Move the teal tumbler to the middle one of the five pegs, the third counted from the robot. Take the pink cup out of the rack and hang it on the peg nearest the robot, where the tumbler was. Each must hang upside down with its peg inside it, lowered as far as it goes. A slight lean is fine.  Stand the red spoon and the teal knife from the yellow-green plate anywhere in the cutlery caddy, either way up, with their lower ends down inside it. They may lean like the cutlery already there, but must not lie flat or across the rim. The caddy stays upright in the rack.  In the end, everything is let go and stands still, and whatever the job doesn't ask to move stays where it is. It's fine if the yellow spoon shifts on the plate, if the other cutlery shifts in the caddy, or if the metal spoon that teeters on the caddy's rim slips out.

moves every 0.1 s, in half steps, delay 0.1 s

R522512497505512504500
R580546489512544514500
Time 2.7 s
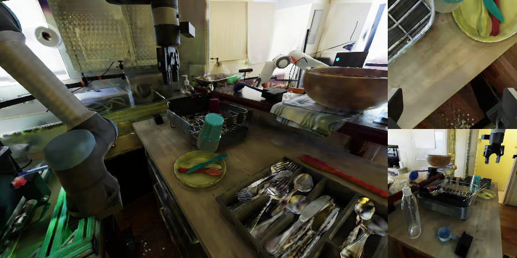C526 R481520378497600498482498402085

R651590468525584527500
R709634440535620540500
R681618443529604535500
R684630423532608537500
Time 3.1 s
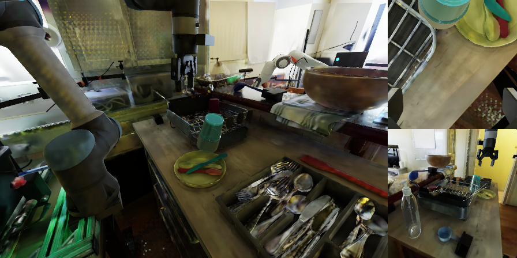C526 R496529376490599508455503411085

R647612425525590532500
R605584440519566525500
R568556459513542515500
R536532477507524508500
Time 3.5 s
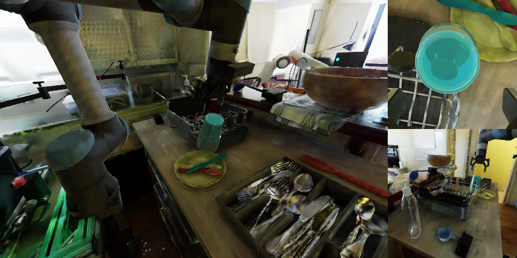C526 R515542368483595525424503435085

R517516488502512504500
R508508493500506503500
R502506497
R501504498
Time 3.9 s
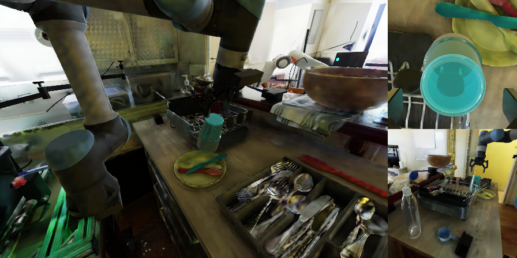C526 R518545366482594528420502440085

hold
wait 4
R496508505
R494516508498498499500
R493524509
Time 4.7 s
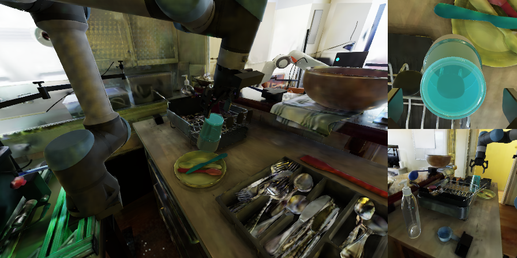C526 R518545365482594528419502441085

R490532513497500498500
R490536513
R490538513
R489538514
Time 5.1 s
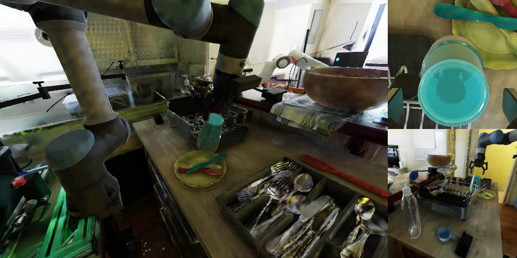C526 R517549366482595527419502441085

R489538514
R489538514
R490540513
R491536511
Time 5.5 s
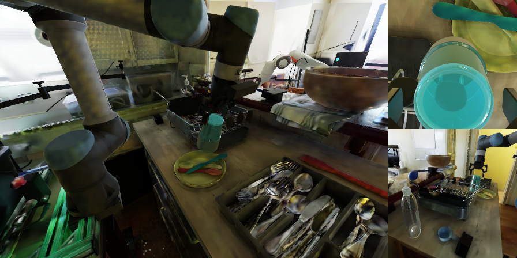C526 R516553368483595526419502441085

R493530509
R494522508
R495514506
R495508504502498501460
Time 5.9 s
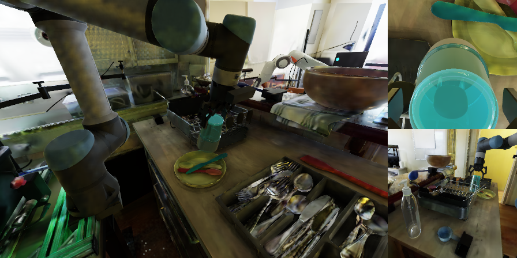C526 R516556369483595526419502441085

R496504502502498501460
R496502502500498500460
R497500500
R499498502500500500460
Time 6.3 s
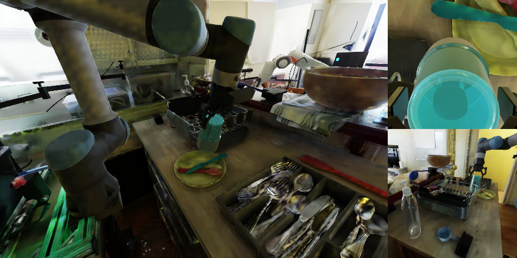C526 R516557369483595526420502440071

R500498500500500500460
R497488500494500495460
R497480500486500489460
R497470500483500486490
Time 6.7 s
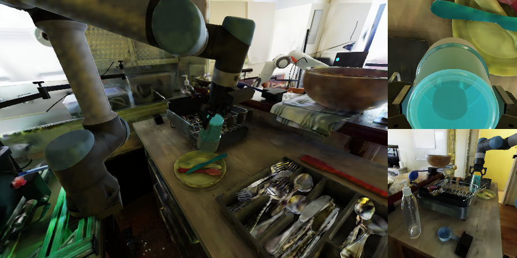C526 R516557369483595526420502440065

R497462500482502484490
R497456500484502488490
R498454499486502489490
R498452499489500491490
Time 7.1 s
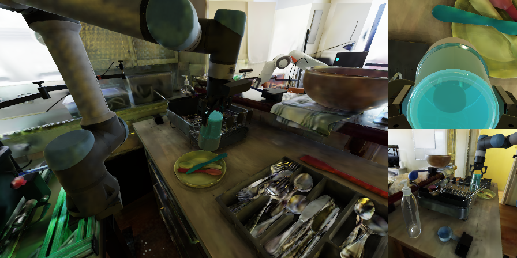C526 R515553369488597519420502441065

R501450498489500491490
R502448497492500494490
R504448495494500495490
R504448495495500496490
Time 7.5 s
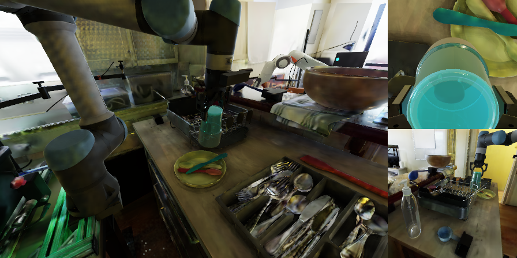C526 R515548369491598515420502441065

R504448495
R504448495
R504448495498500496490
R504446495
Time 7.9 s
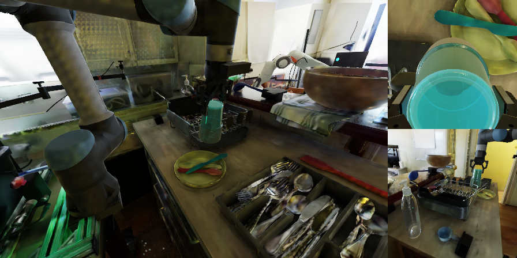C526 R516543368492599514420501441065

R504446495
R502446494
R502446494
R502448494
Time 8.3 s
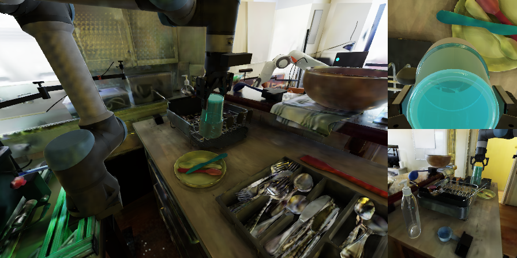C526 R516538368492599513420502440065

R502448494
R503448492
R503448492
R502458494
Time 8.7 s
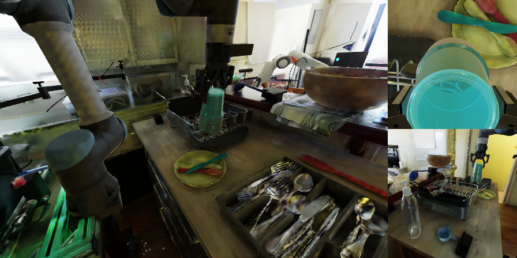C526 R516533368492599513420502440065

R502468494
R501478496
R501484496
R500488497
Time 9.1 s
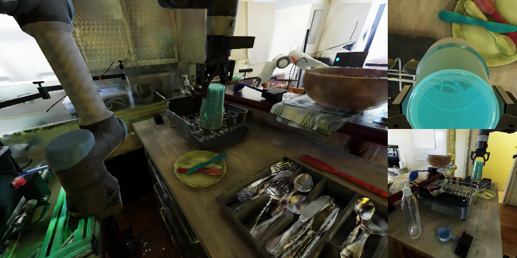C526 R516529367493599513420502440065

R500494497
hold
hold
hold
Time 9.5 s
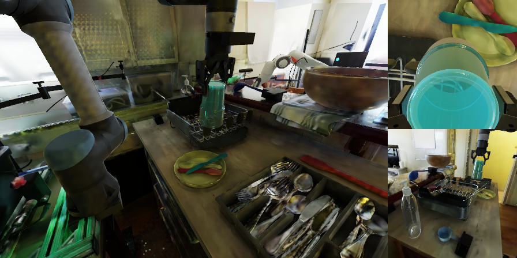C526 R516528367493599513420502441065

hold
hold
R500504500
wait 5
R512498507499504502490
R542494520498516503490
R585490541496532505490
R623490563495546506490
R649494583495556506490
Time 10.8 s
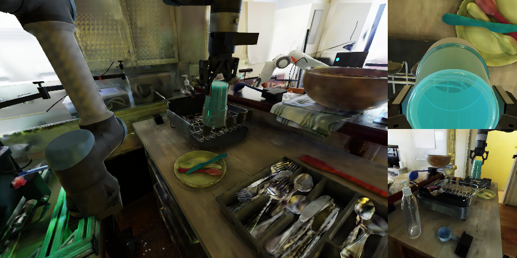C526 R521528369493599513416501445065

R650500591495556506490
R627504581495548506490
R589504562498534503490
R555502540499520502490
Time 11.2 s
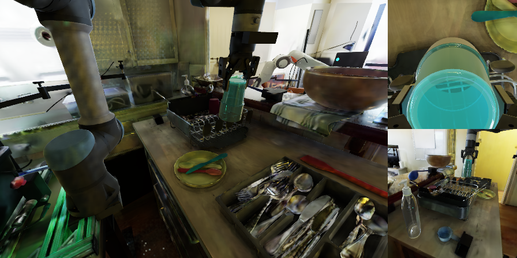C526 R537527378493599512406497465065

R530500523500510500490
R515498514
R508498509
R505496506
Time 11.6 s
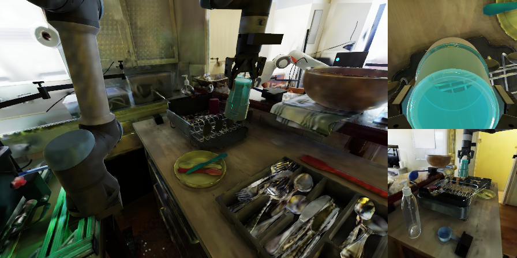C526 R542528381493599512404497471065

R504496505
R500498503
R500498500
hold
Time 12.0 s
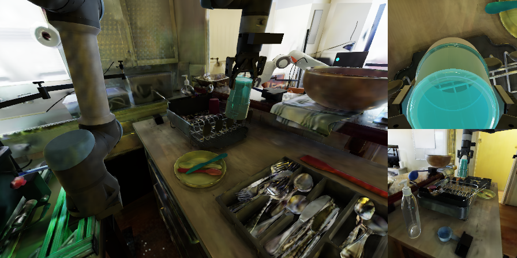C526 R543528382493599512404497471065

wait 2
R498512499
R497524500
R499534502
R498542503
R498546503
R495550504
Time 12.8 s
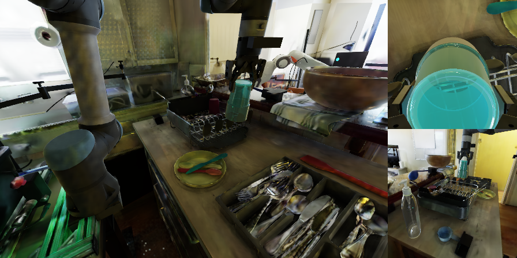C526 R543530382494599512404497471065

R495552504
R495552504
R495552506
R495552506
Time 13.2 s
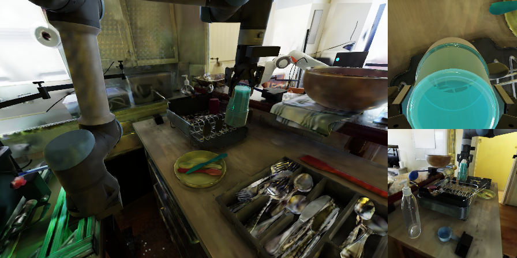C526 R542536382494599512404497471065

R495554506502500504490
R495554506
R494554505505502504490
R494554505505502504490
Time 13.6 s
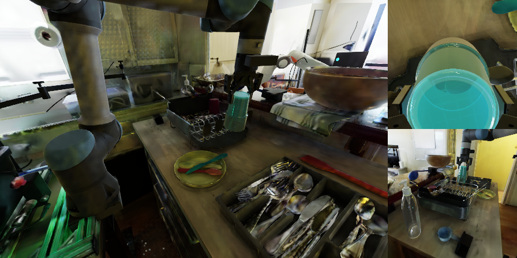C526 R542541383493599513404497471065

R494554505506502505490
R495552504506500505490
R496552502508500506490
R496552502509500507490
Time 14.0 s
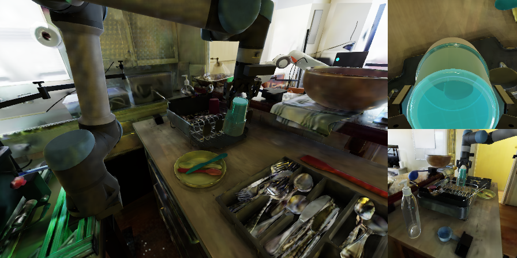C526 R542547384492598515404496471065

R497550500513502510490
R498546499517502511490
R500536497513502510490
R498528496509502507490
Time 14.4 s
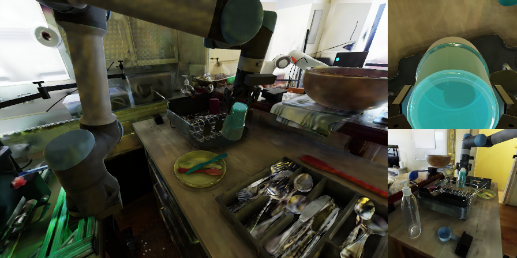C526 R542552385489597520404495471065

R498520496506500505520
R497514498503500502520
R497510498502500501520
R497510498500500503520
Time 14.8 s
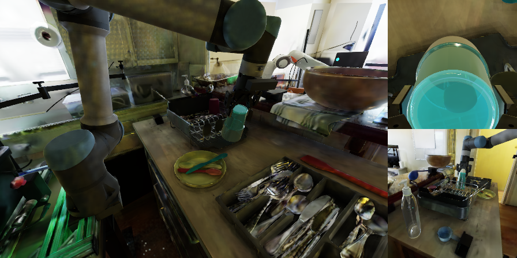C526 R542554384487596523404494471065

R499502492500500503520
R501492483500502503506
R503484477
R506476472
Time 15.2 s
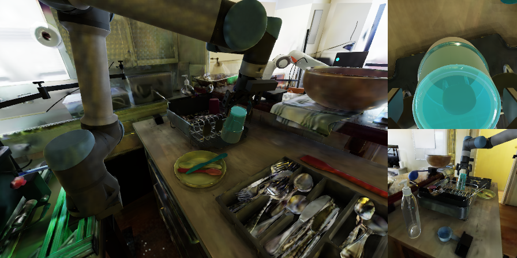C526 R541555384486596523404493471085

R508470471
R509466469
R509464469
R509464469
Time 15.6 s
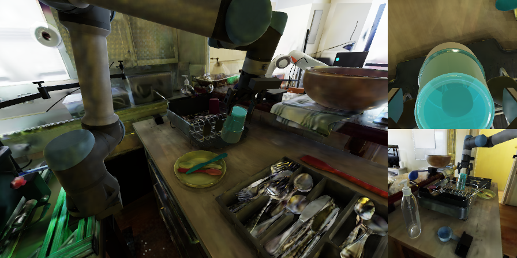C526 R542552381486596524404493472085

R506464469
R505466468
R497470468500500497485
R495474468500500497485
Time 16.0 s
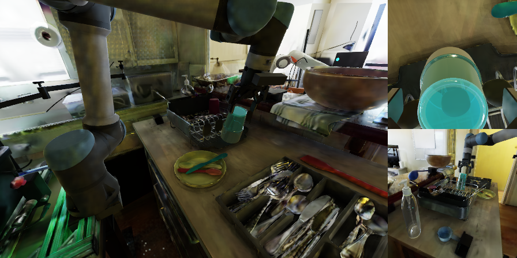C526 R543549377485596524404493472085

R492480471500500497485
R490484474
R488488476498500499480
R487490477498500499487
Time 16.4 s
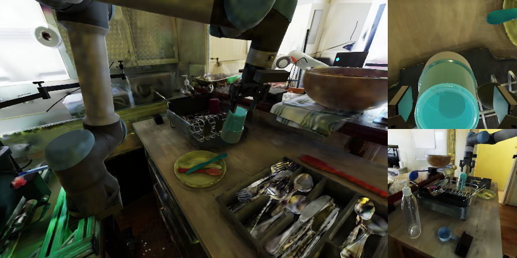C526 R543547374486596524404493472070

R486492479498500499487
R486494482500500500474
R486494482500500500481
R487494485500500500487
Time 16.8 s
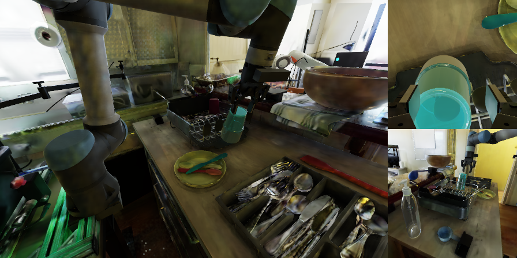C526 R541546372487596524404494471057

R488494486500500500487
R488494486500500500494
R490494487
R491496488
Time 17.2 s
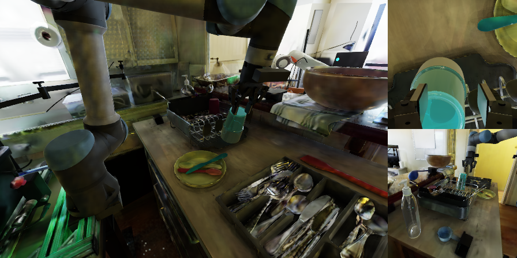C526 R540546370486596524404494471044

R492496491498500499487
R492496491498500499487
R492496491498502499487
R492496491
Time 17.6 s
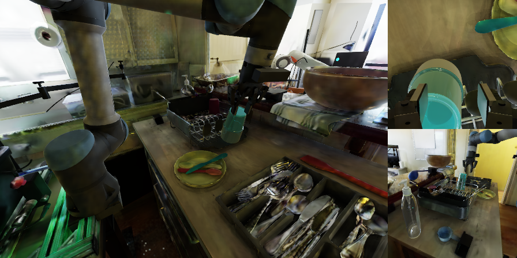C526 R540546369486596524404493471041

R493496489500502500494
R493496489
R493496489
R492494491
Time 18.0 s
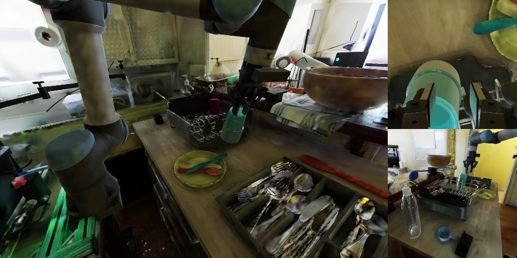C526 R539546368486596524404493472031

R492494491
R492494491
R493496492
R495496494
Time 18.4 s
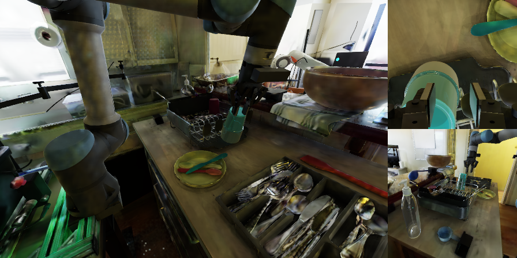C526 R539545367486596524404493472031

R495496496
R495496496
R497498498
R497498498
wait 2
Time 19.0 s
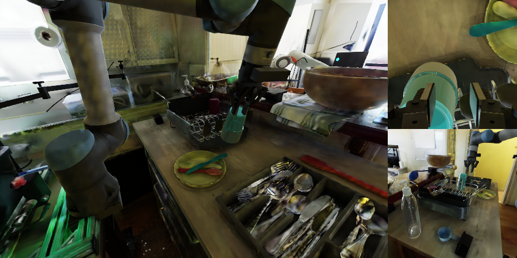C526 R538545367486596524404493472031

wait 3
R500502500
R497508500498506503500
R494516498494514508500
R490526497492524514500
R485536493487536520500
R479548494483546525500
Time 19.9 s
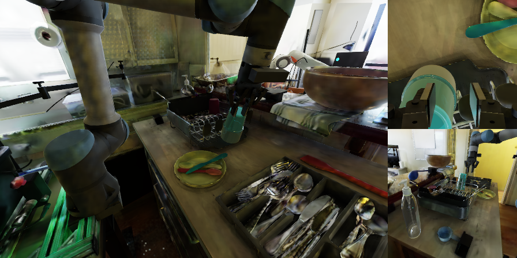C526 R537546366485596522403491477031

R473558492478554528500
R470564489473562532500
R466570489469568534500
R463574489465572536500
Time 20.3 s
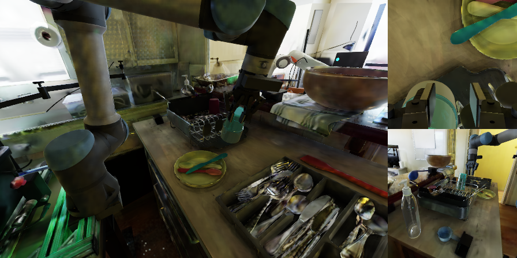C526 R534552365479596518402479500031

R460576486462574536500
R457576487459576536500
R455576486455576536500
R455574486453576534500
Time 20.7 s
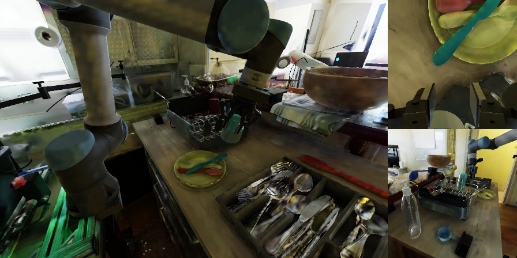C526 R530560363470595511411468533031

R455570486451574530500
R455566486451570528500
R458562485453564524500
R460556486456558521500
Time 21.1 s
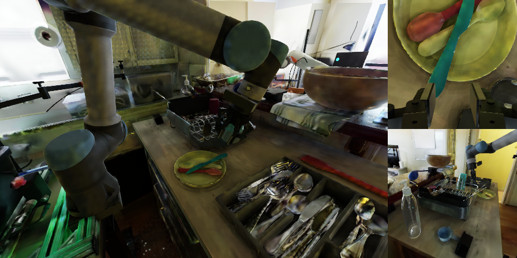C526 R525568361460592504431467565031

R464550487460552519500
R469542491463544515500
R475534493470534512500
R482526496478524508500
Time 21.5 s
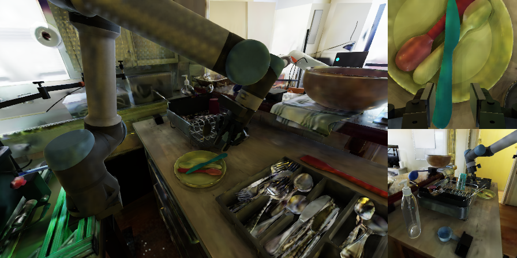C526 R520574359453588498450476583031

R488518499485516506500
R493512499492508504500
R496510502496504502500
R498508503
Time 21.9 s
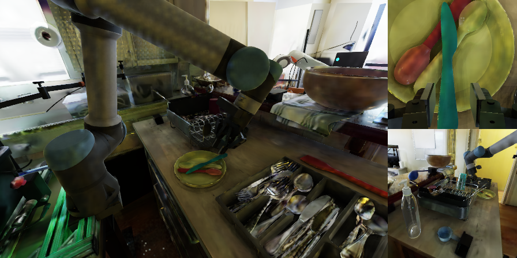C526 R519576358451587496458481589031

R498506503
R498506503
R499504502
hold
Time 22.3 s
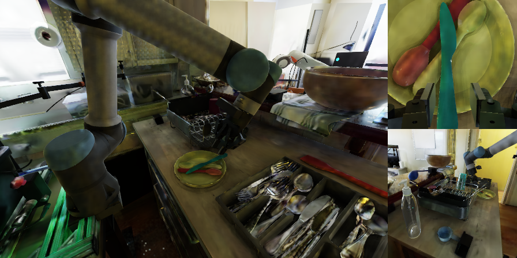C526 R518576358451587495459481589031

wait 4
R500510500499500494500
R498522499496502489500
R497532500494502485500
R497538500494502482500
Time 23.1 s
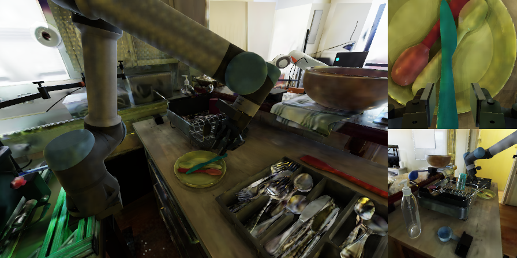C526 R518578359452587495458482589031

R497530500494502485500
R497530500496502489500
R500528500498502493500
R500524500
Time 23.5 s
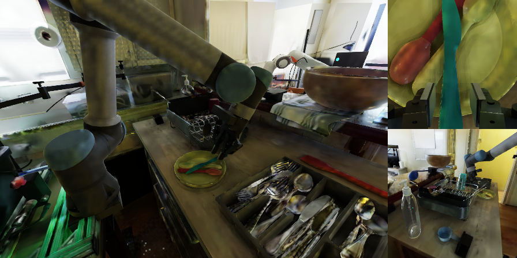C526 R518583359457590493458487590031

R500520500
R500518500
R500512500
R500508500
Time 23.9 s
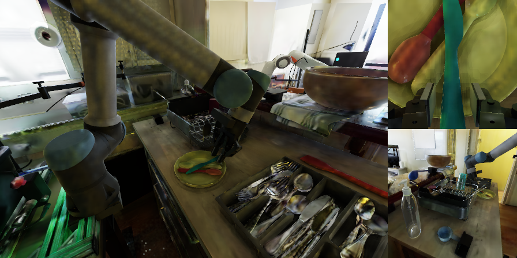C526 R518585359458590493458487590031

R500504500
hold
R500502500500500500469
R500502500500500500469
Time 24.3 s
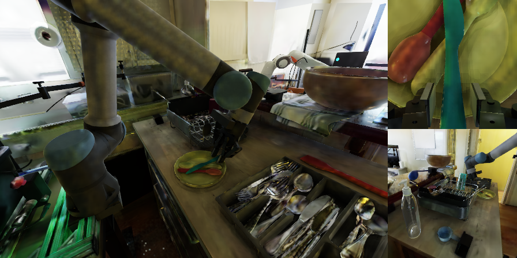C526 R518586359458591493458488590031

R500500500500500500469
hold
R500498500500500500478
R500498500500500500482
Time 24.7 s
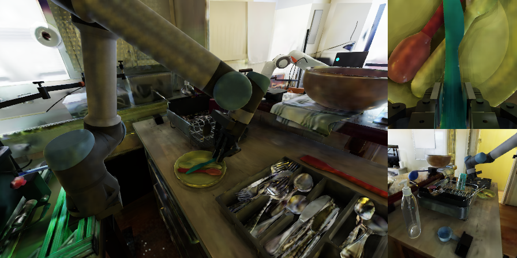C526 R518586359458591493458488590018

R500486500500500500482
R500476500500500500482
R500464500
R503456500
R503450500
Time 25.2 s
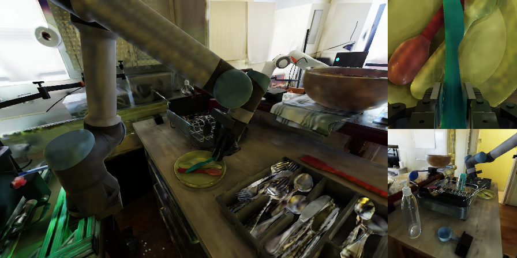C526 R517585359457590493458487590018

R503448500
R504458501
R504468501
R506478499
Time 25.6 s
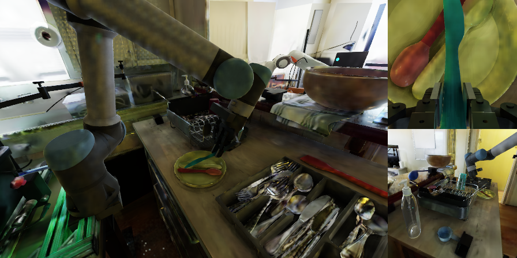C526 R517580359457590493458487590018

R506484499
R504488501
R503490500
R503494500
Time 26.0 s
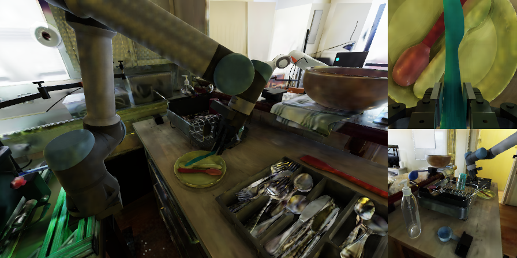C526 R518578359458590493458487590018

hold
hold
hold
hold
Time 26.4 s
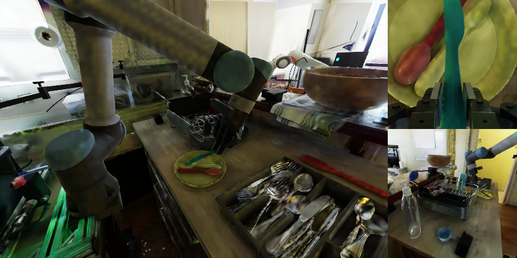C526 R518577359458591493458488590018

hold
R500496503503498500490
R501480511510494497490
R502452527521488496490
R504416544535480491490
R503380561547470486490
R502346575559462480490
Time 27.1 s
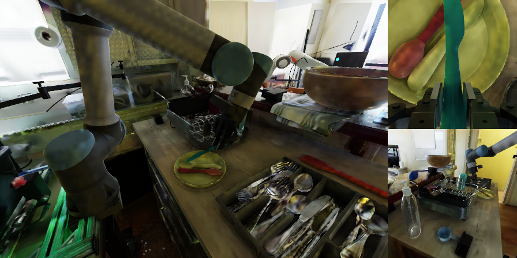C526 R518572361460592498454482587018

R497314589566454473490
R489290598573448465490
R477270604575444459490
R466258608574442454490
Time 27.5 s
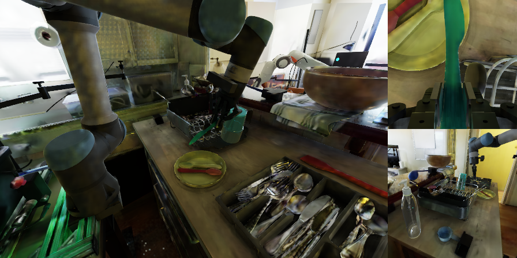C526 R518552372468593516437466570018

R470312581557456463490
R461312579555458459490
R455318577550458458490
R448314576550458455490
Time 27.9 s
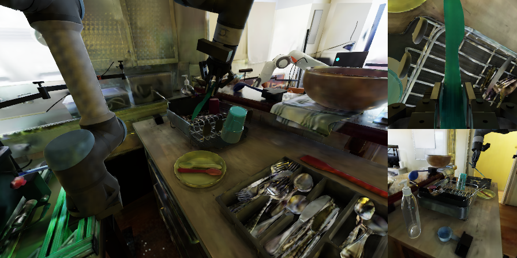C526 R515527383478591536419463545018

R446322572547460456490
R449346562539466459490
R459382546530474468490
R472424529519484479490
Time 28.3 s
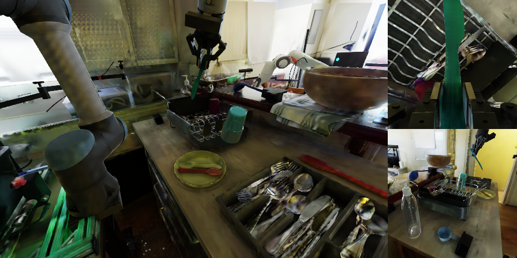C526 R509506392487585550407472524018

R482456516511492489490
R491478508506496495490
R496490502
R500494500
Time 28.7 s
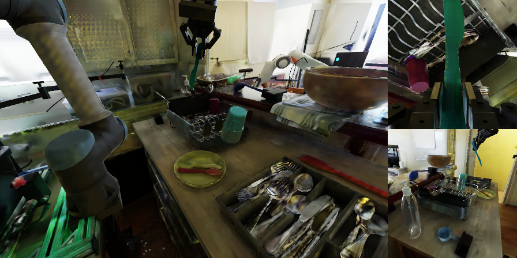C526 R506499395490583555404477517018

hold
hold
hold
hold
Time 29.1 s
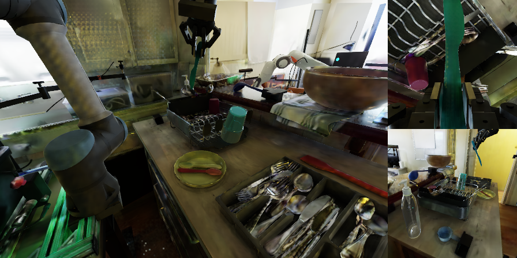C526 R506498395490583556404477517018

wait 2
R500506510501498498490
R500518536506494492490
R495534575517486485490
R484552622526476477490
R465566665537466468490
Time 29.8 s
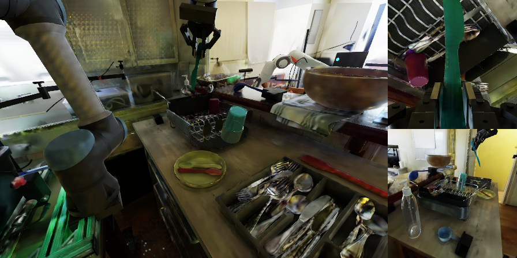C526 R506499398491581558403480514018

R435576700547456463490
R401580722556450460490
R409562675545458469490
R380560670549456470490
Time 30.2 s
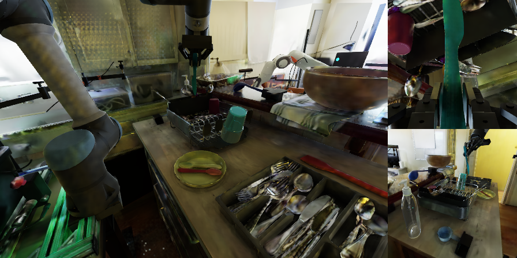C526 R501508420492571570400493496018

R355556661551454471490
R328552655553452471490
R314548639552452472490
R322538612546458477490
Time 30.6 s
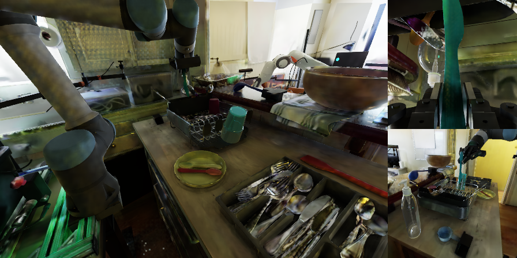C526 R486515440486557581403508478018

R353528578536466483490
R396518549523478490490
R435512528515486494490
R463506515507492498490
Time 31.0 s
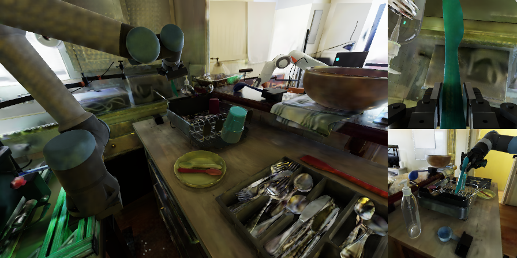C526 R468518451478544587408521466018

R479504507
R488504503
R492504501
R494504501
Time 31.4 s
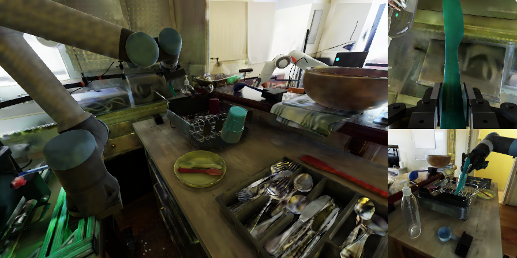C526 R465518452476543587409522464018

R494502501
hold
hold
hold
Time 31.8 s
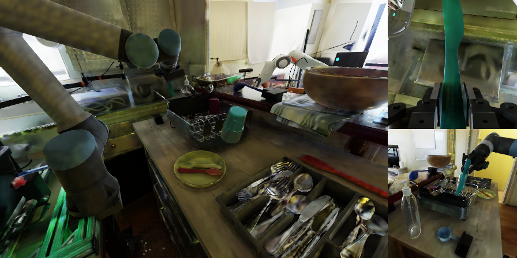C526 R465519452476543587409522464018

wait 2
R506510502
R508520503
R512530504
R514540505
R512544507
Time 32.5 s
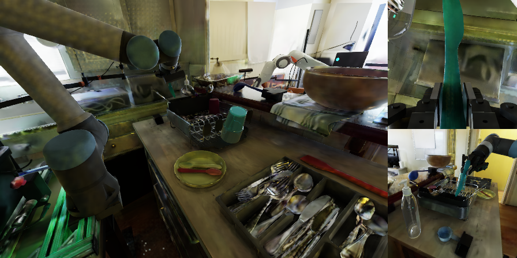C526 R465520453476543587409522464018

R512546507
R512548507
R514548508
R514548508
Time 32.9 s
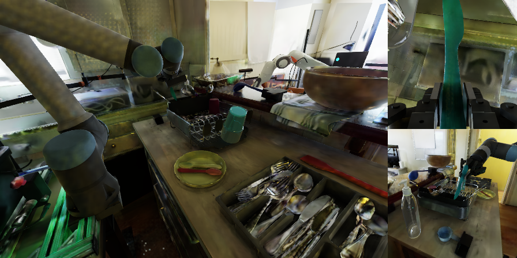C526 R466525454476543587409522464018

R514548508
R514548508
R512548507
R512548507
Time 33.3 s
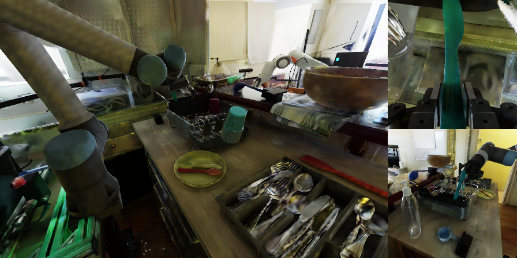C526 R468531454476543587409522464018

R512548507
R512548507
R514548508
R514548508
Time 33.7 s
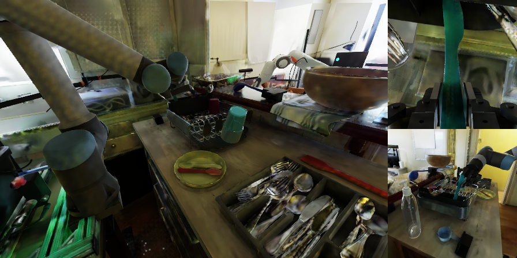C526 R469536455476543587409522464018

R514548508
R511540506
R509534505
R505524504500498500514
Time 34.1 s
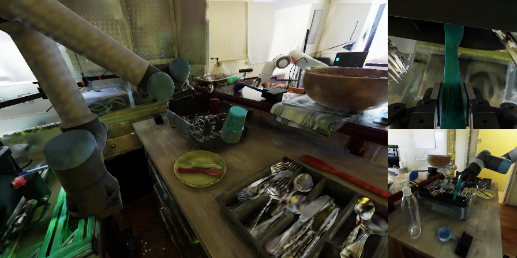C526 R471541456476543587409522464018

R503518502500498500512
R502512501500498500512
R502508501500500500512
R503498492500500500512
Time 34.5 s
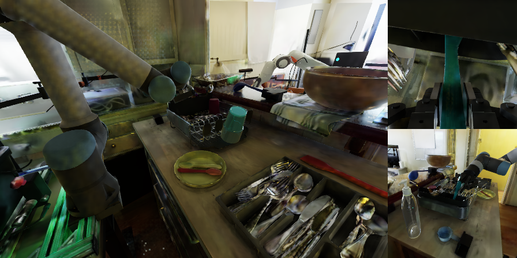C526 R471543456476543587410523464025

R504488485
R507480478
R509472472
R512466469
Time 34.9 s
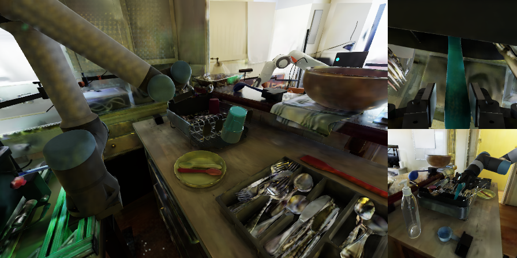C526 R471542455475543587410522463030

R512462469
R513462467
R513460467
R513460467
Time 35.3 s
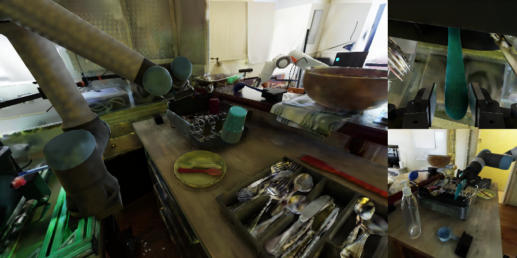C526 R472539452475543587410522463030

R513460467
R511468476
R509476482
R507484491
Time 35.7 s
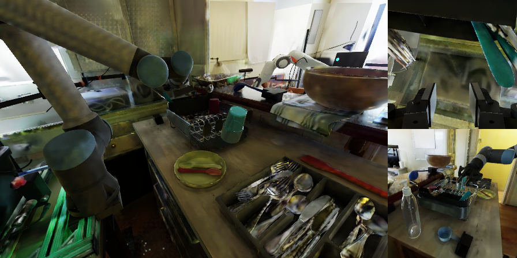C526 R473535448475543587410522463030

R506490495
R505492496
R505494496
R504494498
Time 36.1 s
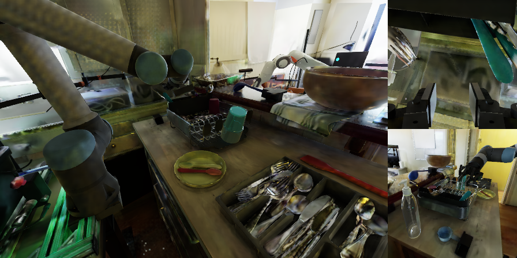C526 R474534447475543587410522463030

R504496498
hold
hold
hold
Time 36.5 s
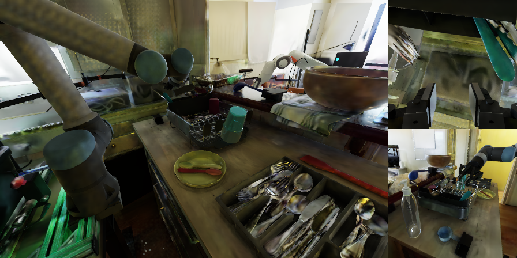C526 R474533447476543587410522464030

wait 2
R509508489495504506500
R528524454481518515500
R555546403463538532500
R578570341442562549500
R584588281427582565500
R565574312440570555500
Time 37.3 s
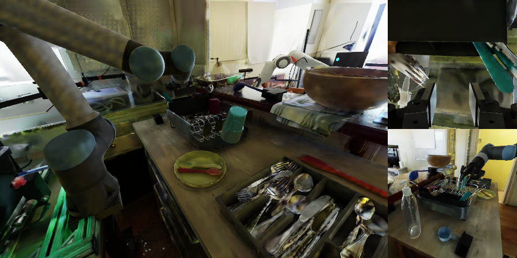C526 R480537437482552584404508474030

R550578283434582562500
R527576267433588567500
R506576254432594571500
R488568268437592568500
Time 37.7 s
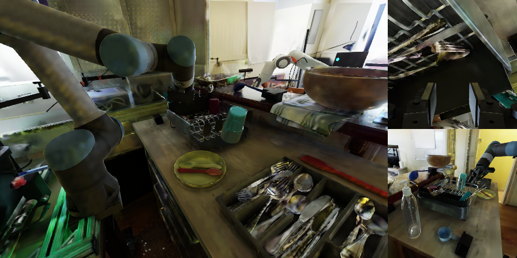C526 R488547411493571570402481510030

R478552313450574555500
R479534374468552538500
R484522426482530524500
R488512463490516513500
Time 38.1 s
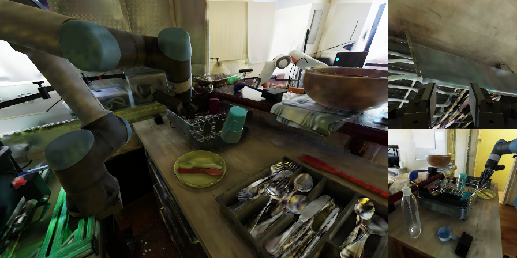C526 R487553387495583555418465545030

R492508484495508506500
R493506492498504503500
R495506496
R496504499
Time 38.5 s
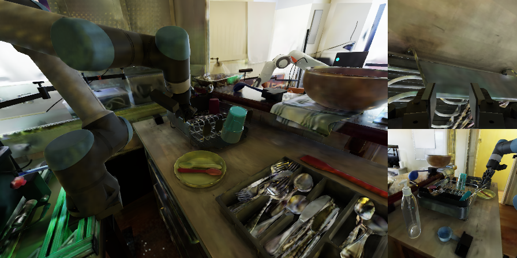C526 R486554384495585553422464550030

R497504500
hold
hold
hold
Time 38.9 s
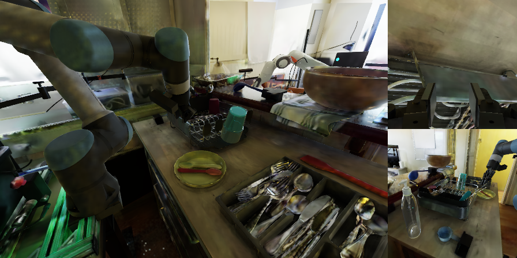C526 R486554384494585553422463551030

R502500497499500502500
R507506491497506508500
R512512479491514518500
R520522465484524528500
R526532450478532538500
R533542435470542545500
R539550424464550553500
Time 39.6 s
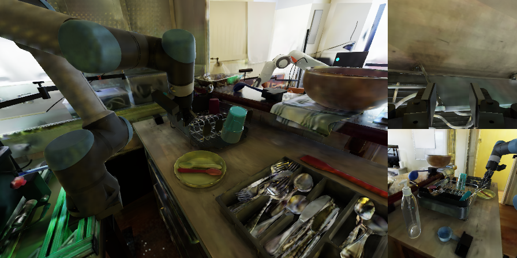C526 R487557380490587548431459560030

R545558413457556555500
R548564406452560559500
R550568400447564558500
R551572395443564557500
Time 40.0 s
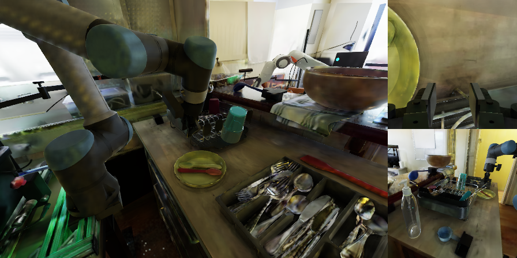C526 R492564370479590537457457579030

R549572394441564553500
R549572398439560549500
R545570403441556543500
R542564414445550535500
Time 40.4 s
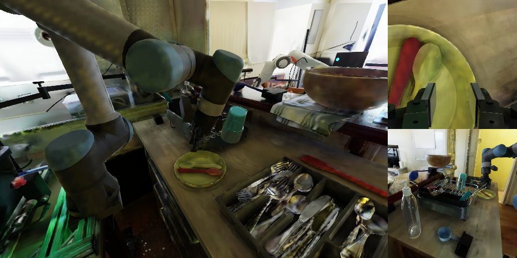C526 R497573358465591523489472595030

R536558424451544530500
R531548438459534524500
R524536456469524517500
R518522471480516510500
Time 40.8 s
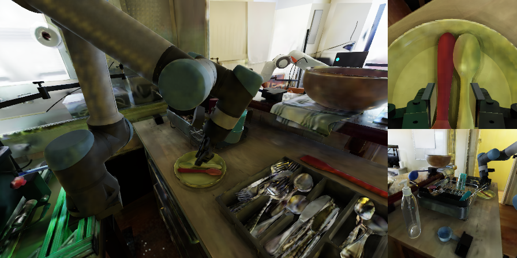C526 R501580348456589511511493599030

R512512484488508506500
R509506492493504502500
R508504496
R506502499
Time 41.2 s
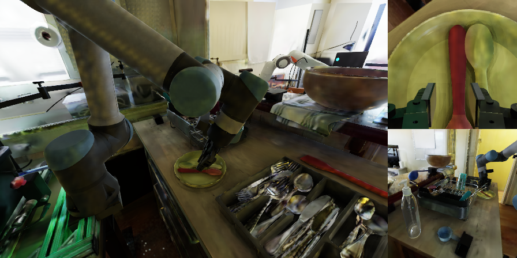C526 R502582345453588508516500599030

R506500499
hold
hold
hold
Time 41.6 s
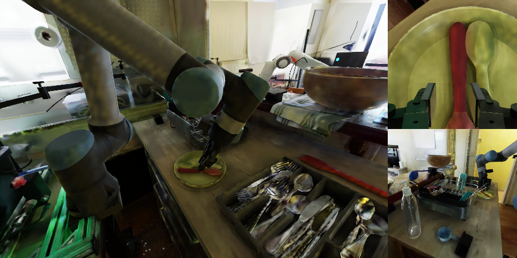C526 R503582345453588507516501599030

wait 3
R500510500
R504520501
R504530501
R503536500
R500534500
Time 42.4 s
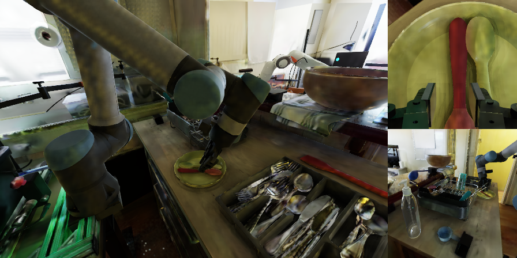C526 R504584345454588507516500599030

R499528502
R497524500
R496516502
R496512502
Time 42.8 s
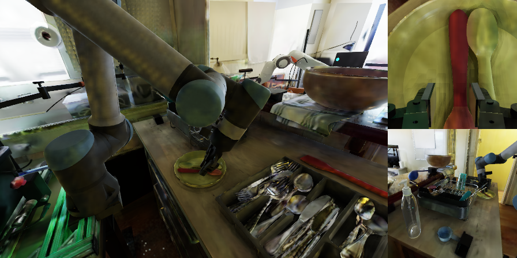C526 R504587345454588507516500599030

R496508502
R496506502
R496506502502500501470
R497504500502500501470
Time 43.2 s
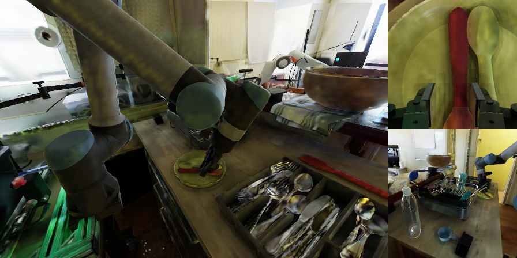C526 R504588345454588507516500599030

R497504500500500500470
hold
R500500500500500500479
R498492499500500500485
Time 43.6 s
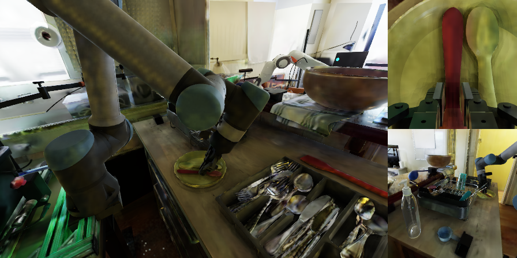C526 R504588345454588507515500599015

R498482499500500500485
R498470499500500500485
R501460498
R504452498
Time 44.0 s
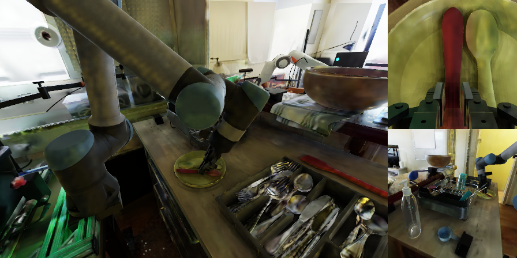C526 R503587346453588507515500599015

R504448498
R505448496
R505458496
R505468496
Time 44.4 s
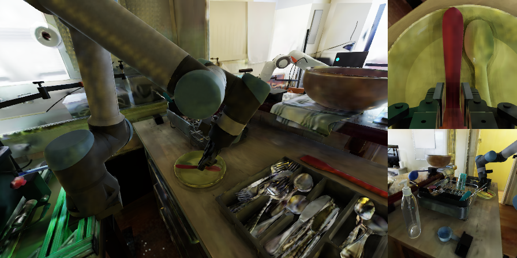C526 R503582346453588508515500599015

R505478496
R505484496
R504488498
R504494498
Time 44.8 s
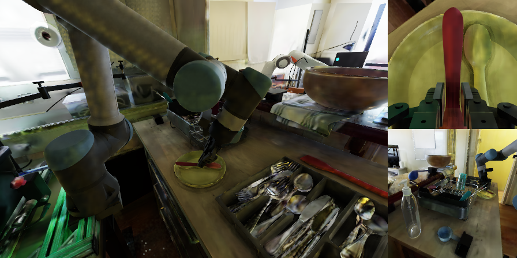C526 R503580345453588507515500599015

hold
hold
hold
hold
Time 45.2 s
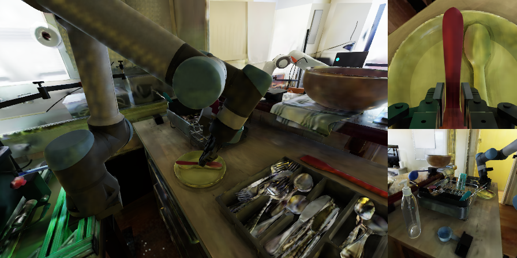C526 R504579345454588507515500599015

hold
hold
hold
hold
R497502500
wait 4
R498496503
R496486512507496498490
R493470525515490494490
R487448543524482488490
R481424561535474481490
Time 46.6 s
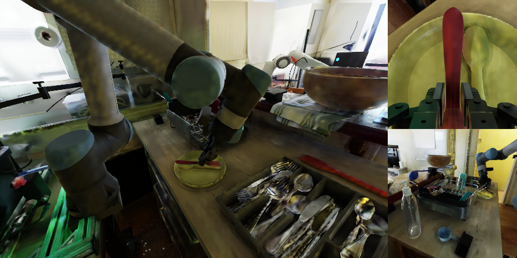C526 R503578346454588509514497599015

R473402578542464475490
R463382593552458469490
R454368608557450463490
R442354620562444457490
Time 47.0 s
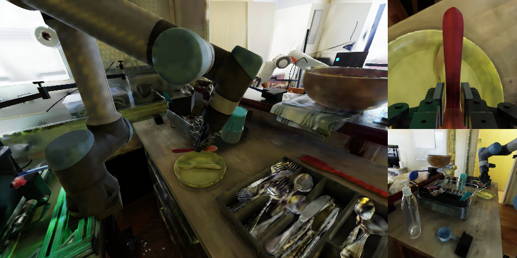C526 R500568355460590518500480598015

R432346630564440451490
R422340637566436445490
R412338639565434439490
R402340639563432435490
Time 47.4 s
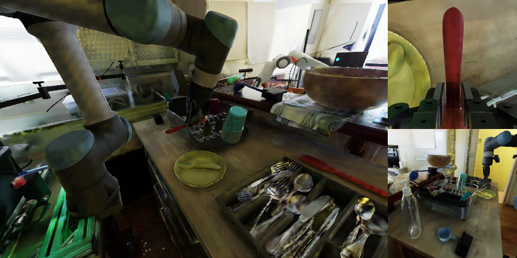C526 R493550369471589534472458586015

R396344637561432431490
R391352633557434430490
R389362626552438429490
R389374616548442431490
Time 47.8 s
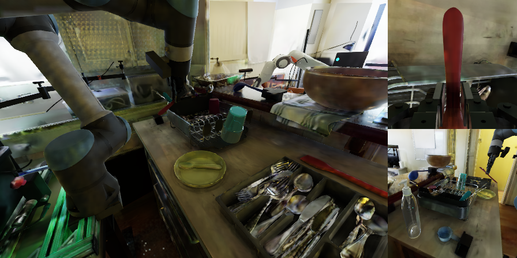C526 R481531385483585550438451562015

R392386606543448435490
R400402592538454438490
R413418579532460446490
R428434563524468456490
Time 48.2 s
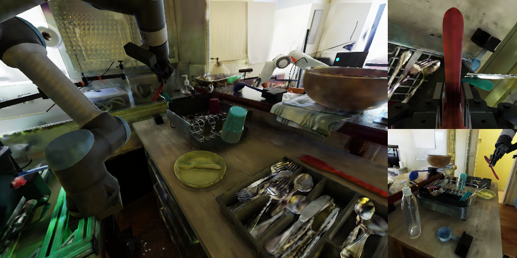C526 R469517398492577563415462537015

R446452547519478466490
R464470530512486479490
R476482517507492488490
R487490510503496492490
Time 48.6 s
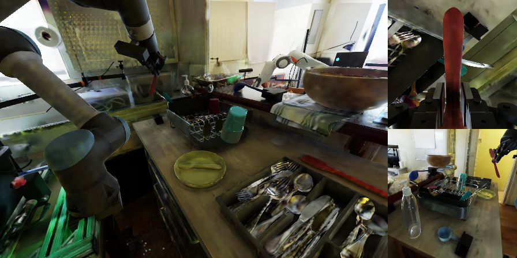C526 R462511404497573569407472525015

R491494505
R495496504
R496496502
R498498503
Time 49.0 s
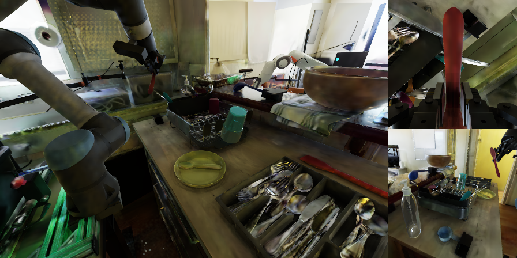C526 R461511405497572569406474524015

hold
hold
hold
hold
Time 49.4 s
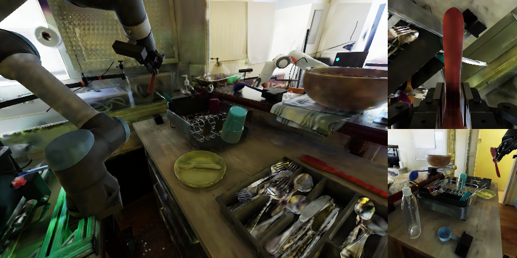C526 R461510405498572569406474523015

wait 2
R504500501500498500490
R514504505502496497490
R529506515505492494490
R546512528508488486490
R560518544512482481490
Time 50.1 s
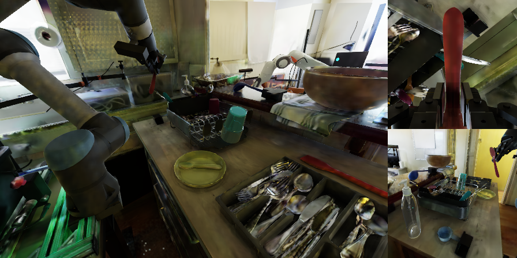C526 R462511406498571570405476522015

R572524561516478477490
R574530578520472475490
R573534595522470472490
R565540609525466471490
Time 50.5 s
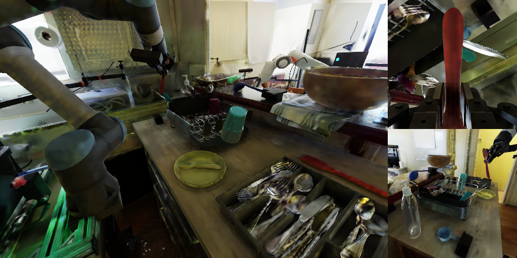C526 R470513413498567574402483512015

R552544622528464471490
R535546628531462471490
R516548632531462471490
R498548630531462473490
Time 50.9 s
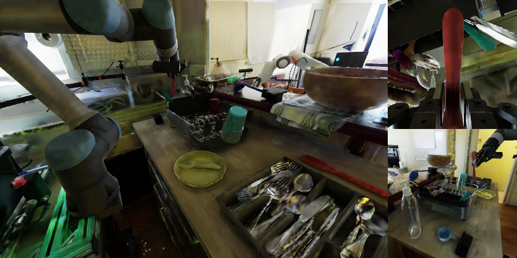C526 R477518426495559580400495497015

R481546625530462475490
R468542612527466478490
R462538597525470481490
R463530577519474485490
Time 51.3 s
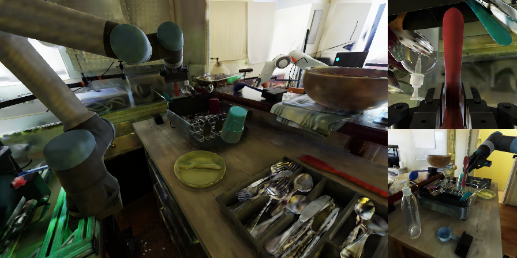C526 R476523441488550586402508482015

R470524555516482489490
R480516535509488495490
R488510521505494496490
R494506511
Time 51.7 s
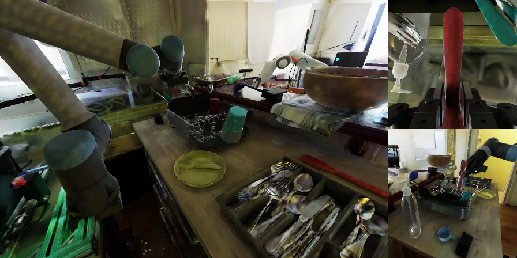C526 R472526449483545588404514474015

R498504506
hold
hold
hold
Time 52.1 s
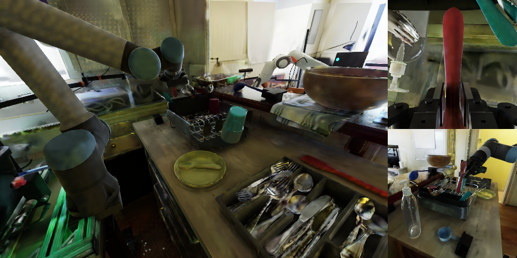C526 R471526450482544588405515473015

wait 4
R503510500
R506520502
R510530503
R512536504
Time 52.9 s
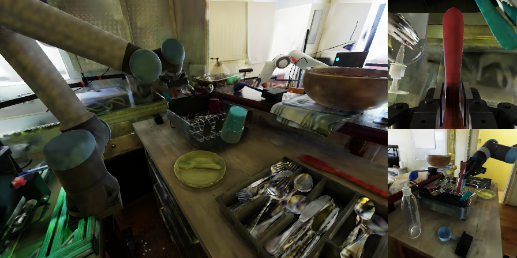C526 R472527450482544588405515473015

R514540505
R512542507
R512544507
R512544507
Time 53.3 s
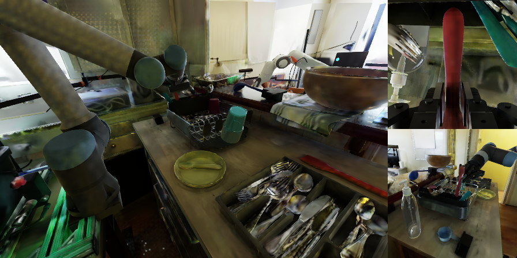C526 R473532451482544588405515473015

R512544507
R512544507
R512544507
R512544507
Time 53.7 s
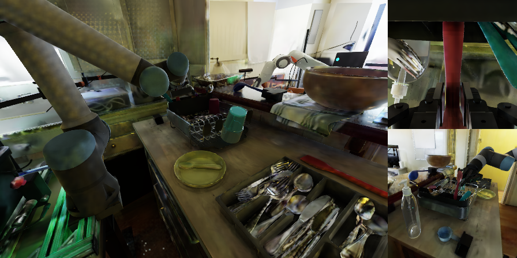C526 R475537452482544588405515473015

R512544507
R512544507501498498490
R514544505
R514544505
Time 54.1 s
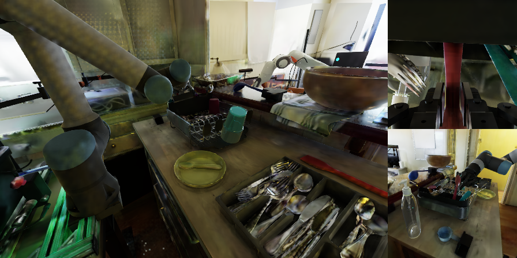C526 R476543453482544588405515473015

R509536505
R508530503
R504520501500500500524
R502512501500500500524
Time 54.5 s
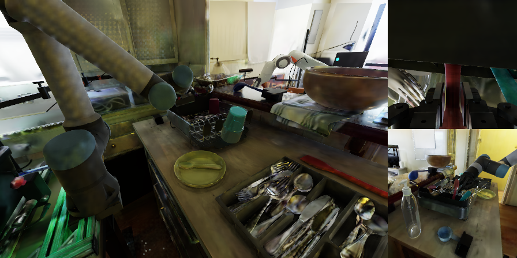C526 R478547453482544588405515473015

R502506501500500500524
R500504500500500500524
R501494493500500500521
R502484484500500500506
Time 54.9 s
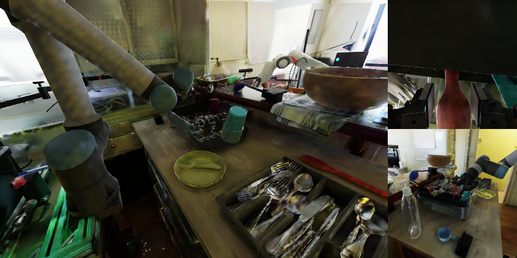C526 R478548453482544588405515473036

R506476476
R508468471
R509464469
R510460467
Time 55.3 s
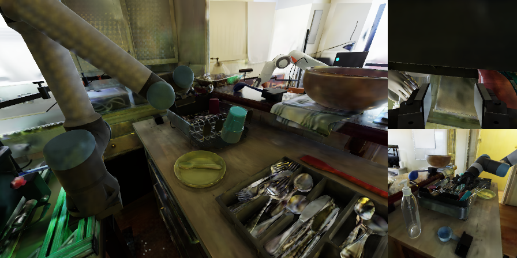C526 R478547451481544588405515472039

R510460467
R510458467
R511458466
R511458466
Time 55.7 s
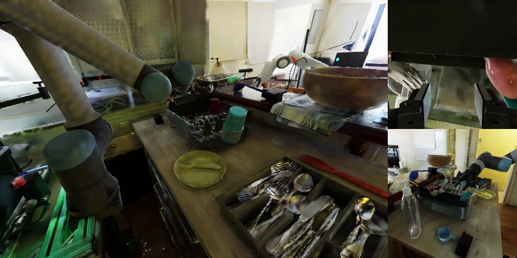C526 R479543447481544588405514472039

R510466475
R509474482
R506482489
R505488494
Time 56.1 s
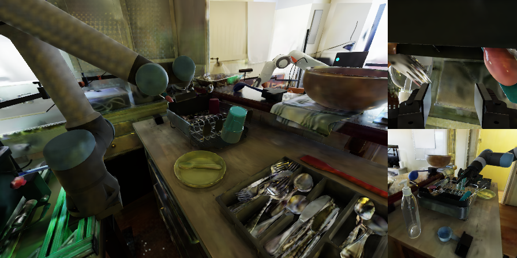C526 R479540444481544588405514472039

R505490496
R504490498
R504492498
R503494500
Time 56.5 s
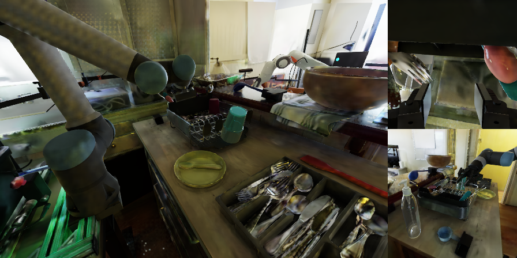C526 R480539444481544588405515473039

hold
hold
hold
hold
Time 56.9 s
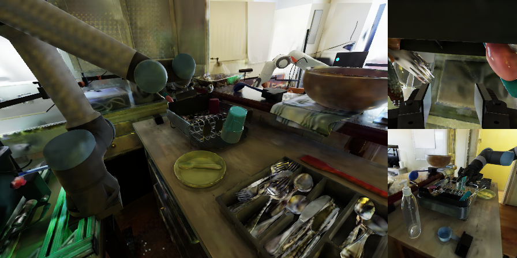C526 R480538443482544588405515473039

hold
R502504501497500500500
R509508502491502505500
R519516505481504511500
R534526509468506518500
R550534511456510524500
R566542513444516527500
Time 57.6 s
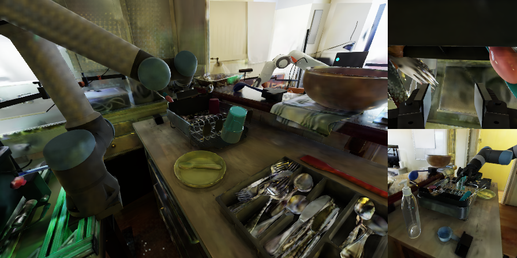C526 R482539444482549585404510473039

R580548514434522530500
R595552515425530528500
R608552518420538524500
R619550519418544520500
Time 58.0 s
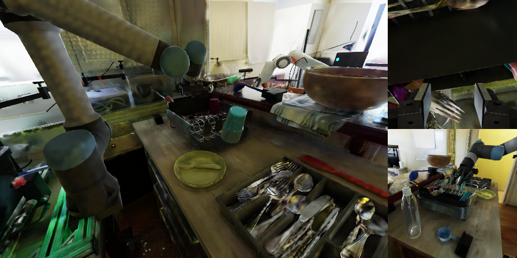C526 R491544445481567572402493481039

R628544521418552515500
R631538524421556507500
R632530526426560501500
R629522529432562493500
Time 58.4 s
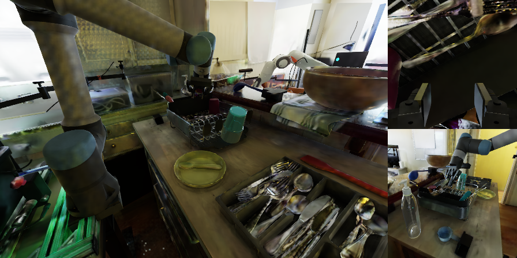C526 R507549448488587549401484505039

R621514531440560489500
R609508532448556485500
R592504531458550482500
R575502528467540484500
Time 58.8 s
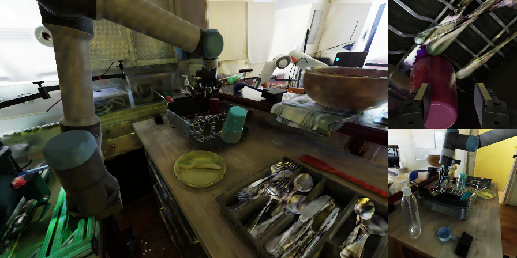C526 R522551451501597526406493533039

R554502522477530487500
R533504516485520493500
R518506509491510495500
R508506506496506499500
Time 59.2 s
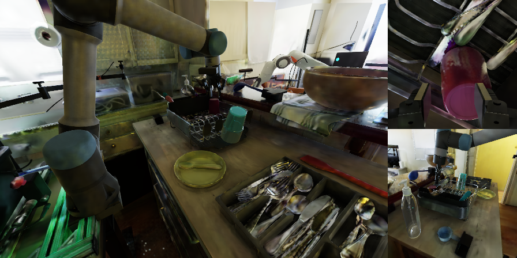C526 R529550454510598514411502546039

R502506504
R499506502
R499508502
R497508500
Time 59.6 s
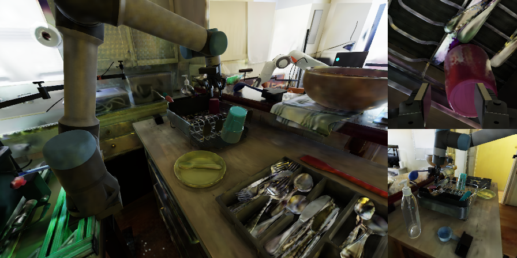C526 R530550454511598513412503548039

R497506500
R497504500
hold
hold
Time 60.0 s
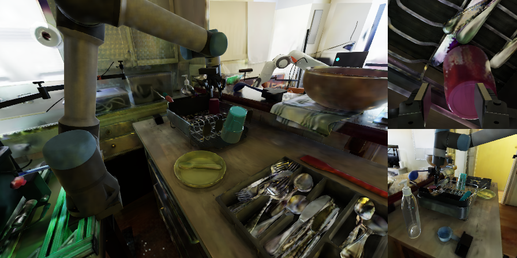C526 R530551454511599513412503548039

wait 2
R498506509500496500535
R496512518499494502535
R495516526499490502535
R494518534499488502535
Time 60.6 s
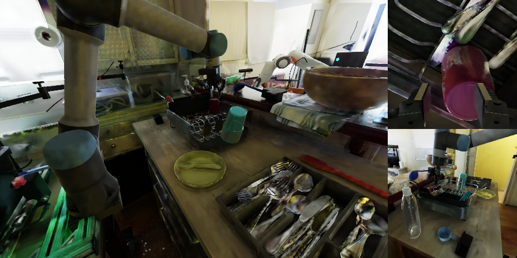C526 R529552455510599513412503547043

R496518538499488502526
R495520539499488502511
R497524533500490500500
R498528529500492500500
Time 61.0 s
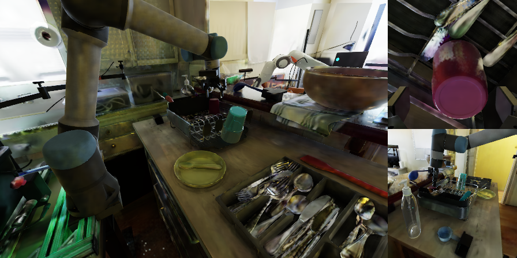C526 R529554459509599512410503543074

R500532520500494500500
R500536513
R502532507
R502528504
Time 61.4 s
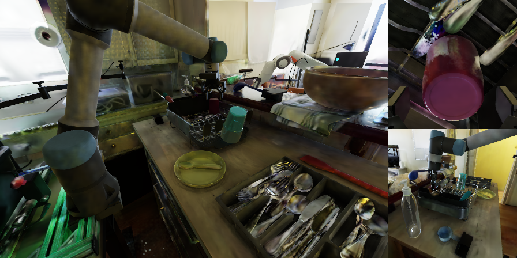C526 R528558461508599512409503540074

R502518501
R502512501
R500504500500500500460
R499500502500500500460
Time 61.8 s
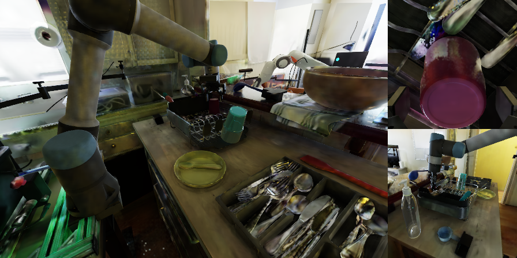C526 R529560462508599512408503540074

R500498500500500500460
hold
R500496500500500500460
R500494500500500500460
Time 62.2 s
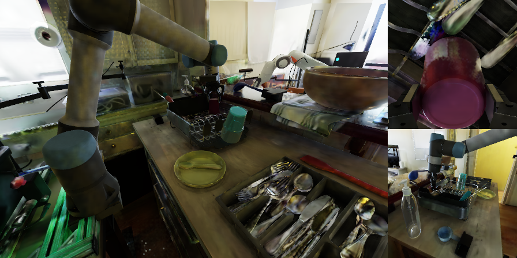C526 R528561462508599512408503540053

R502484501501500498460
R502472501501500498460
R502460501
R500452500
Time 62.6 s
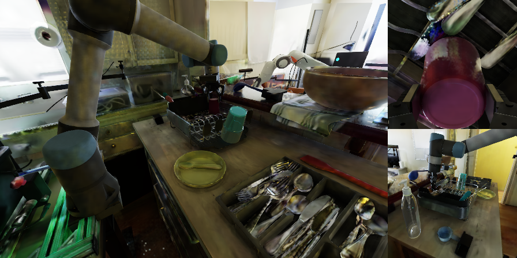C526 R528560462508599512408502540053

R501446498
R500442497
R501440496
R501440496
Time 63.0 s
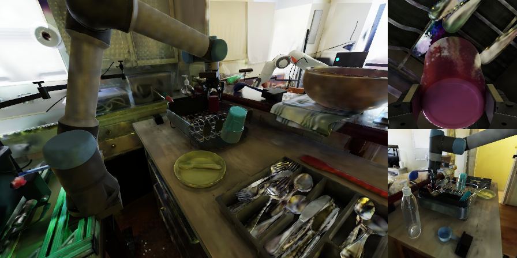C526 R528556461508599512408502540053

R502440494
R502440494
R503440492
R503438492
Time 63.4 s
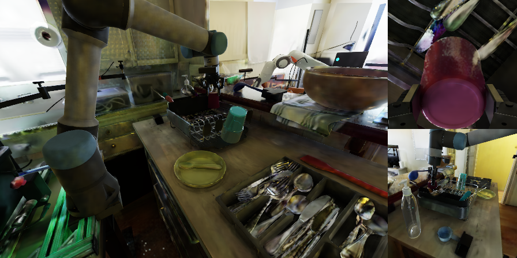C526 R528550461508599512408502540053

R503450492
R504460495
R505472496
R504478498
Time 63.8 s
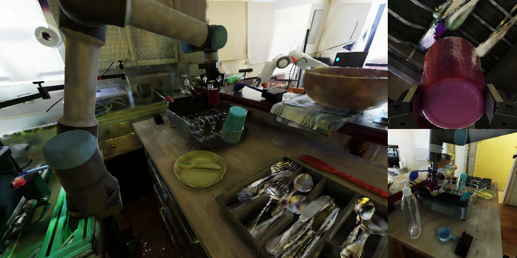C526 R528545460508599512408502540053

R504482498
R504484498
R504486498
R504490498
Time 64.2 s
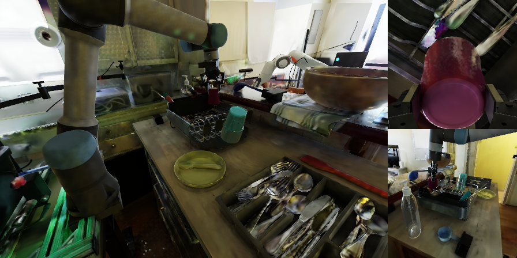C526 R528544460508599512408503540053

R503494500
hold
hold
hold
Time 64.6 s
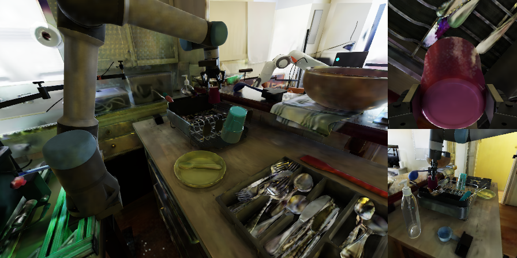C526 R528543460509599513408503540053

R498504499
R498504499
R498504499
R498504499
R500504500
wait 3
R504496482
R513482431499500502490
R522458360499500504490
R524436278
R518442304
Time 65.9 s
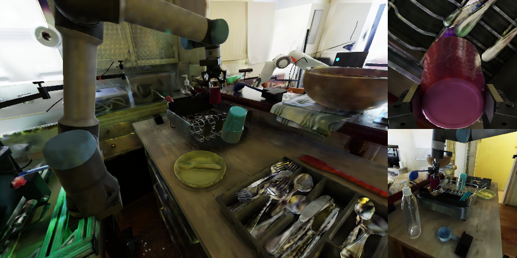C526 R530541453508599512408503540053

R502432253502500504490
R477432216
R474446267
R445448242505500504490
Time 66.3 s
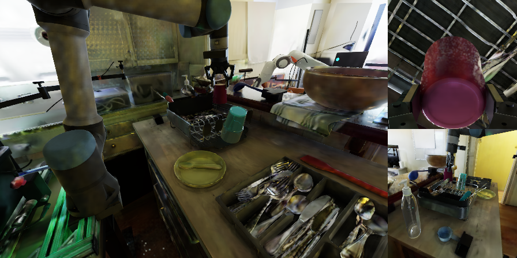C526 R531533424507599513408501540053

R419456239505500504490
R429468295
R409474298506500502490
R400484319507500501490
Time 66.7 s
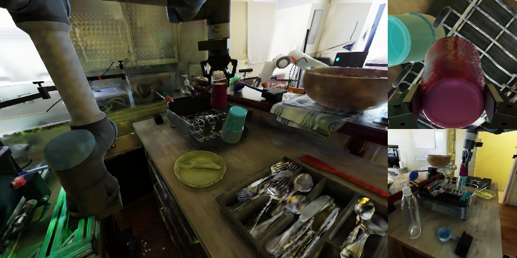C526 R524528394505599514408499540053

R399492340507500501490
R412498376
R437500418
R460502454
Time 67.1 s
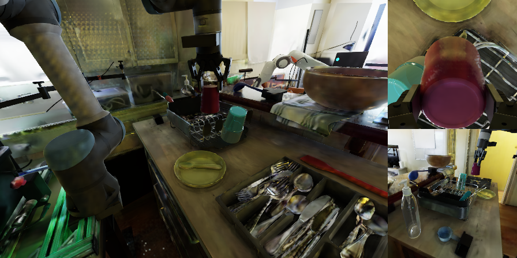C526 R513526374505598517408498540053

R479500478
R490500490
R495500496
hold
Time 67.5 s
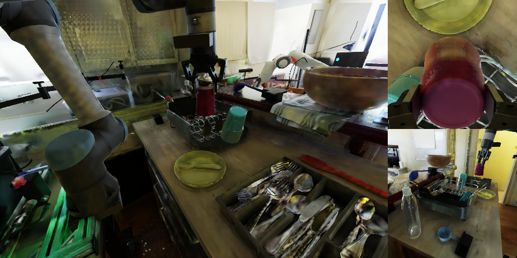C526 R510526370505598518408498540053

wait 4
R505510504
R508520506
R514530508
R517538511
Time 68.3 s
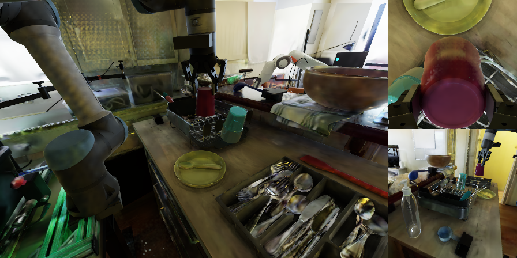C526 R510527370505598518408497540053

R519542512
R519544512
R516544512
R514546511
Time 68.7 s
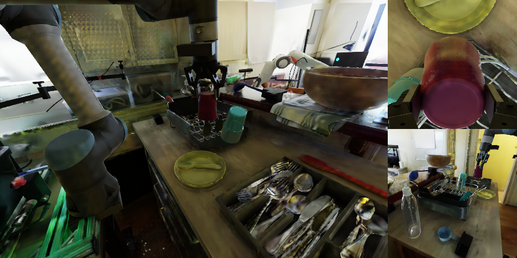C526 R512532371505598518408498540053

R511548509
R508548506
R506550502
R504550501
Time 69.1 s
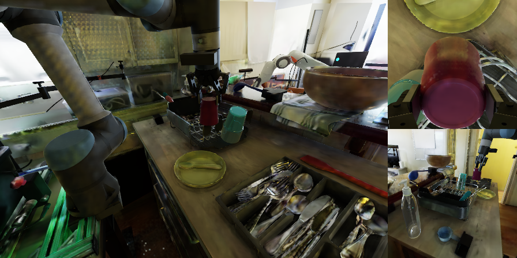C526 R513537372505598518408498540053

R503550502
R502552501
R502552501
R500552503
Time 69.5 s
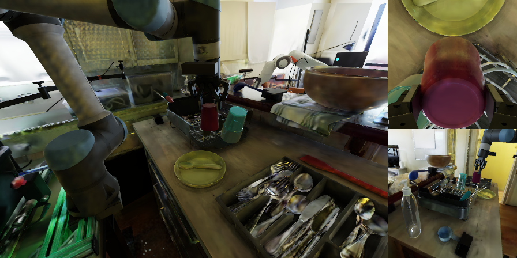C526 R513542372505598518408498540053

R499550504
R501550506
R499550507
R499548507
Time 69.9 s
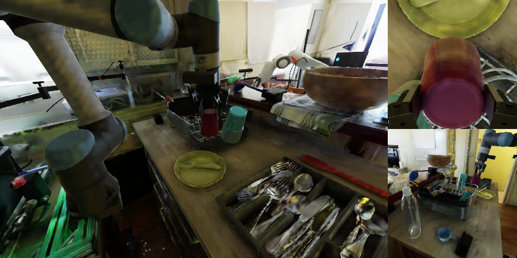C526 R513548372505598518408498540053

R499546507
R497544508
R498540506
R498538506
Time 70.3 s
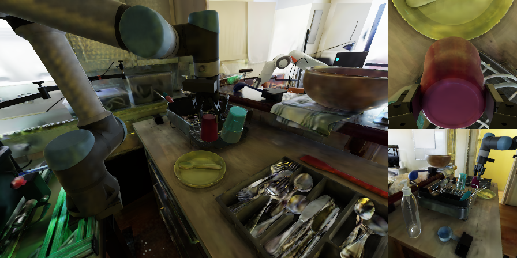C526 R513553373505598518408498540053

R498538506
R498538506
R498530506
R499522504
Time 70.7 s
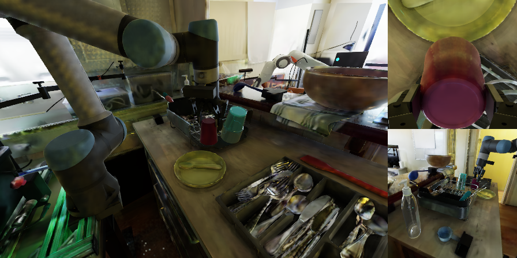C526 R512557373505598518408498540053

R500516503502500501522
R500510503502500501522
R500508503502500501522
R502504501500500500522
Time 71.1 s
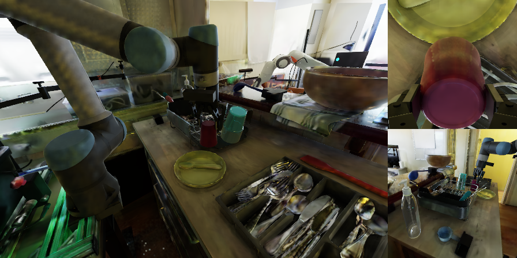C526 R512560374505598518408497540053

R502492501500500500522
R500480500500500500508
R500470500
R501462498
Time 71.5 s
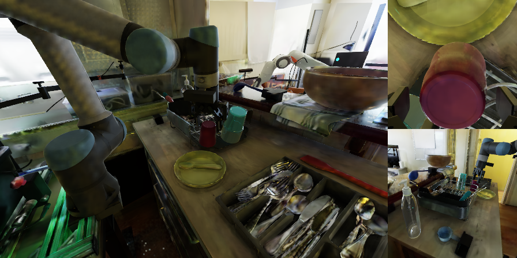C526 R512560374504598518408497540074

R501458498
R501454498
R501452498498500499511
R501448498498500499511
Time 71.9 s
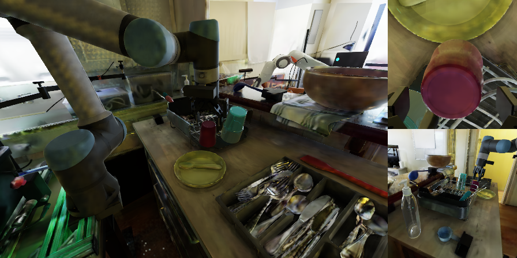C526 R512556374504598518408496540074

R502458497498500499511
R501466498500500497511
R501476498501500498505
R501482498
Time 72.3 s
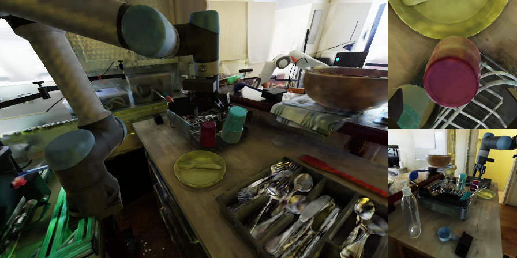C526 R512552374504598518408496540085

R501486498
R501488498
R502490497
R501492498
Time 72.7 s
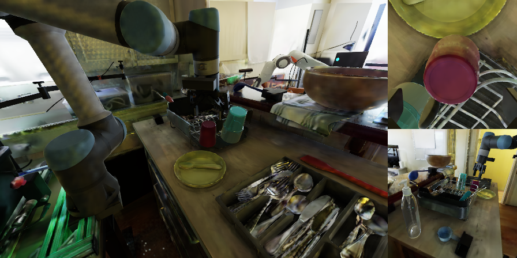C526 R512551374504598519408496540085

R501496498
hold
hold
hold
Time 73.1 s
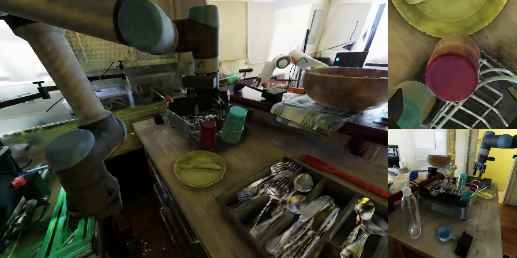C526 R512550373504598519408497540085

hold
R498474496
R490412490
R475352483
R466336481
R471366485
R477410490
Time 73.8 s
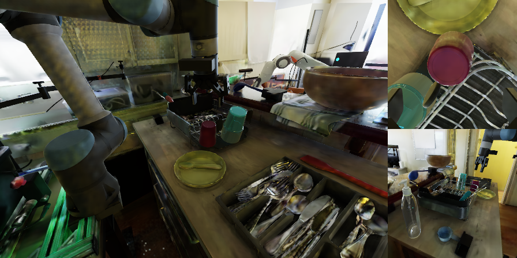C526 R511537372504598519408497540085

R485450496
R491476498
R496488499
R498496499
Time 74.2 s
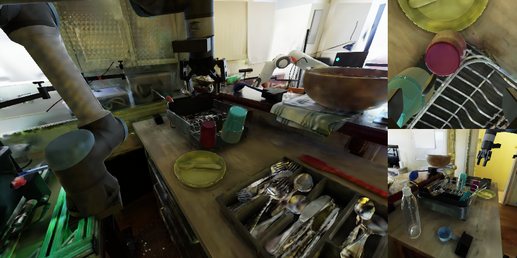C526 R508528371504598519408497540085

hold
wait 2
R502504501
hold
R502504501
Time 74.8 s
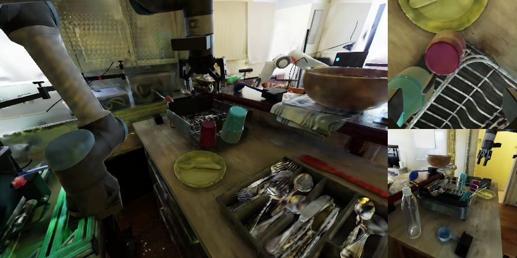C526 R508527371505598519408497540085

R500504500
R499504502
hold
hold
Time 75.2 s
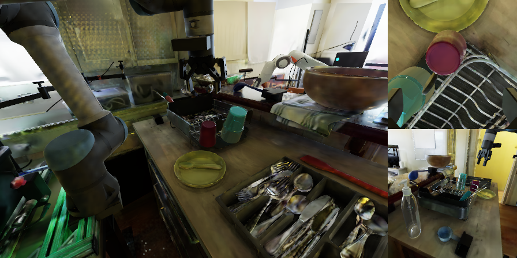C526 R508528371505598519408497540085

hold
hold
hold
hold
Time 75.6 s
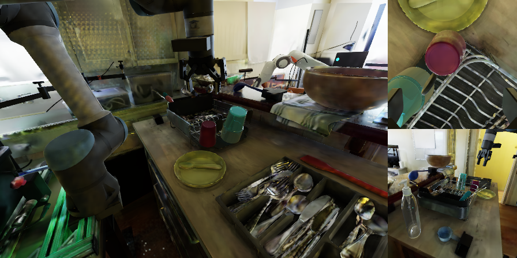C526 R508528371504598519408497540085

hold
hold
hold
hold
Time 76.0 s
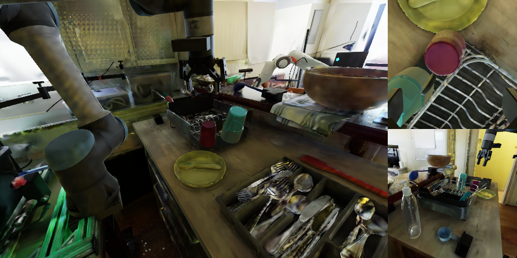C526 R508528371504598519408497540085

hold
hold
hold
hold
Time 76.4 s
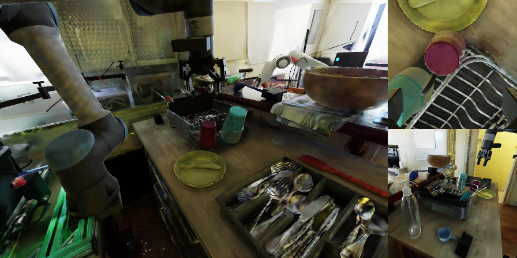C526 R508528371504598519408496540085

done
